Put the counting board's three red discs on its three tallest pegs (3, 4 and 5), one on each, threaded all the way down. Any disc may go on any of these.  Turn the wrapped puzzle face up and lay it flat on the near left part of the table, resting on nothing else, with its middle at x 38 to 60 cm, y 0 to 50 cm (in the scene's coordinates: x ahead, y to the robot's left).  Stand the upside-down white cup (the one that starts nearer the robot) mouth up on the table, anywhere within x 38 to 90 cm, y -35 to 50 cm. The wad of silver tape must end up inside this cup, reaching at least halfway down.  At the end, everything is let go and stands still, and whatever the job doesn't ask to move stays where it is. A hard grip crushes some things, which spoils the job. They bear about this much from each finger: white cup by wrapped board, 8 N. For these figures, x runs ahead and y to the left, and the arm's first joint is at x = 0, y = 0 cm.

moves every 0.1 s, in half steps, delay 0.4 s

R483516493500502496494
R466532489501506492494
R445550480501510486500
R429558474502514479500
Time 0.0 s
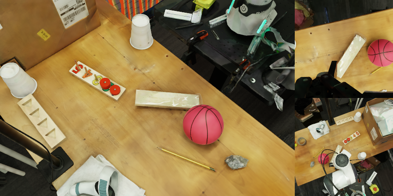C563 R542597364504600492550491414081e623531456

R420560468503516477500
R413554464501516475500
R410550460501516475500
R407548457501516477500
R424536463501512481500
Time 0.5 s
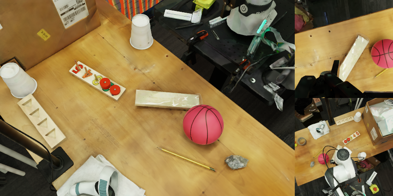C563 R537605363510599494546490412075e617529451

R424534463501512481500
R424536463502512479500
R418538463503514477500
R432530471504510480500
R429534472504512478500
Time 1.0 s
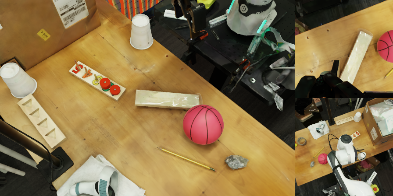C563 R524616359523597495535487407075e600526437

R430536470505512476500
R423538467506514474500
R434530472504512478500
R432536471507512477500
R431540468508514475500
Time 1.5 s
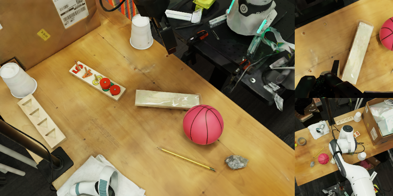C563 R511625354533594495526486405075e582529425

R425544466510516474500
R436536470509514478500
R438544471510514476500
R439548469511516472500
R441548470511518472500
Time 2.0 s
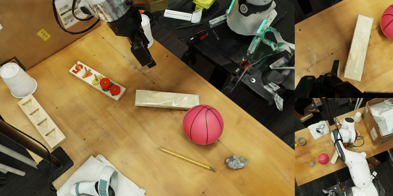C563 R501633351544590496519487403075e568536416

R445556472512518470500
R455556473513516473500
R464550477512514475500
R470538477511512478500
R480528479508510484500
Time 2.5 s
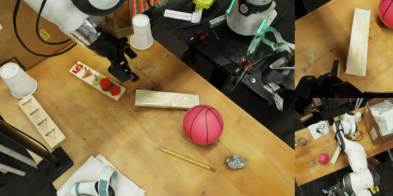C563 R491644347557582497507492401075e551551407

R487518484505508487500
R493510486504508489500
R496504490504508491500
R497502490504506491500
R499502491503506493500
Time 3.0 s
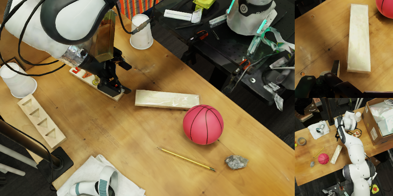C563 R488654345566575499501497400075e541565402

R501504492503506493500
R501500492503506493500
R498496493500506494500
R498490493500504496500
R497488492
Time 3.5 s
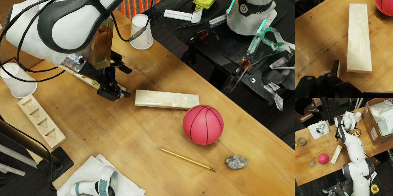C563 R488658344569573499499500400075e538570401

R498486493
R498486493
R498490495
R497494497
hold
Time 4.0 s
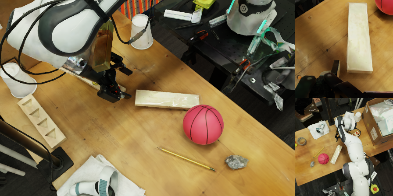C563 R488659344570572499498500400075e537571401

hold
hold
hold
hold
hold
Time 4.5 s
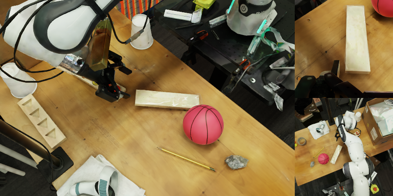C563 R487657344571571498497500400075e537572401

hold
R514524501
R527548502
R542574504
R546586503499502502500
R544576502
R539562505
R533548504
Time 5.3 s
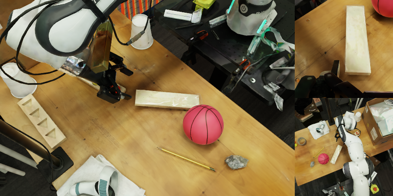C563 R489660343571570498497501400075e537572401

R528540505496498505500
R526530506496498505500
R521524506496498505500
R519520507496498505500
R519520507495496507500
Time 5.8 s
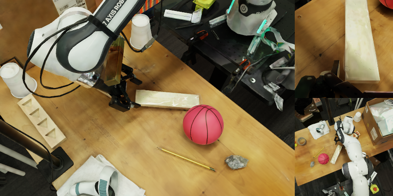C563 R495674343573569498495502400075e537572399

R519520507495496507500
R519518506497496507500
R519516506498496506500
R515510506498496506500
R510506506495498507500
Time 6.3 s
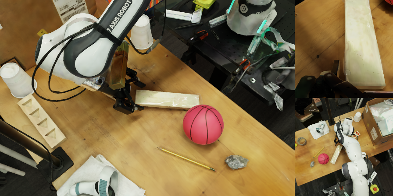C563 R498678343573569497495502400075e538572399

R508504507495498507500
R507502509495498507500
R507500509496498505500
R507500509496496505500
R509500510
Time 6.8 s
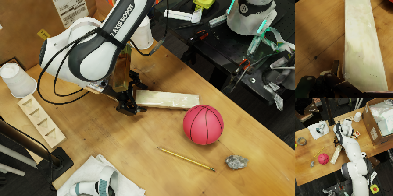C563 R499680342573569498495502400075e538572398

R511502511
R512506509
R510508508
R504508506
R500504504
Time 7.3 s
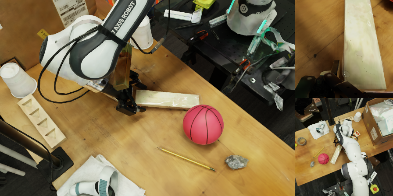C563 R499679342571570497496500400075e539571399

hold
R496500500
R496500499
R496500499
R497500497
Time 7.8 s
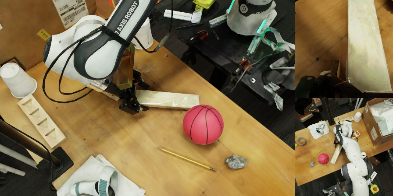C563 R501680344571570497496500400075e540569399

R497500497
R497500497
R496500499
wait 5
R500502500500500500460
R500502500500500500460
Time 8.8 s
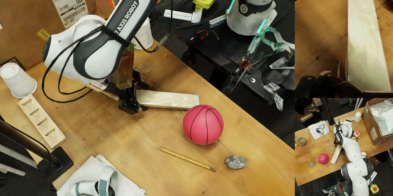C563 R500680344571570497496500400075e540569399

R500502500500500500460
R500502500500500500466
R500502500500500500474
R500502500500500500477
R500502500500500500477
R500502500500500500477
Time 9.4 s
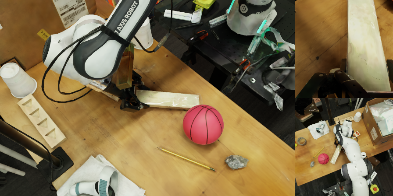C563 R500680344571571497496500400054e540569399

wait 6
R500474500
R500448500
R500414500498500510490
R504384501494500519490
R509374506491498533490
R515380510491498544490
R524394516491496550490
R533408520490494552490
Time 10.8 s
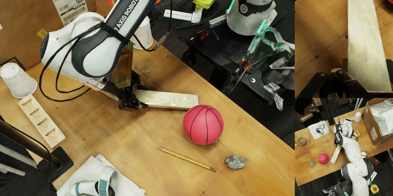C563 R498676342569572496497498400053e541567399

R536418523488492553490
R537424526488492553490
R536426527489492554490
R535428527489492554490
R535430525489492554490
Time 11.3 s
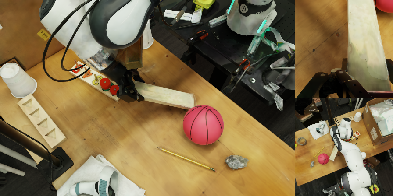C563 R496656339545589491500490401053e557547406

R534434522489494554490
R535438520489496554490
R536440518491496555490
R536444517491496555490
R536448512491496555490
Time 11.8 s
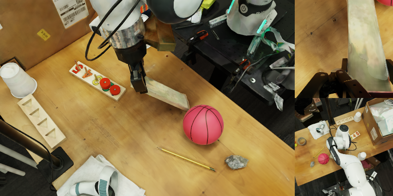C563 R497646338517597486509484402053e573534415

R534454511491496555490
R534458511491496555490
R532464513489496554490
R529470514490496552490
R524482516492496553490
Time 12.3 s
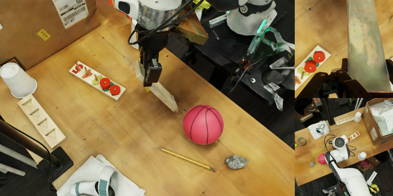C563 R498636337481596480520484403053e588528426

R519490516493498549490
R520498514493498538490
R518504514494498532490
R516504513493498528490
R513506510495498530490
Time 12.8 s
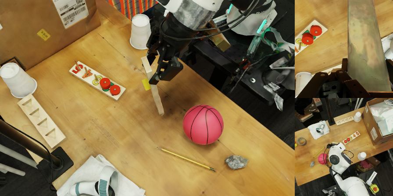C563 R500632336453585476527488404053e595526430

R510500506495498528490
R506504502495498535490
R500508500495500539490
R498508499495500535490
R500510496495500528490
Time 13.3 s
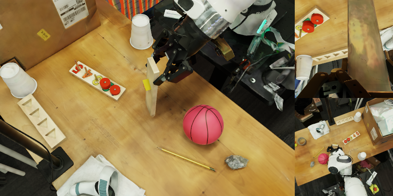C563 R502635337438574473531492405053e598527428

R501512496498500521490
R504516500499500519490
R508518501500500517490
R509520504498498516490
R509518504498498516490
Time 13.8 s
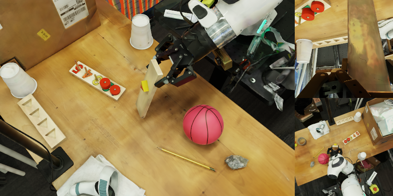C563 R501637338425560472533497406053e597527426

R509510504499498513490
R509504504499498508490
R509500504500498506490
R509496506
R509498506
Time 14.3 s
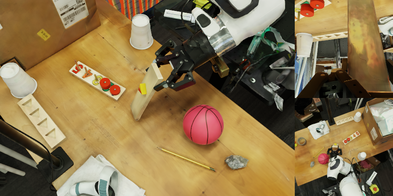C563 R501641337420553472533499406053e595527424

R509498506
R507496505
R505494504
R502492505
R500492504
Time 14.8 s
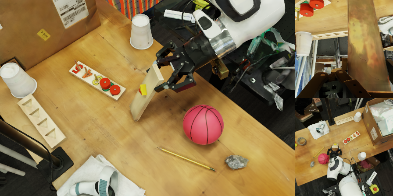C563 R501642337419551471533500406053e594527424

R501494503
hold
hold
hold
hold
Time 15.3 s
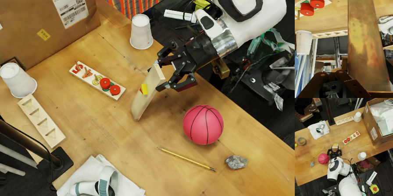C563 R502641337418550471534500406053e595527424

hold
R514518503
R527534508501500496490
R549538517502500494490
R564536523
R571532526503502493490
R578532531504502489490
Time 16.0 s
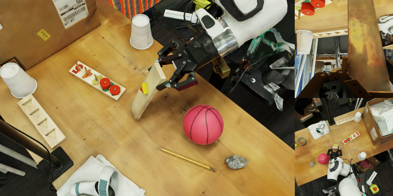C563 R503642338418550471534500406053e596527424

R583540535507502481490
R588548539508502475490
R586556538510502470490
R585560536513502468490
R579568534515500467490
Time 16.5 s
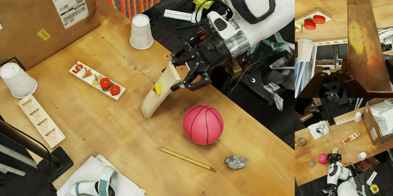C563 R514647341420553471535500406053e600527425

R576574530516500465490
R570580525515500461490
R566586524516500459490
R559594519518498455490
R552596516518498455490
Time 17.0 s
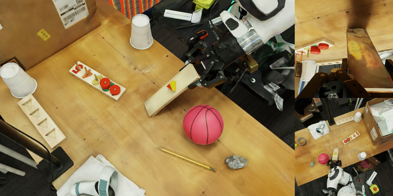C563 R529657347430566475533499406053e605527426

R537582510514498460490
R526576506512500464490
R517568500510500465490
R512562496509500467490
R509552495507500472490
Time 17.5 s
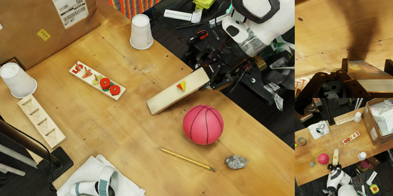C563 R538668351442579480533501406053e600527425

R506546491506498474490
R506542491505498476490
R505540493504500478490
R503538493504500478490
R503538493504500478490
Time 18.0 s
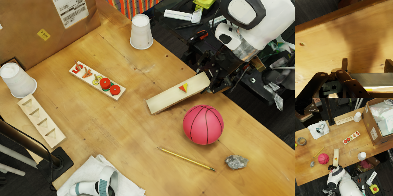C563 R541676353452586484533501406053e591528422

R503538493504500478490
R501532492503500482490
R501526492502498484490
R499520491501498486490
R499516491501498487490
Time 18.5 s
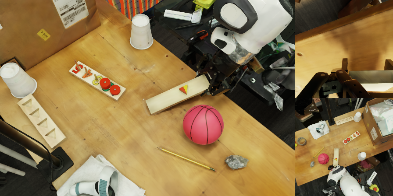C563 R542680353457589486533501406052e585529420

R499514491500500489490
R499514491500500489490
R498512493502498490490
R500510496501498492490
R501508496
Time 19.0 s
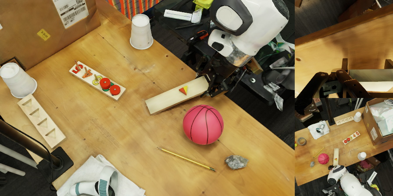C563 R542682353460591487533501406052e582530419

R503504499
hold
hold
R502496501
R502496501
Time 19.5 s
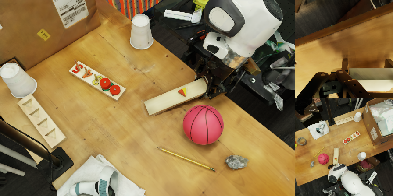C563 R542685352465593488533500406052e578531418

R502496501
R500496500
R500496500
R500496500
R500496500
R500496500499500502517
R500496500499500502517
R504470501499500502517
R506446502499500502511
R503414508499504502500
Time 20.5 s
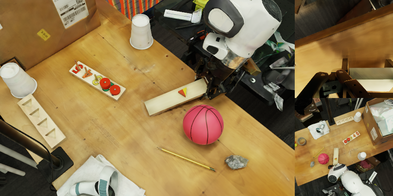C563 R542685352466593488533500406052e578531418

R501392513499508502500
R474386522497520497500
R448386527495530491500e623480581
R423402532494534487500e573488570
R407422534495536485500e531494553
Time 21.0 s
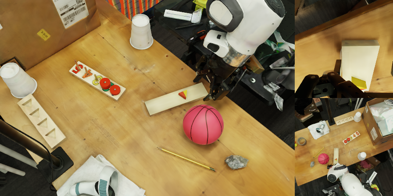C563 R542679350468594487532498405069e584530421

R408444532498532482500
R434474525501524486500
R440490517504520484500
R439496512506518485500
R430500509507520483500
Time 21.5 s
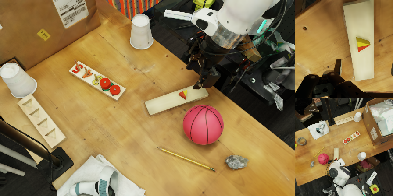C563 R531661352470595487516492402069e601526430

R422500506505520483500
R418506506505520483500
R416510505505520483500
R413512507507520481500
R411514508507520481500
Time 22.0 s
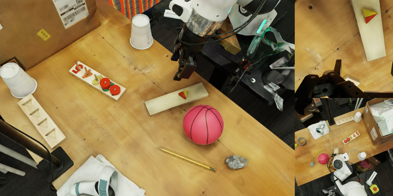C563 R516654355474596489501489401069e597526432

R408516509507520481500
R408518509505522483500
R408522509505522483500
R411522508505520483500
R411526508506522481500
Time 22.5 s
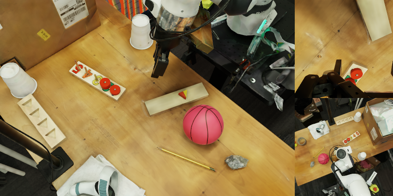C563 R501651355479597491488489401069e589527428

R412530506506522481500
R412532506506524481500
R412534506507524481500
R413542507506528479500
R421546505506530479500
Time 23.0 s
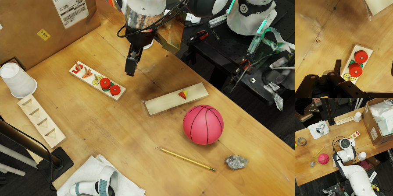C563 R487651356483598493476489404069e580530423

R429548504506530479500
R441546502507526481500
R456540502506522485500
R470540501506520485500
R480540503506518485500
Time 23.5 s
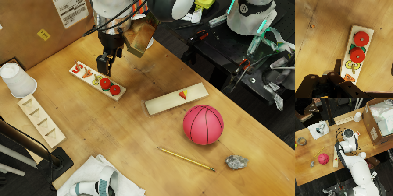C563 R472653358490599496463492408069e569535418

R485540505505518487500
R486540507505516487500
R488540508505516487500
R490540509505516487500
R490540509505516487500
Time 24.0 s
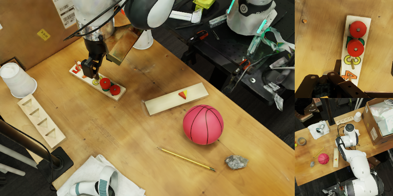C563 R465657357494600497454495412069e561540414

R493534508504514489500
R496530509504510489500
R501524509504508489500
R503522510504508491500
R503520510504508491500
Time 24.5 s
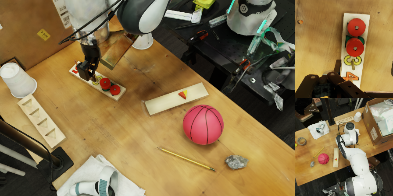C563 R462661357496600498448496414069e558542413

R503522510504508491500
R502520507503506493500
R499514504502504494500
R499508502
hold
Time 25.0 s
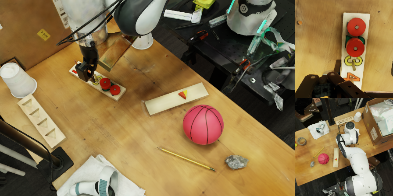C563 R462662357498600499447498415069e557543412

hold
R503496499
R503496499
R503498499
R504498500
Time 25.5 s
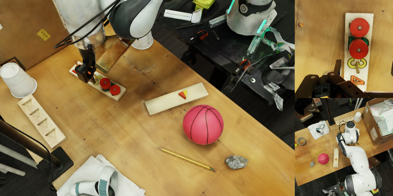C563 R462664358501600500445501417069e555545411

R504498500
R504498500
R504498501
R504498501
R506522502500500500487
R507540503500500500487
R507546503500500500489
R502554501
R496552499
R494548498
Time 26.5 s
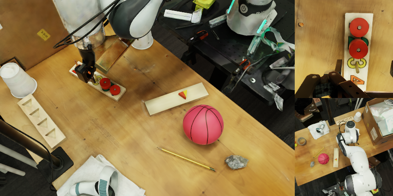C563 R462665359501600501445501417058e554546411

R495542496
R495532496498500506500
R493528495498500506500
R493526495
R493528497
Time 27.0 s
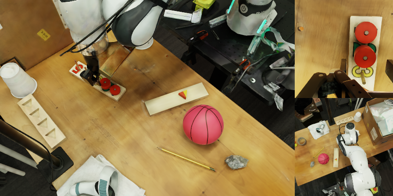C563 R464672359503600501445503417056e553547410

R494530498
R494528498
R494522498
R493516497
R493512495
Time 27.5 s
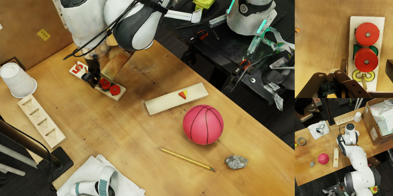C563 R464675359502600501445502417056e552549409

R493510497
R496510499
R498508499
R500504500
hold
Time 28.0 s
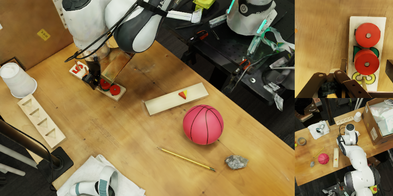C563 R463677359502600501445502417056e551549409

hold
hold
R500498500500498500464
R500498500500498500463
R500498500500498500466
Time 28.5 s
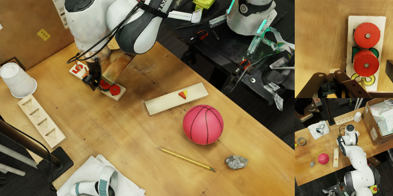C563 R463679359500600500445500417056e551550409

R499498502500500500475
R499498502500500500484
R499498502500500500485
R499498502500500500485
R499498502500500500485
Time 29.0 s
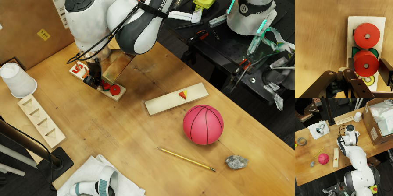C563 R463679359500600500445500417035e551550409

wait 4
R501498503
R503498503
R505496504
R507492505
R507486505
R507480505
R507472503499498502490
R509464504
R503448510508498501490
R496434516516498498490
R474438528527500496490
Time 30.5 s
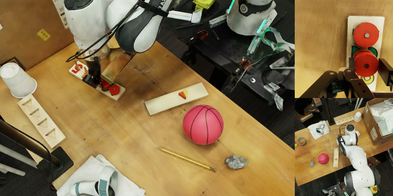C563 R462677359500600500445499417035e551549409

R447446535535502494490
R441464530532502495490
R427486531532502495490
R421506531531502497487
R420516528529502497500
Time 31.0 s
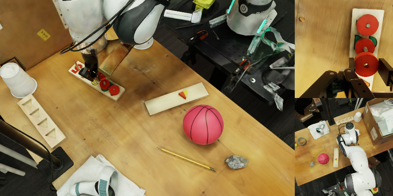C563 R460666363499600509446507416035e553548410

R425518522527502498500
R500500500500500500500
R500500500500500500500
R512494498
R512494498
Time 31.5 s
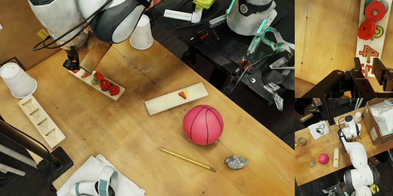C563 R449663370500597523446519418020e549552407

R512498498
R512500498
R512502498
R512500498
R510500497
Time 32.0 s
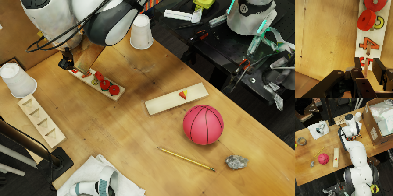C563 R446663371499597525446521419020e547555406

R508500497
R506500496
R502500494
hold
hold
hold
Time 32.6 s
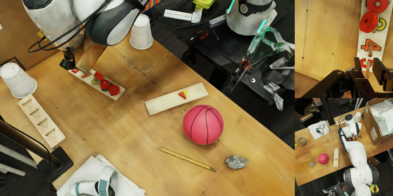C563 R448663371500597525446521419020e547554406

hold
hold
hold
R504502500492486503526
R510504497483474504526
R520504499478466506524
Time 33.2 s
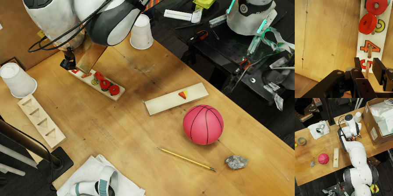C563 R448663371500597525446521419020e548554406

R528500505476462508515
R535498505474460507508
R540496503472460506500
R540496501472458506500
R539496498471458508500
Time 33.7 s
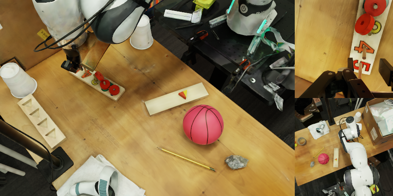C563 R447664369494598517456513411042e549551408

R538498498473458509500
R538498498473458509500
R536498497473458509500
R532496495473458509500
R526502493475458509500
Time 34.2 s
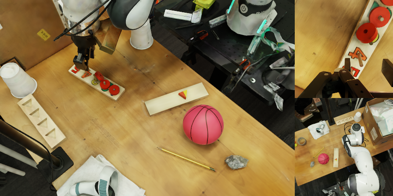C563 R451665369487599497480494402046e554544416

R521508491475458509500
R514508491482468508500
R509508488487476506500
R502510484490482504500
R498514478488484504500
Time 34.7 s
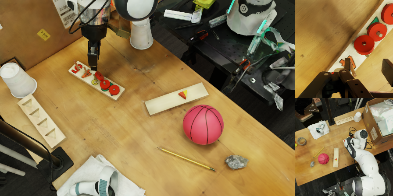C563 R456667369485595474510475404046e555541424

R494518478488486504500
R491520479488486504500
R490516483490490503500
R490510483493494502500
R490502483494496500500
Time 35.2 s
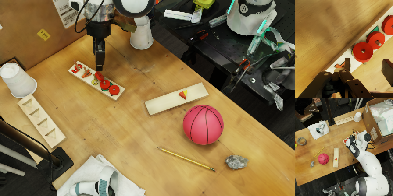C563 R458669369486593466522470407046e554541428

R490498481
R490496481
R490496483
R489498485
R489498489
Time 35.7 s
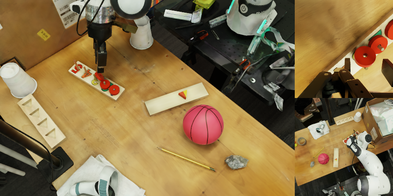C563 R458671369487592464526468409046e552543430

R492500493
R495502496
hold
hold
hold
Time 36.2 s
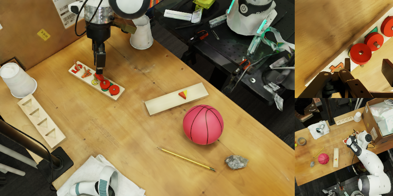C563 R457671367487591462527466410046e551543431

R504498501
R504498501
R504498501
R504498501
R504498501
R504498501
R502508501
R501518498
R501520498
R499526497
R498528495
R494528493
R490528492
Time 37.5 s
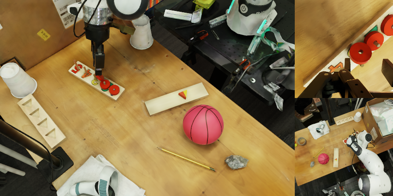C563 R457672366488591461527465410046e549544431

R487528490
R485526490502502505500
R485520490502502507500
R485516494502502507500
R486512497502502505500
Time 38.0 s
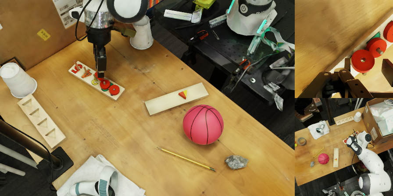C563 R458675366490591461527465410046e548546431

R486508499
R486508499
R488508497
R490510498
R493508502
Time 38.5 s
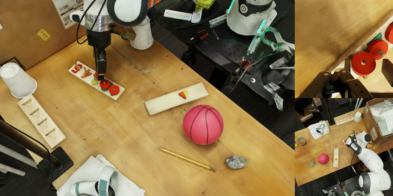C563 R458677365489591461526464410046e546547430

R495506502
R497502503
hold
hold
hold
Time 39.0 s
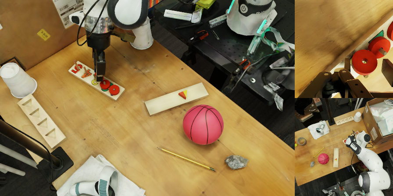C563 R457678365487591461527466410046e546548430

hold
hold
hold
hold
hold
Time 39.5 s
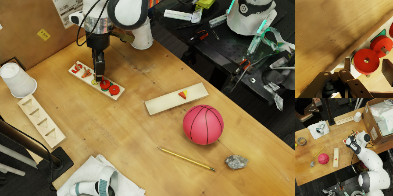C563 R456678365487591462527466410046e545548430

hold
R502498501500500500474
R502498501500500500474
R502498501500500500476
R502498501500500500485
R502498501500500500485
R502498501500500500485
hold
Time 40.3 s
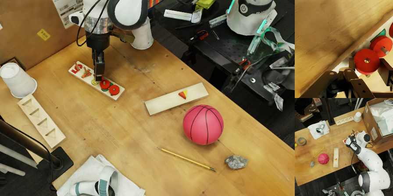C563 R456678365487591462526466410035e545548430

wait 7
R505480504
R506462507
R510450517503508497490
R518444524507518492490
R523460535512528485490
R526476538516536482490
R526492536518540481490
R526502536519544480490
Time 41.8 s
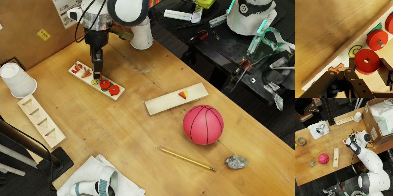C563 R455673365485591462524466409034e548546429

R525504536519544480490
R522504537519546480490
R522504537519546480490
R520504536519546480490
R518508535519546480490
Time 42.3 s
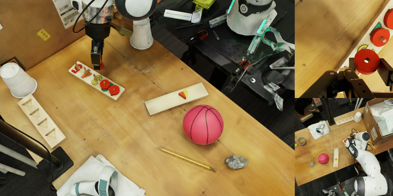C563 R458669371486596474499474403034e555541426

R515514534519546480490
R510530528518540481490
R508540524515534484490
R502546516512526485490
R497550512509518488490
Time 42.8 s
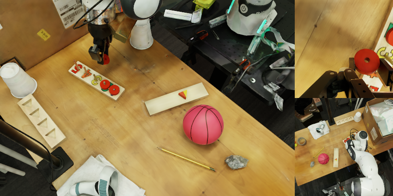C563 R462670379492599490464488407034e557540422

R493548506508512490490
R492544503507508492490
R493538502507506494490
R491530501505504493490
R492530499504502495490
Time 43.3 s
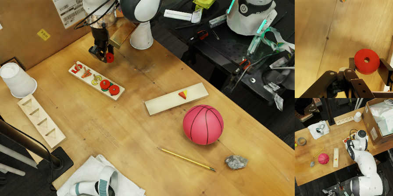C563 R464674382497600496449495414034e556541420

R492530499
R492532499
R490528498
R488522497
R489518496
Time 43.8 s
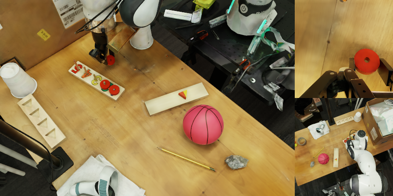C563 R465679383499600498445498417034e554543419

R489516496
R489516496
R489516496
R490516498
R492512499
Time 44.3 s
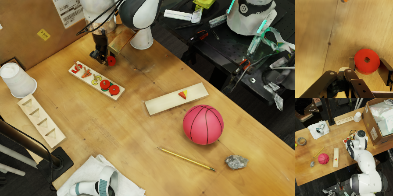C563 R465680383500600498445498417034e553544419

R496508500
hold
R504504501
R506504502
R506504502
R506502502
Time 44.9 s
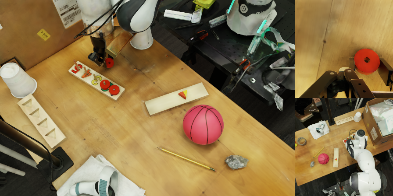C563 R463682382499600499445499416034e551545418

R506502502
R506502502
R506502502
R506502502
R504502501
R504504501501500498521
R504504501501500498521
R504506501500500500521
R496502499499500502514
R493492497499500504506
R489486496
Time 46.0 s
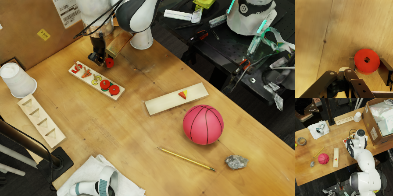C563 R463682383501600499445500416038e551546418

R487486495
R484490496498500506500
R484494496
R484496498
R484496498
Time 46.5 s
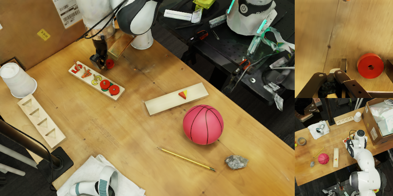C563 R465685384503600500445502416055e550547417

R483496495498500506500
R483494495498500506500
R483494493498500506500
R483494493498500506500
R483492493498500506500
R485494494
R491496496
R494498498
hold
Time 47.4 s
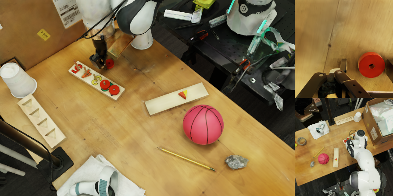C563 R464685384502600500445502416055e550547417

hold
hold
hold
R500500500500500500464
R500500500500500500464
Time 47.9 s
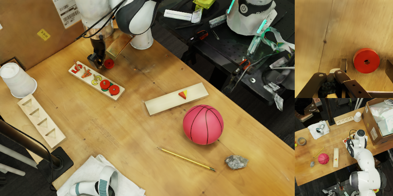C563 R463684383500600500445500416055e550547417

R500500500500500500467
R500500500500500500475
R496474499502500501484
R493450497506500500485
R481410494513500499485
R478378491519500497485
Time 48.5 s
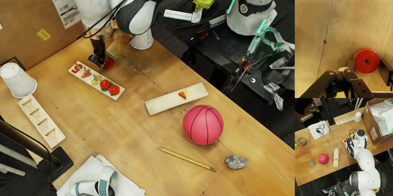C563 R463684383500600500445500416034e550547417

R462382487525500497490
R449400482529500497490
R448434484527502496490
R437468479528502494490
R430494481528502494490
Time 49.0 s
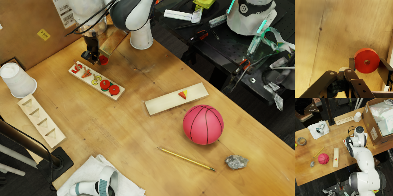C563 R458674382499600506445504416034e551546416

R426508479528500494490
R442512483522500494490
R451512483519500495490
R458506486517502496490
R464502488515502495490
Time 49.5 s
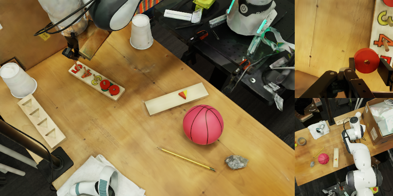C563 R446662378499597524445519419034e548551410

R470500490513500494490
R476500490510500496490
R481498493509500495490
R489504496506500496490
R494508498506500496490
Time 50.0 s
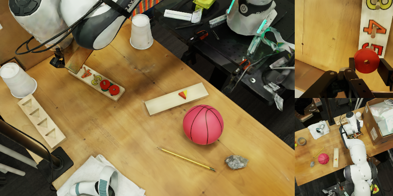C563 R439665376500595532445527421034e542561405

R500512500504500495490
R504508500504500495490
R506502500
R506496500
R508494501
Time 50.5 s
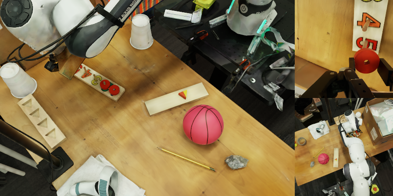C563 R435666375499593536445529422034e539567402

R508494501
R506494500
R504498500
hold
hold
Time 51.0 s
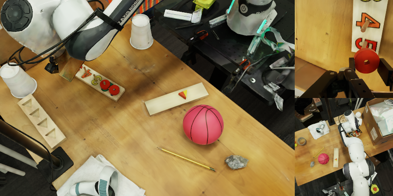C563 R435667375500593537445530422034e538569402

hold
hold
hold
hold
hold
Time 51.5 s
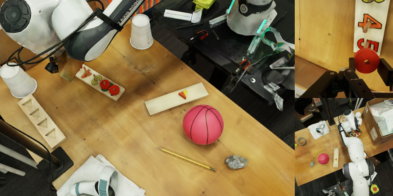C563 R435667375501593538445532423034e538569401

R503502499
R503504499
R502506501
R500508504
R500508504
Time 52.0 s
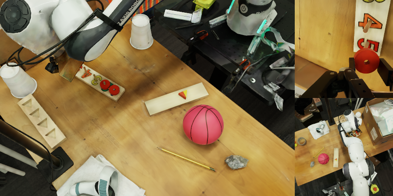C563 R435667375501593538446532423034e538569401

R500508506499502497490
R500508504
R500508504
R500508504
R500506504
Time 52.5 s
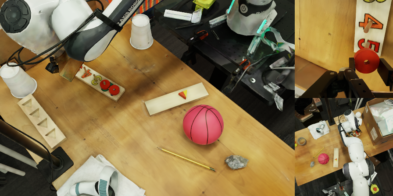C563 R435667375502593538446532423034e538570401

R498506506
R498506506
R499506504
R499506502
R499508502
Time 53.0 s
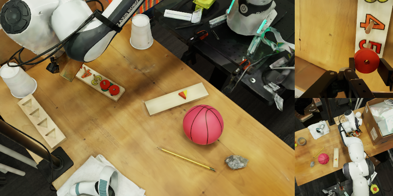C563 R436668376502592538446533423034e538570401

R499508502
R499508502
R498506499
R498504499
hold
hold
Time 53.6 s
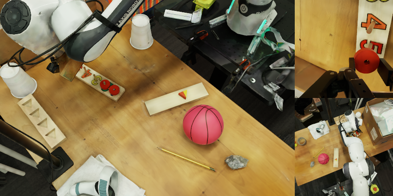C563 R436669377503592538445533423034e537570401

hold
hold
R499502497
R500502496
R500502496
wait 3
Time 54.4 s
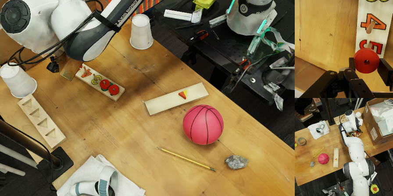C563 R435669377503593538445533423034e537570401

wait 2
R502500501493500502490
R500500500484500502490
R503498503478500502490
R507498505474500500490
R512500507463500500490
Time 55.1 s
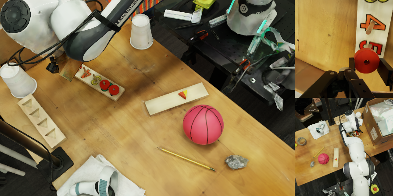C563 R435670376502593537445532423034e537570402

R517502507457500500490
R520506508455500499490
R522508509457500500490
R525516508472500500490
R528522505486500499490
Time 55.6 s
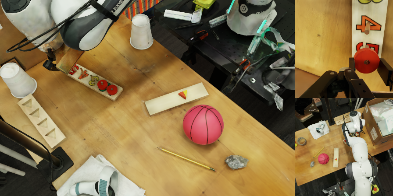C563 R432671375500598518445515418034e537566408

R528524500494498498490
R526522495
R521518495
R515516500
R513516501
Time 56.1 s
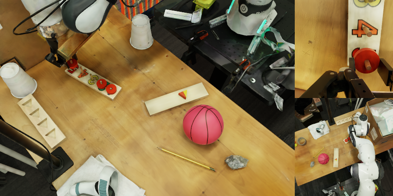C563 R433676377500600500445500417034e537562415

R510518502
R508516501
R506516500
R504514500
R504510500
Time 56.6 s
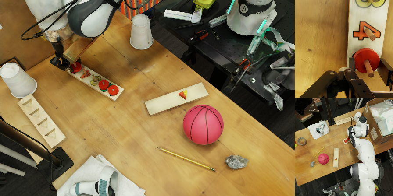C563 R435679376500600500445500416034e537562415

R504508500
R504504500
R504504500
R504502500
R504502500
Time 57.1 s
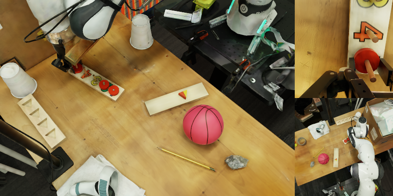C563 R435681376500600500445500416034e536562415

R504502500
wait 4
R502500501500500500521
R502500501500500500521
R502500501500500500521
R499498502500500500515
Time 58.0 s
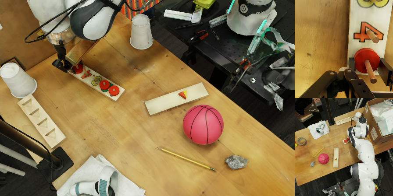C563 R436681376501600499445500416034e536562415

R497496501500500500506
R497496501
R497496501
R497496501
R497496501
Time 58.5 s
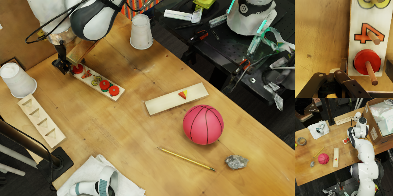C563 R436682376501600499445500416056e536562415

R497496501
R497496501
hold
R506476496
R514454493
R540456475
R569468461
R589484456
R599498451
R599502451
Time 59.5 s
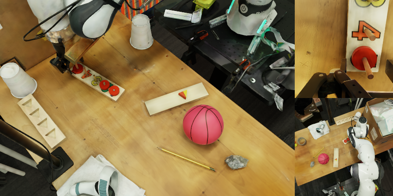C563 R435678375499600499445498416055e537561415

R594504453
R586506461
R575506467
R563506476501506503500
R553506480501506503500
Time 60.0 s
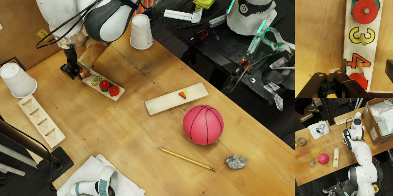C563 R448676366501600499447500415055e543555412

R545506485
R533504492
R523508496
R518512498
R514516497
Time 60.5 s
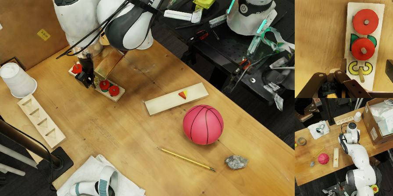C563 R459677359501600498446499416055e548551411

R514520497
R513522494
R511520494
R509518493
R507514494
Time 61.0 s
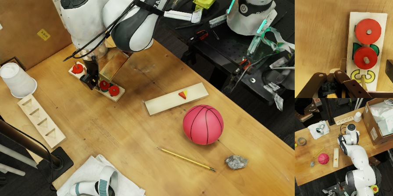C563 R461678359501600498446499416055e549550410

R505512493
R504512495
R504512495
R502512494
R501508498
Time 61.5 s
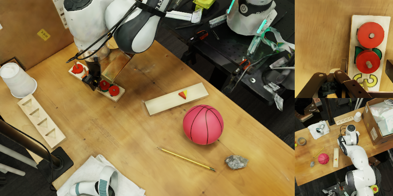C563 R462680359501600498446499416055e549550410

R498504499
hold
hold
hold
hold
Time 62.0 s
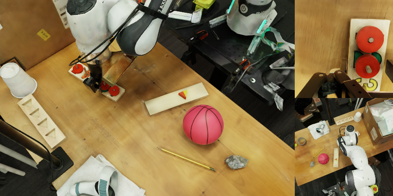C563 R463681358500600499445499417055e549551410

R497498501500500500464
R497498501500500500464
R497498501500500500467
R497498501500500500476
R498498499500500500484
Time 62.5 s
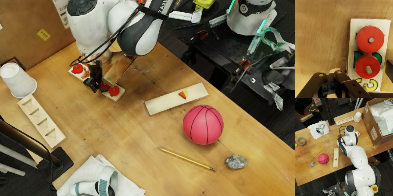C563 R463681358500600499445499417053e549551410

R500498500500498500485
R500500500500498500485
hold
hold
hold
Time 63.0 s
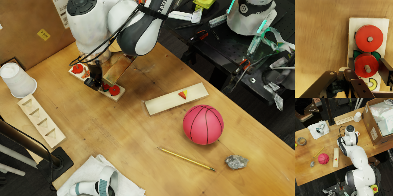C563 R463681358500600499445499417035e549551410

hold
R502500501
R504500501
R504496501
R506492502
R506486502
R505480504
R505470504499500502490
R507462505
R510458506499500502490
R514456508499500502490
R507448516513500499490
R497440523527500496490
R472448532539502494490
R451460530545504496490
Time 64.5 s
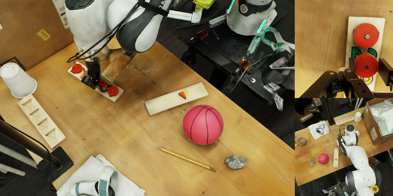C563 R461677357498600498445497417035e550549411

R447478524538504498490
R445500519533504498490
R448512516530504499490
R454512514528504500490
R460510510523504501490
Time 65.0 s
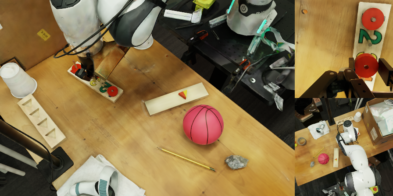C563 R458667362499599514446511416035e551549409

R467504506520504499490
R474502505517504500490
R480504503515504500490
R487510501513502501490
R489516500511502500490
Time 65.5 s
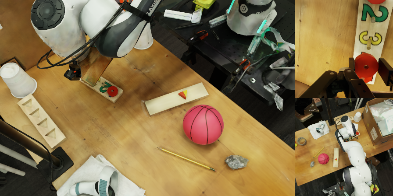C563 R450668366499596529446524419035e546557404

R494516500511502500490
R497510501509502499490
R498504499509502499490
R501498498506502500490
R503496499506502500490
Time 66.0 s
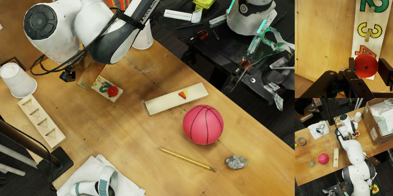C563 R446669367499594533446527421035e543561402

R503496499506502500490
R503498497
R503502497
hold
hold
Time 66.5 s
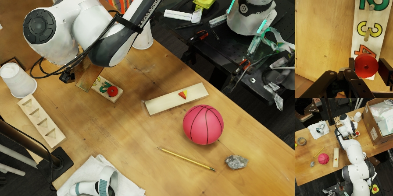C563 R446670367499593535445529421035e543563401

hold
hold
hold
hold
hold
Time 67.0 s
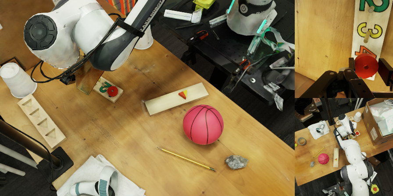C563 R446670367499593537445531422035e543564400

R498498499
R494498500
R494498500
R493500502498502499490
R493504502
R496504500
R498504499
R498504499
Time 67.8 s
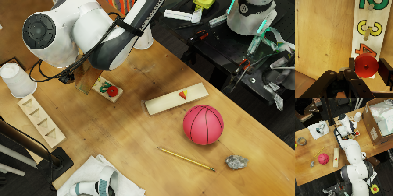C563 R445669367499593537445530422035e543564400

hold
hold
hold
hold
hold
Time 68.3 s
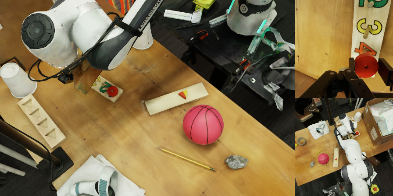C563 R445670367499593537444530423035e543564400

hold
R502502501
R501504503
R502506505
R502506505
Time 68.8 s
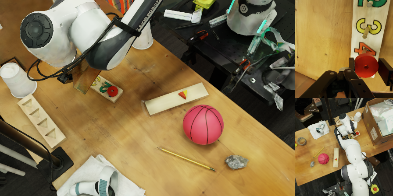C563 R444670367499593537444530423035e542565400

R502506507
R502506507501500498490
R502506507
R502506507
R500506504
R500504504
R500504504
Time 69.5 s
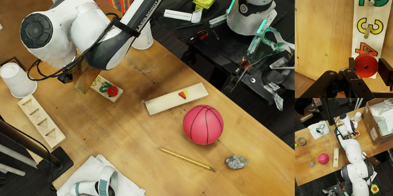C563 R444671368500593537443531423035e542565400

R500506504
R500506504
R500508504
R501508503
R499508502
R500504500
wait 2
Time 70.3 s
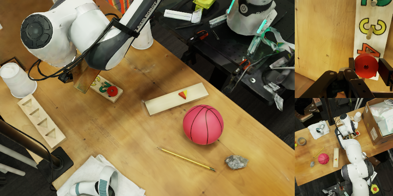C563 R444672369501593538443531424035e541565400

hold
R498500499482500502490
R498500499466502504490
R499502502452502502490
R510504508446500500490
R517506511449498499490
R522508509455498499490
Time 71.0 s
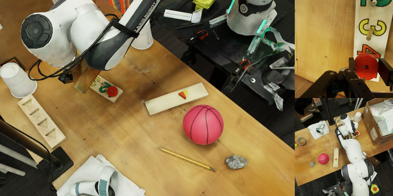C563 R443673368500595533443527423035e541564402

R530514505470498501490
R533518502484498502490
R535516499493498502490
R532514495
R529510498
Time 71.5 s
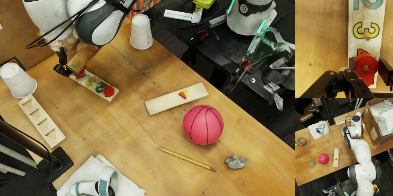C563 R441675369501600504442504419035e540560411

R523510501
R523510503
R520506504
R516506502
R514504501
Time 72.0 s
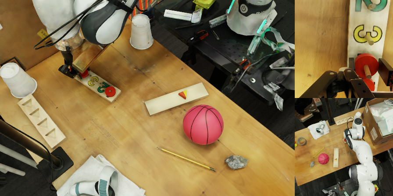C563 R443680369501600500442501418035e540559413

R514502501
R513502501
R513502501
R513502501
R513502501
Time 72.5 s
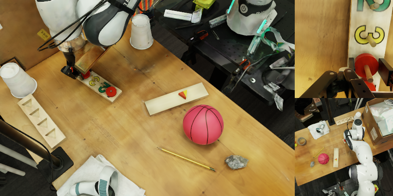C563 R444681370501600500442501418035e540559413

R513500501
R513500501
R513500501
R510500502
R506500502
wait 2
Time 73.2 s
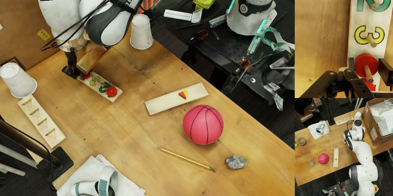C563 R445681369500600499442499418035e540558413

hold
hold
R497500501500500500521
R497500501500500500521
R497500501500500500521
R496498499500500500514
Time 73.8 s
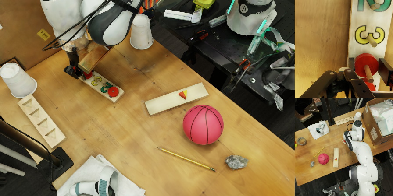C563 R446681370500600499443500418035e541557414

R494496498500500500506
R495496496
R495496496
R495496496
R494496498
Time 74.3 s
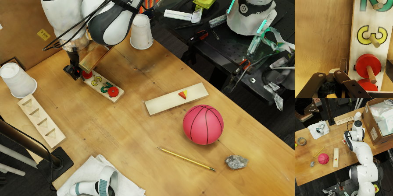C563 R447682370501600499442500418056e541557414

R494498498
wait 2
R506482496
R514460493
R538460474
R563464460
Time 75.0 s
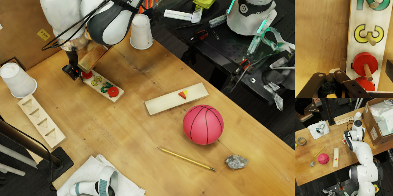C563 R446681370500600499443499418056e541557414

R575476459
R589490456
R592496457
R588498462
R577502468502504505500
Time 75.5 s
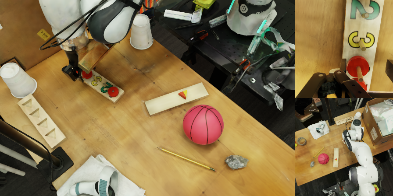C563 R449676365501600498444499417056e543555413

R565502476502504507500
R554504483502506507500
R543504489502506507500
R535502492502504505500
R524500499502504505500
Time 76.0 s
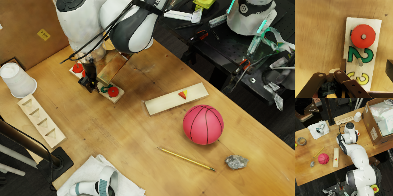C563 R464677354503600499444501417056e549551410

R516504502502504507500
R511508504502504507500
R510512506502504507500
R510516506502504507500
R509518504502502507500
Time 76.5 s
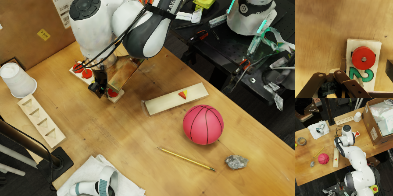C563 R469678351503600499444501417056e551549409

R507516503502502505500
R506512502502502505500
R502510501502502507500
R502508501502502507500
R502508501502504507500
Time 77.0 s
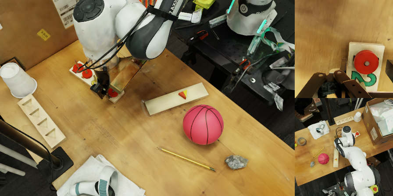C563 R470680352503600499444500417056e551549409

R501508503502504505500
R501506503502502505500
R500504504
R499502504
R498498506
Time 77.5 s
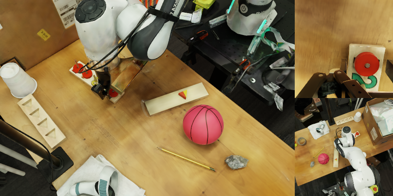C563 R471681351502600498443500418056e551549409

R498498506
R499496504
R499496502
hold
hold
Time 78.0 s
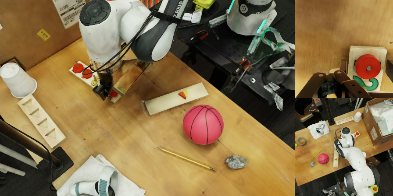C563 R471682352500600499443499418056e551549409

hold
hold
hold
hold
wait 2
R501500503501500498464
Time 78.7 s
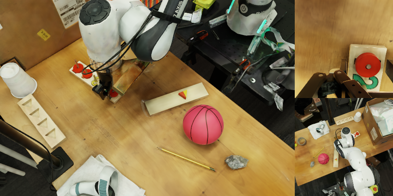C563 R471681352500600499443499418056e551549409

R501500503501500498463
R502500501501500498466
R502500501501500498475
R502500501501500498484
R502500501501500498485
R502500501501500498485
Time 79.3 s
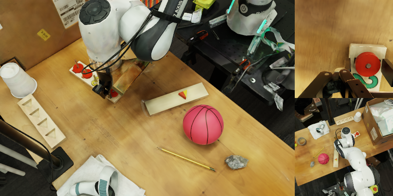C563 R470681352500600499442499418040e551549409

R502500501500500500485
hold
hold
hold
hold
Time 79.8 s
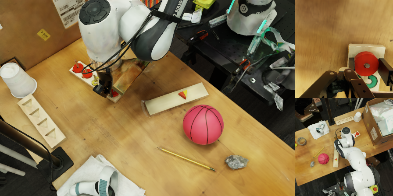C563 R471681352500600499442500418035e551549409

R502500501
R504502501
R506498502
R507494503
R506488502
R504482501
R502472501499500504490
R502464501
R493452506512502503490
R484442513523504501490
R455450521536504501490
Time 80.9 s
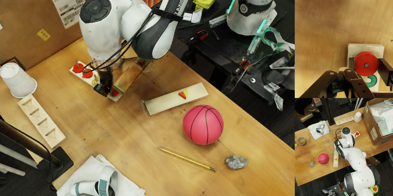C563 R471680352500600499442499418035e552548409

R434462521540504503490
R431482516535504503490
R428504512529502503490
R432518508526502504490
R437522507523500503490
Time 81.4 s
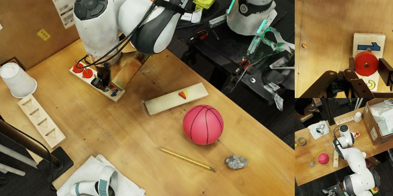C563 R470671356500599511442509419035e555546409

R444520501520500504490
R449516497516500504490
R457514496514502503490
R464518494510502502490
R468522494508500501490
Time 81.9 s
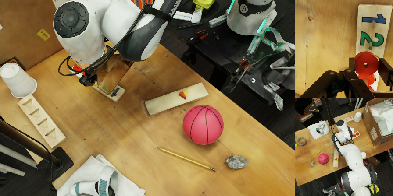C563 R461668361499596528441522422035e552551404

R470528495507500503490
R472528493507500503490
R477524493506500502490
R480518490
R482512491
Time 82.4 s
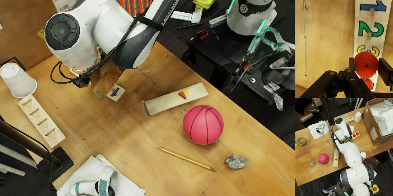C563 R457669362498594535441527424035e549556401

R484510492
R486510492
R486512492
R488512493
R491510494
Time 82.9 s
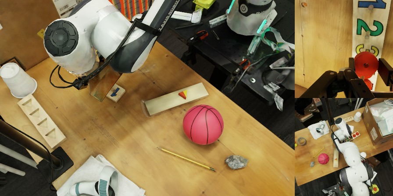C563 R456671362498593536441528424035e547558400

R494506498
hold
hold
R502496501
R502496501
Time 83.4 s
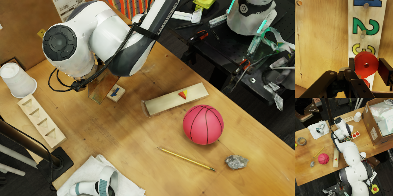C563 R454673361497593537441528425035e547560399

R502498501
R504498501
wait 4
R503498503
R504498506
R504498506
R504498506
R504498506
R504498506
R504498506
R505498504
R503498503
hold
hold
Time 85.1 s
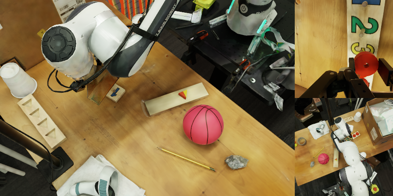C563 R454672361497593537440528425035e546561398

hold
R496502499
R496504499
R496502499
R497502497
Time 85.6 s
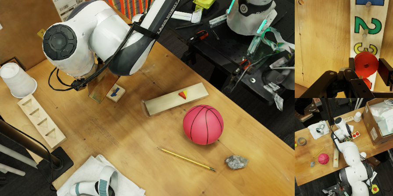C563 R455672362498593537440529425035e547560399

R497502497
R497502497
R497502497
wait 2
R499504502
R499506502
R499508504
R498508506501502498490
R498508506
R498510506
R500510504
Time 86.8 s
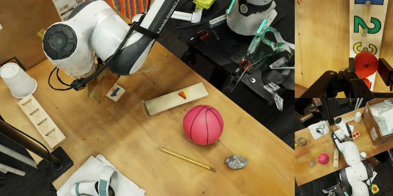C563 R454672362497593537440528425035e547560399

R500512504
R499510502
R497510501
R497510501
R497510501
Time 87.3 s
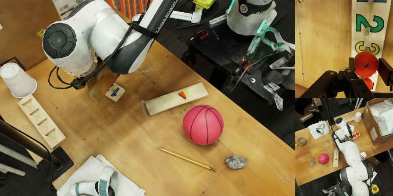C563 R454673363498593537440529425035e546560399

R497510501501500498490
R498510499
R496512499
R496512499
R496510499
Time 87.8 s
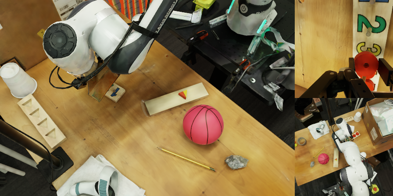C563 R454674364498593537440529425035e546560400

R496510499
R494508498
R494506498
R495504496
R495502496
R495502496
R497502497
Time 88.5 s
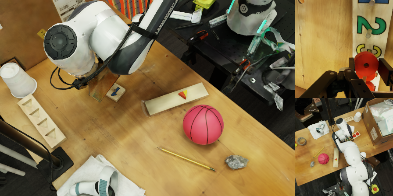C563 R455675365499593537440529426035e546560399

hold
hold
hold
hold
hold
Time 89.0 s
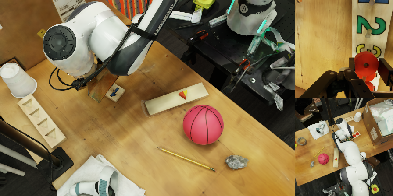C563 R454675364498593537440529425035e545561399

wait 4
R502500501492500499490
R500500500484498498490
R498500499477496499490
R498500499470496501490
R504502500460496499490
R511504500451498498490
R516508502449500499490
R519510506451500500490
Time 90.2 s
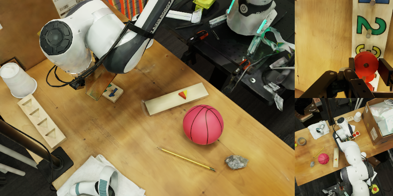C563 R452675364499595533441526423035e545560401

R523508507465500501490
R526500504480500503490
R528496500490500503490
R527494496494500504490
R527496496
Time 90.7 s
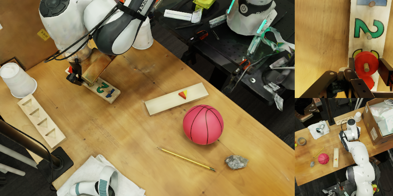C563 R450680364502600504442504419035e543557410

R525500497
R524502499
R524502499
R524502499
R524502499
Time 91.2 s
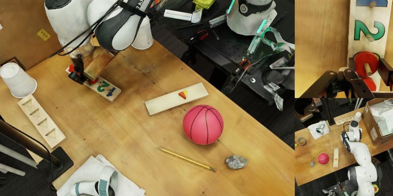C563 R451681364501600501442501418035e542556412

R524502499
R524502499
R523502501
R516502502
R509502504
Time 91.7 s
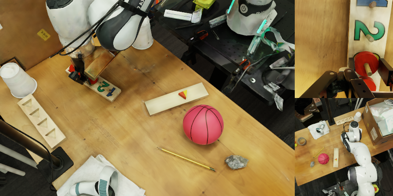C563 R451681364500600500442500418035e543556412

R502502505
R500502504
R500502504
R500502504
R500502504
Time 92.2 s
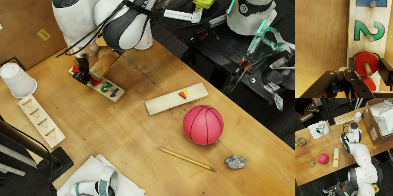C563 R454681364500600499442499418035e544554413

R500502504
R500502504
R500502504
R500502504
R500502504
R499502504501500498540
R499502504501500498540
R499502504501500498540
R493494497500500500538
R488488491499498502530
R489488489499498502521
R489488489499498502514
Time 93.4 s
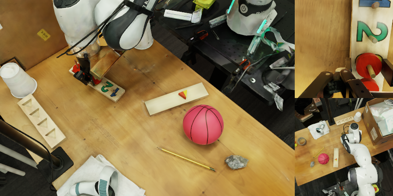C563 R455682365501600499442500419047e544554413

R493490491499498502505
R496494494
hold
hold
hold
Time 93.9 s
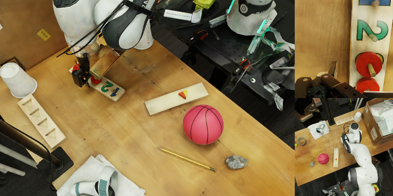C563 R454682365500600499442499419081e544554413

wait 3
R499476502
R499452502
R507414509500494500500
R515382517500486500500
R542372545500476500500
R566374571500468500500
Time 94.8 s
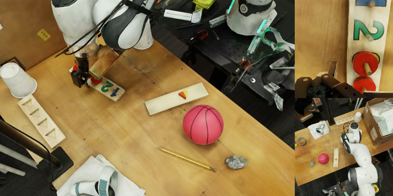C563 R454680364500600499442500418081e545552414

R582402586498470499500
R591428590498474499500
R591446585498476499500
R576466563498484499500
R574470562498484499500
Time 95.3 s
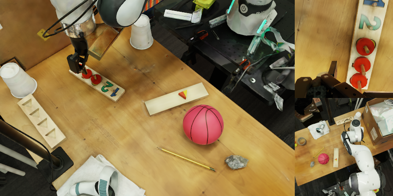C563 R457659370500600500455500411081e554544418

R574472564497484501500
R577470571497482501500
R564474560497486501500
R567476563497486503500
R570478567497484503500
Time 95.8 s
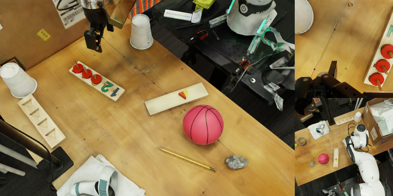C563 R467652381501600501466501406081e566535425

R577480576497482503500
R563482564497486503500
R561488563496484505500
R556494559496482505500
R555498556496482505500
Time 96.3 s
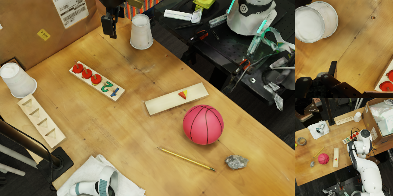C563 R477648392502600501477501403081e577530429

R548500551496484505500
R539500543496488505500
R530506533497490507500
R522510526497492507500
R515514521497492507500
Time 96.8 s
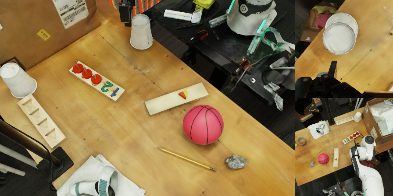C563 R487646402503600501489501401081e587527433

R511516522497492507500
R509516521497492507500
R509514521497492507500
R507512520497494507500
R504506517497498507500
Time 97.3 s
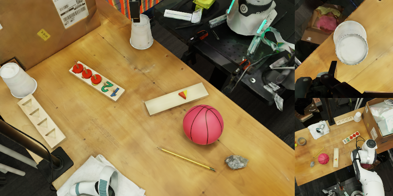C563 R492648406504600501497501400081e592526435

R503502514497500507500
R500500511497500507500
R500500511497500507500
R498500510497502507500
R498500510497502507500
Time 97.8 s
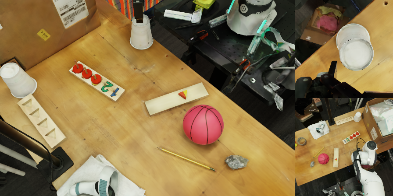C563 R493650408504600501502501400081e592526435

R501500509498502506500
R502500505
hold
hold
hold
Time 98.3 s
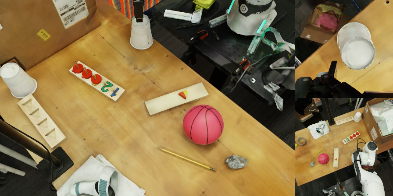C563 R493650409502600500502500400081e593526435

hold
hold
hold
R497526501504500500500
R498550506509500499500
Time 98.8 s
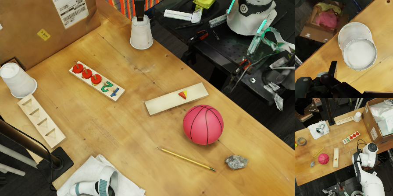C563 R494650410500600500501500400081e594526436

R499578508522500500500
R497596507537500500500
R494600504546502499500
R493596497549502500500
R485568490551502501500
R478542485555502502500
R479512477559504502500
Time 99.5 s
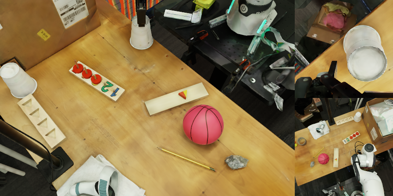C563 R495661412501599513503513401081e588527433

R477492471561504503500
R477484465562504505500
R474482462562502505500
R476486447560502506500
R473490431558502506500
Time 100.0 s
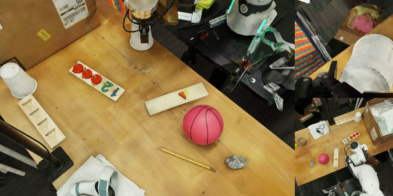C563 R497669410501590543503543410081e575531426

R473496422549502507500
R472500418540502507500
R472506424534502507500
R473504433533502509500
R475510438533502509500
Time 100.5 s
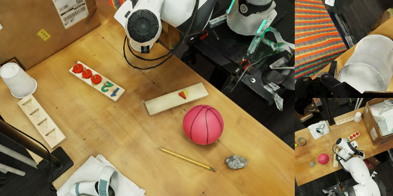C563 R497665402501574568504568426081e566537417

R476516441533502509500
R478526437531502508500
R478534437527500508500
R478528425518500509500
R477520416509502510500
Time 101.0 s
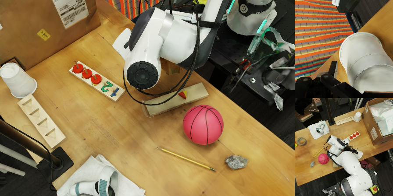C563 R497666389501560580504580440081e557548404

R479482427490502509500
R483452446473504509500
R489426468461504506500
R493410484451504504500
R500406500449502504500
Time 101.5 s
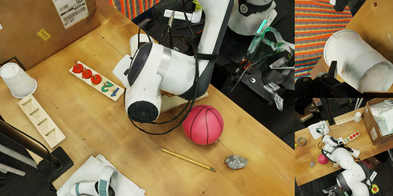C563 R496671378500555583505583445081e552556396

R507410509449500504500
R512438513466500504500
R516466515481498503500
R518492509495498502500
R516506502
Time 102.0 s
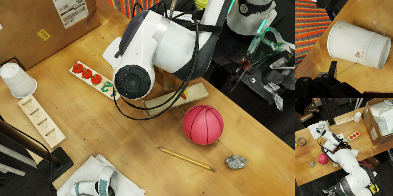C563 R492658370501577563502563423081e558546405

R511510500
R504506500
hold
hold
hold
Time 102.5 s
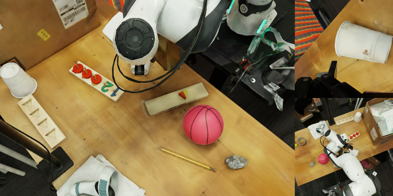C563 R493653372500582557502557418081e564539412

hold
R499498513486502503460
R499500525473502504460
R503498542460504503460
R508490555454502501466
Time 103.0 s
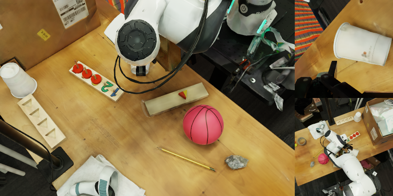C563 R494654372500582557502557418081e565538413

R513484559452500502475
R515482560450498502483
R516482558449498504492
R516482558449498504500
R515484555451498504500
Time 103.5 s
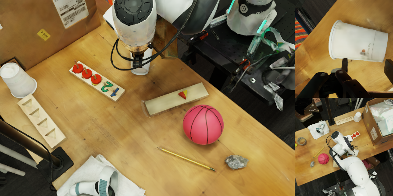C563 R492656375500592539498539408048e570534419

R514484553451498504500
R511488549451498504500
R510490545451496504500
R508492540451496504500
R506496535449496504500
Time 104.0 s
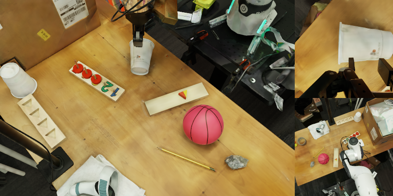C563 R493654386499600504495504400035e585528429

R504500527449496504500
R503504520449496504500
R502508512451496504500
R501512503451496504500
R503508493462494502500
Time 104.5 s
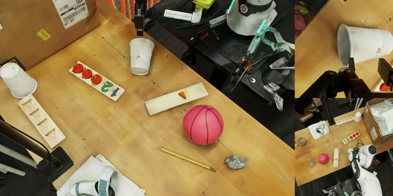C563 R494653394498597474493474404035e592526434

R499512487471494502500
R497514481477494499500
R496516477478492500500
R495518479478492500500
R492518482478494500500
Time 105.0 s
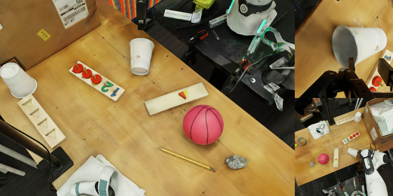C563 R495656399494585447492447415035e591527437

R489512485483494500500
R486506486487494501500
R484500485491494501500
R482494484493494502500
R484494485493494502500
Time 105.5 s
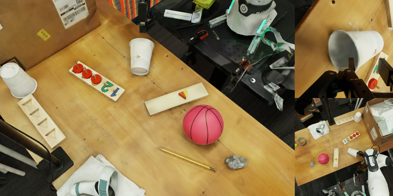C563 R496659397494579439492439421035e587527437

R484494485493494502500
R485498488496496500500
R490500492
R495502496
hold
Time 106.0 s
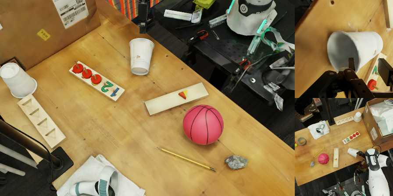C563 R495659396495577436493436423035e585527437

hold
hold
hold
hold
hold
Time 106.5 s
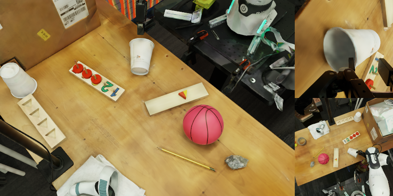C563 R494659395496577436494436424035e583528436

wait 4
R502512490
R501524481
R501540470
R501554466
R496534455504500500500
R492508445506502500500
R500500500500500500500
R500500500
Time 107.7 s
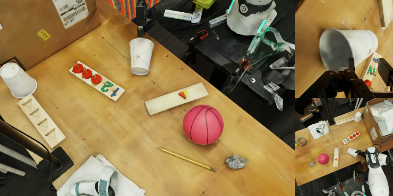C563 R494661392496575434494433426035e582528436

R498502516
R499502514
R503502510
R503502508
R503502508
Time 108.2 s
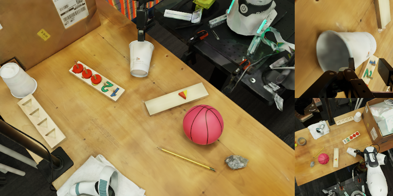C563 R494660389495574433494433426035e581528435

R503502508
R504502506
R506502502
R506502500
R504502500
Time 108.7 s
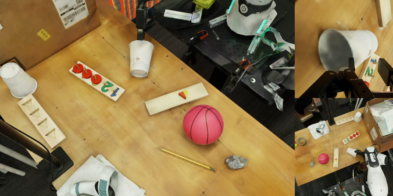C563 R494660391495574433493433426035e581528435

R503502499
hold
hold
hold
hold
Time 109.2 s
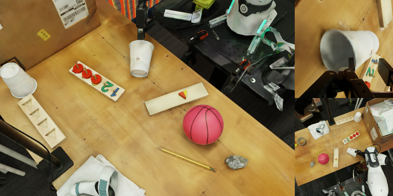C563 R494661391495574433494433426035e581528435

R500506504503502499500
R503510510506504500500
R502516505508504501500
R499522502508504501500
R496524494506504500500
R492524488506504502500
R490524487504504501500
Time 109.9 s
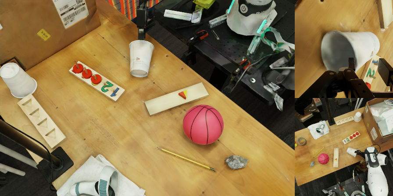C563 R495661391496575434494434426035e581528435

R486524486504504501500
R485524483503504503500
R481524482503506503500
R481522484503504503500
R479518487503504503500
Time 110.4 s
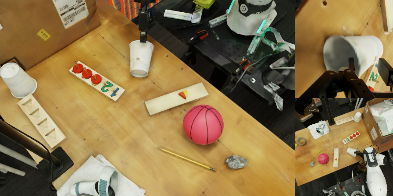C563 R496664390497576435494435424035e580529434

R478514491502504505500
R477512493502504505500
R477512493502504505500
R479512494502504505500
R483510493
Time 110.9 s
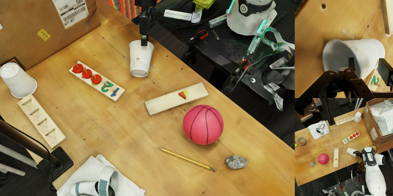C563 R497665389497576435493435424035e579529433

R489508496
R492504499
R495500502
R499498504
R500498504
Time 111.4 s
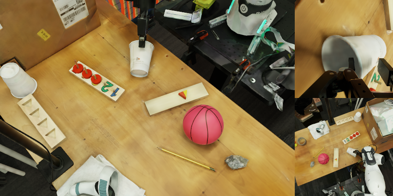C563 R495666388495577436493436424035e577529433

R501498503
R504498501
R504498500
R504498500
R504498500
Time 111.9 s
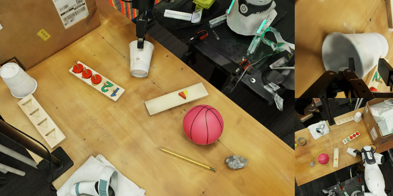C563 R494667388494577436493436423035e576530432

R504498500
R504498500
R502484484
R502470468
R499452448
R496440434503502499500
R493440424510502497500
R493446420516502498500
R492460417527502496500
R491472415534502496500
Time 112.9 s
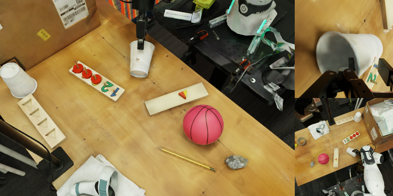C563 R494664384494576436494435424035e578529432

R488488416541502495500
R486502415546502497500
R484522427551504496500
R480540436553504497500
R477550444549506496500
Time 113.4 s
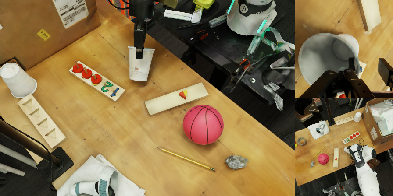C563 R493656368496583445493445417035e582528430

R475552445545506496500
R476512458534506496500
R481470473526504495500
R483432495517504496500
R485410511512504498500
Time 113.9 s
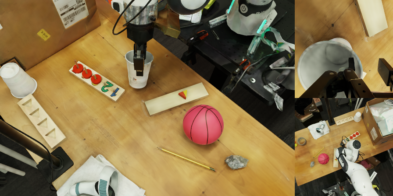C563 R493659356498596473493473404035e579530423

R491428518509504499500
R499454519507504498500
R504478517507504498500
R503494514507502498500
R503500514507502498500
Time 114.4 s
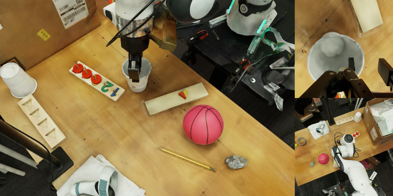C563 R491653350499599484492484402035e576531420

R501500513507502498500
R500498511504502500500
R500496506
R499496504
R499494502
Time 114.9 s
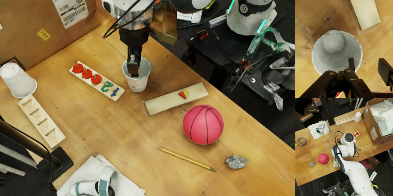C563 R491650352499599485492485401035e579530422

R497496501
hold
hold
hold
hold
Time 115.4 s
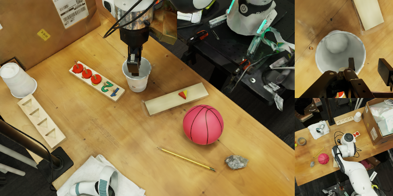C563 R491649353499599486491486401035e579530422

hold
hold
hold
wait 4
R520504482503498499528
R540506464503496497528
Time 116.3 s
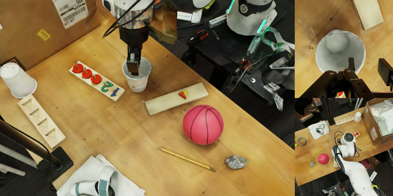C563 R491649353499599486491486401035e579530422

R561508449503494497526
R572508438506492496518
R577510436506492496509
R560508453506494496500
R554506457505496498500
R553506459506496496500
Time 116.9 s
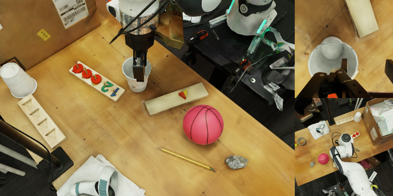C563 R496649348501599487494487401058e580530422

R557504454506494496500
R563504445504492495500
R561504443504492495500
R562504441504494495500
R560506440506494496500
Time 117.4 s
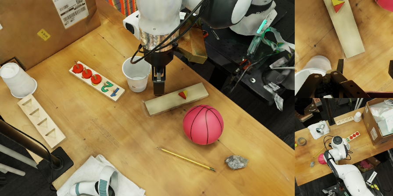C563 R508650338504599490499490400063e581530420

R560508440506494496500
R560508440506494496500
R560508440504494495500
R558508439505494493500
R558508439505492493500
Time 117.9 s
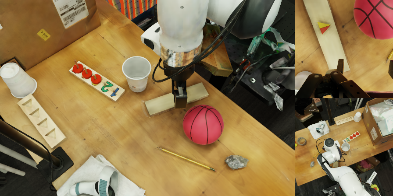C563 R522649328508599493505493400063e583531417

R559510437507492494500
R562512436507492494500
R562514436507494494500
R562514436505494493500
R560518436505492493500
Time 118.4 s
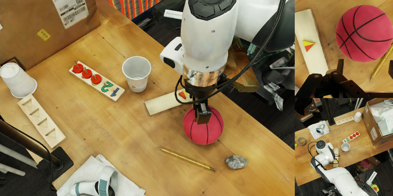C563 R533649319511599496510495401063e583532414

R559520437505492493500
R560524436505490493500
R562524436505490493500
R562536436507488492500
R558542439508488490500
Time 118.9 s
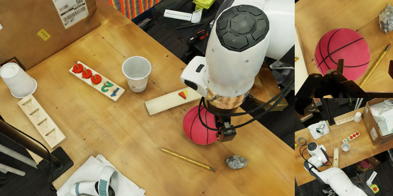C563 R545650309515599499516497401063e582534408

R551546443508488490500
R541546450506490491500
R531538459505492493500
R523538468504494495500
R516534476503494497500
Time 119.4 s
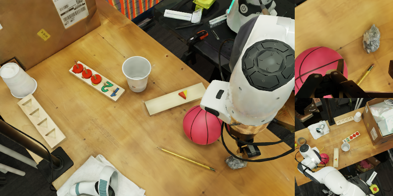C563 R557654299520598504524499403063e579538400

R512534481503494497500
R510532485503496497500
R510530487503494497500
R511530487501494496500
R511530487501494498500
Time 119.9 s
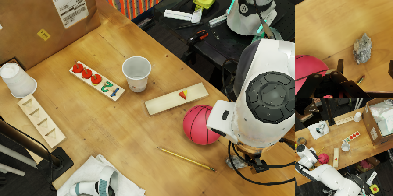C563 R561659294523597506528500404063e576543394

R511526487501494498500
R509520488
R507516488
R506514490
R506512490
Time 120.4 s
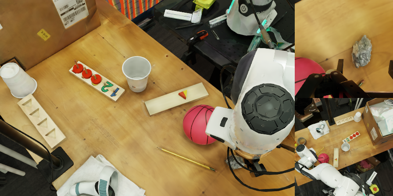C563 R562663293525597508529501404063e575545392

R506512491
R505512493
R500510494
R497506497
R494502498
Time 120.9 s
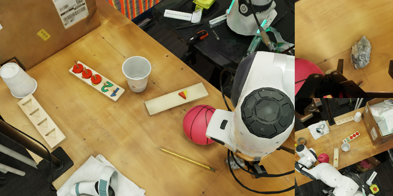C563 R563663293525596508529500404063e575545391

R496500500
hold
hold
hold
hold
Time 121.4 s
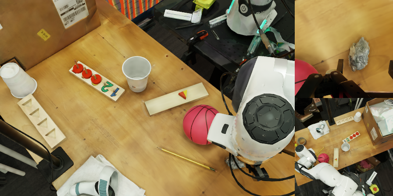C563 R563665292525596509531501405063e574547390

R500516496506496490500
R497532490515490478500
R496550488524486466500
R495564479526486461500
R496554477520492467500
R500550478513496473500
R505540483508498480500
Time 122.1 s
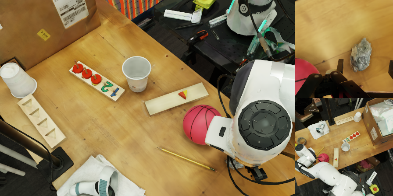C563 R563666293528595513534503406063e573549388

R509520488505498483500
R512514492503500488500
R512510496502500490500
R513510499501502492500
R513506499501502492500
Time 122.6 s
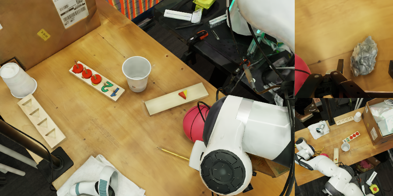C563 R562678291539588525540508409063e566564378

R514506497501502492500
R514508497498502493500
R514512497498502493500
R514514497498502493500
R512512496498502493500
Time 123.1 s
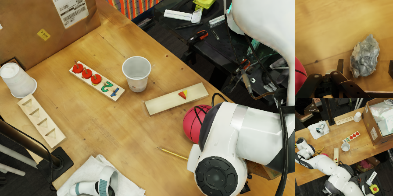C563 R562681291541587527541509409063e565567376

R511508494498502495500
R509502493498502495500
R508500490498502495500
R508498490498502495500
R508498490498502495500
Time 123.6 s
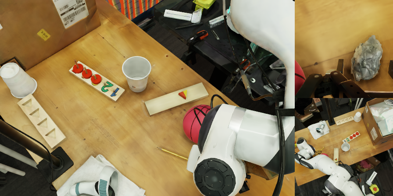C563 R563683292541587528541509409063e565568376

R509498493498504495500
R509498495
R506498496
hold
hold
hold
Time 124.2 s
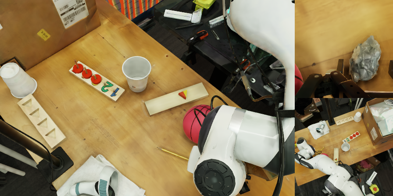C563 R563683291542586527541509409063e564568376

hold
hold
hold
hold
hold
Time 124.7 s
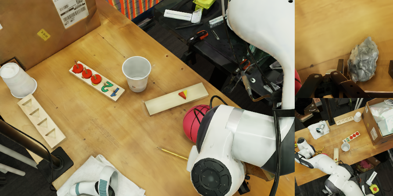C563 R564683291544586526540507409063e564569376

hold
R499500502499500502460
R499500502499500502460
R499500502500500500460
R500500504502498501460
R500500504502498501466
R500500504502498501475
R500500504502498501480
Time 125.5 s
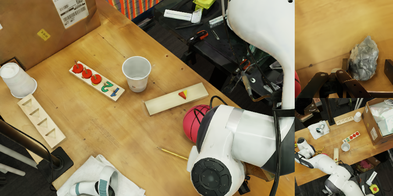C563 R564683291544586526540507409048e564569376

R500500504502498501480
R500500504502498501480
R500500504
R500500504
R500500504
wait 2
R497500503
R495500502
R496500500
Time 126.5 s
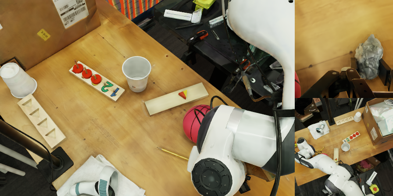C563 R564683291544586526540507409030e564569376

R497476497
R498450493
R499412491
R500378489
R494352498494502509490
R486338507490504513490
R463348539487504521490
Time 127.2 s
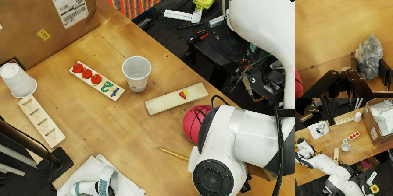C563 R564680291544586527542508409030e565566377

R442366571484504528490
R432404589487506527490
R431434593486504525490
R432458589487502523490
R449478568489502517490
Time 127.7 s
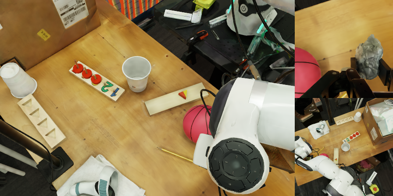C563 R560656290537590523542506410030e568556383

R450484566488500515490
R446486565487500516490
R436484569486500518490
R447484558488500515490
R445484562488500515490
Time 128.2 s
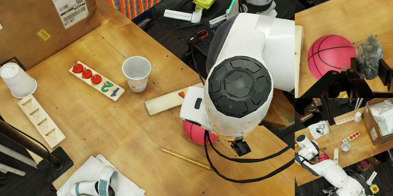C563 R547644304526595518539507408030e573542398

R443486563488498515490
R436488569487498516490
R447490557488498515490
R446490560488500515490
R443492561487500516490
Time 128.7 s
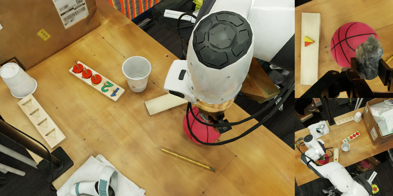C563 R535642315517598514539506408030e577536407

R437494567487498516490
R447494558490498515490
R444496560490498515490
R442498559489500517490
R436500565486500518490
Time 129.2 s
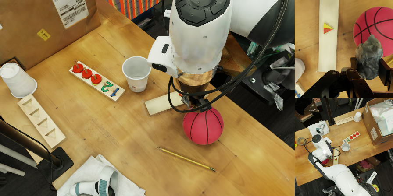C563 R524641326510599509539505408030e580532413

R447500557488498515490
R445502558490498515490
R442504561489498517490
R436506565488498519490
R448504555489498517490
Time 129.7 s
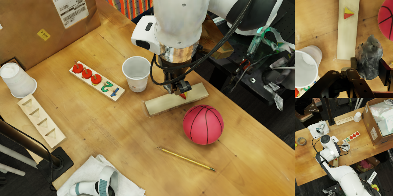C563 R514642335503600505538504408030e583530418

R446508556489498517490
R446508554488498519490
R449510553488498519490
R454508551489500517490
R466504538490500513490
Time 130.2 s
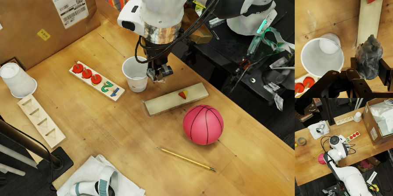C563 R503644346495600501538503408030e584529422

R473502530491498512490
R476502523493498512490
R479502522494498510490
R479502520494500510490
R479500520494500509490
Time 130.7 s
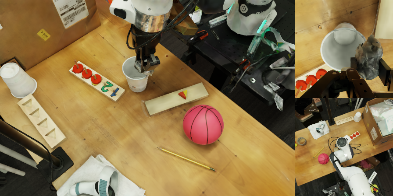C563 R494647354488599497538502408030e584529425

R480500518494500509490
R480500518494498509490
R481500516494498509490
R484500513495498507490
R488498508495500507490
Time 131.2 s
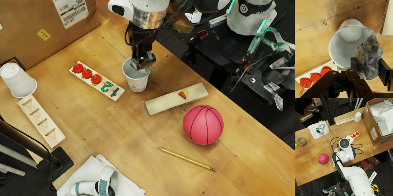C563 R491649358485599495538501408030e584529425

R491496505496500505490
R492494503496500505490
R492494503496500505490
R492494503496500505490
R494496504
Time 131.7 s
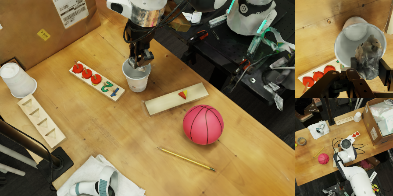C563 R490649359483598494539501408030e584529426

R496496505
R501496503
R502496501
R503496499
hold
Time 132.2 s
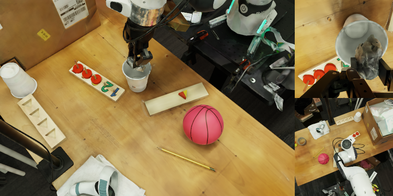C563 R489649360482598493538500408030e584529426

hold
hold
hold
hold
hold
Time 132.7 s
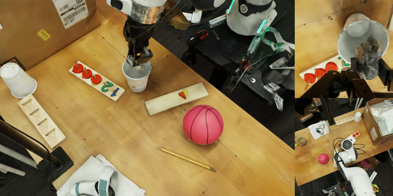C563 R489649360481598492539500408030e584528426

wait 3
R501516498
R501532498
R501548496
R498558495
R493562495
R491560494
R491546496
R491538496
R491532496
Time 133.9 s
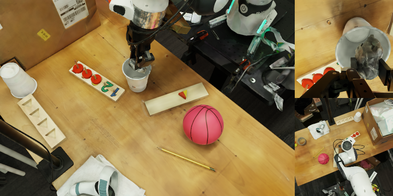C563 R490654360482598492539500408030e582529425

R493528497
R493526497
R493526497
R493526497
R493526497
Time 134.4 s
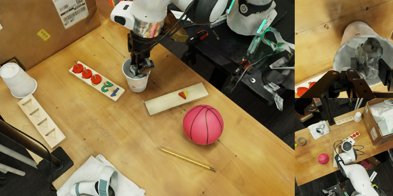C563 R490661360482598492540499408030e578531423

R492524499
R492518499
R492514499
R492510499
R492508499
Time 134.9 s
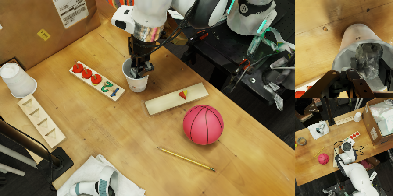C563 R490665360482598492540499408030e576531421

R492508499
R492508499
R494506500
R494506500
R494502500
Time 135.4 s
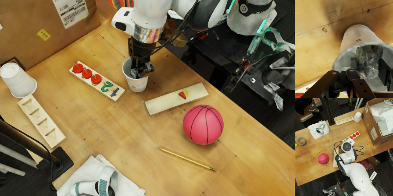C563 R490666360482598492540500408029e575532421

R496500500
R496498499
R497498497
R498498495
R500498496
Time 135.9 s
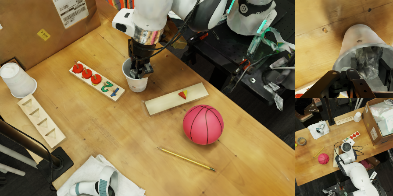C563 R489667360481598492538500408029e574532420

hold
hold
hold
hold
hold
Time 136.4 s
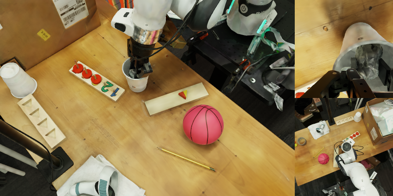C563 R489666360481598492538500408029e574532420

hold
hold
R501500503500500500514
R501500503500500500509
R501500503500500500509
hold
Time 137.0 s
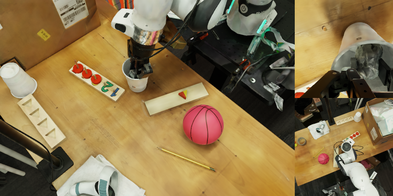C563 R489666359481598492539500408029e574532420

R502484501
R502468501
R502452501
R506438502
R507422503
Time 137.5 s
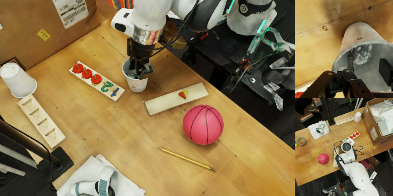C563 R489666359481598492538500408038e574532421

R512410503
R514394501
R517380500
R517384500
R517392500
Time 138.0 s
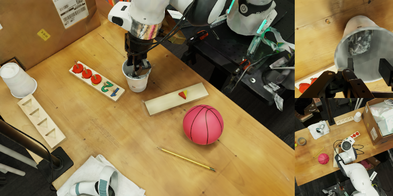C563 R487659359480598493538501407038e578531423

R520428499499496497500
R518460498500496496500
R519486497498494495500
R517496496498494495500
R515498495498494495500
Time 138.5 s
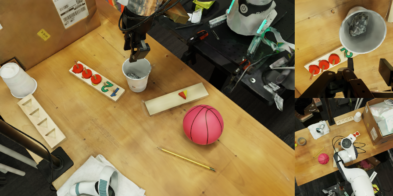C563 R487638360479598494537502407038e587528428

R514498497498496495500
R512498498
R507496498
R504494501
R500496504
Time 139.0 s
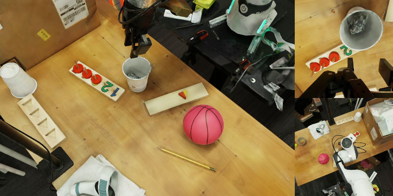C563 R488637360480598493538501407038e589527429

R498496506
R499500504
hold
hold
hold
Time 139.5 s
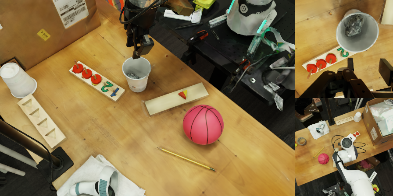C563 R489636359482598492539500408038e590527430

hold
hold
hold
hold
hold
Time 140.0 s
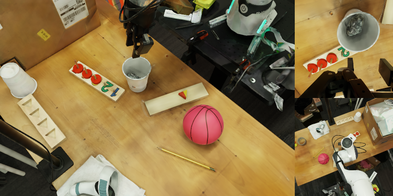C563 R489636359481598492539500408038e590527430

hold
hold
hold
hold
hold
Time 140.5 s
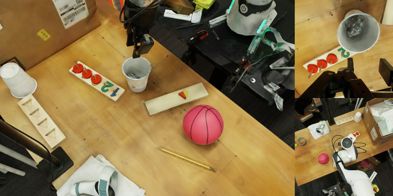C563 R489636359482598492539500408038e590527430

done
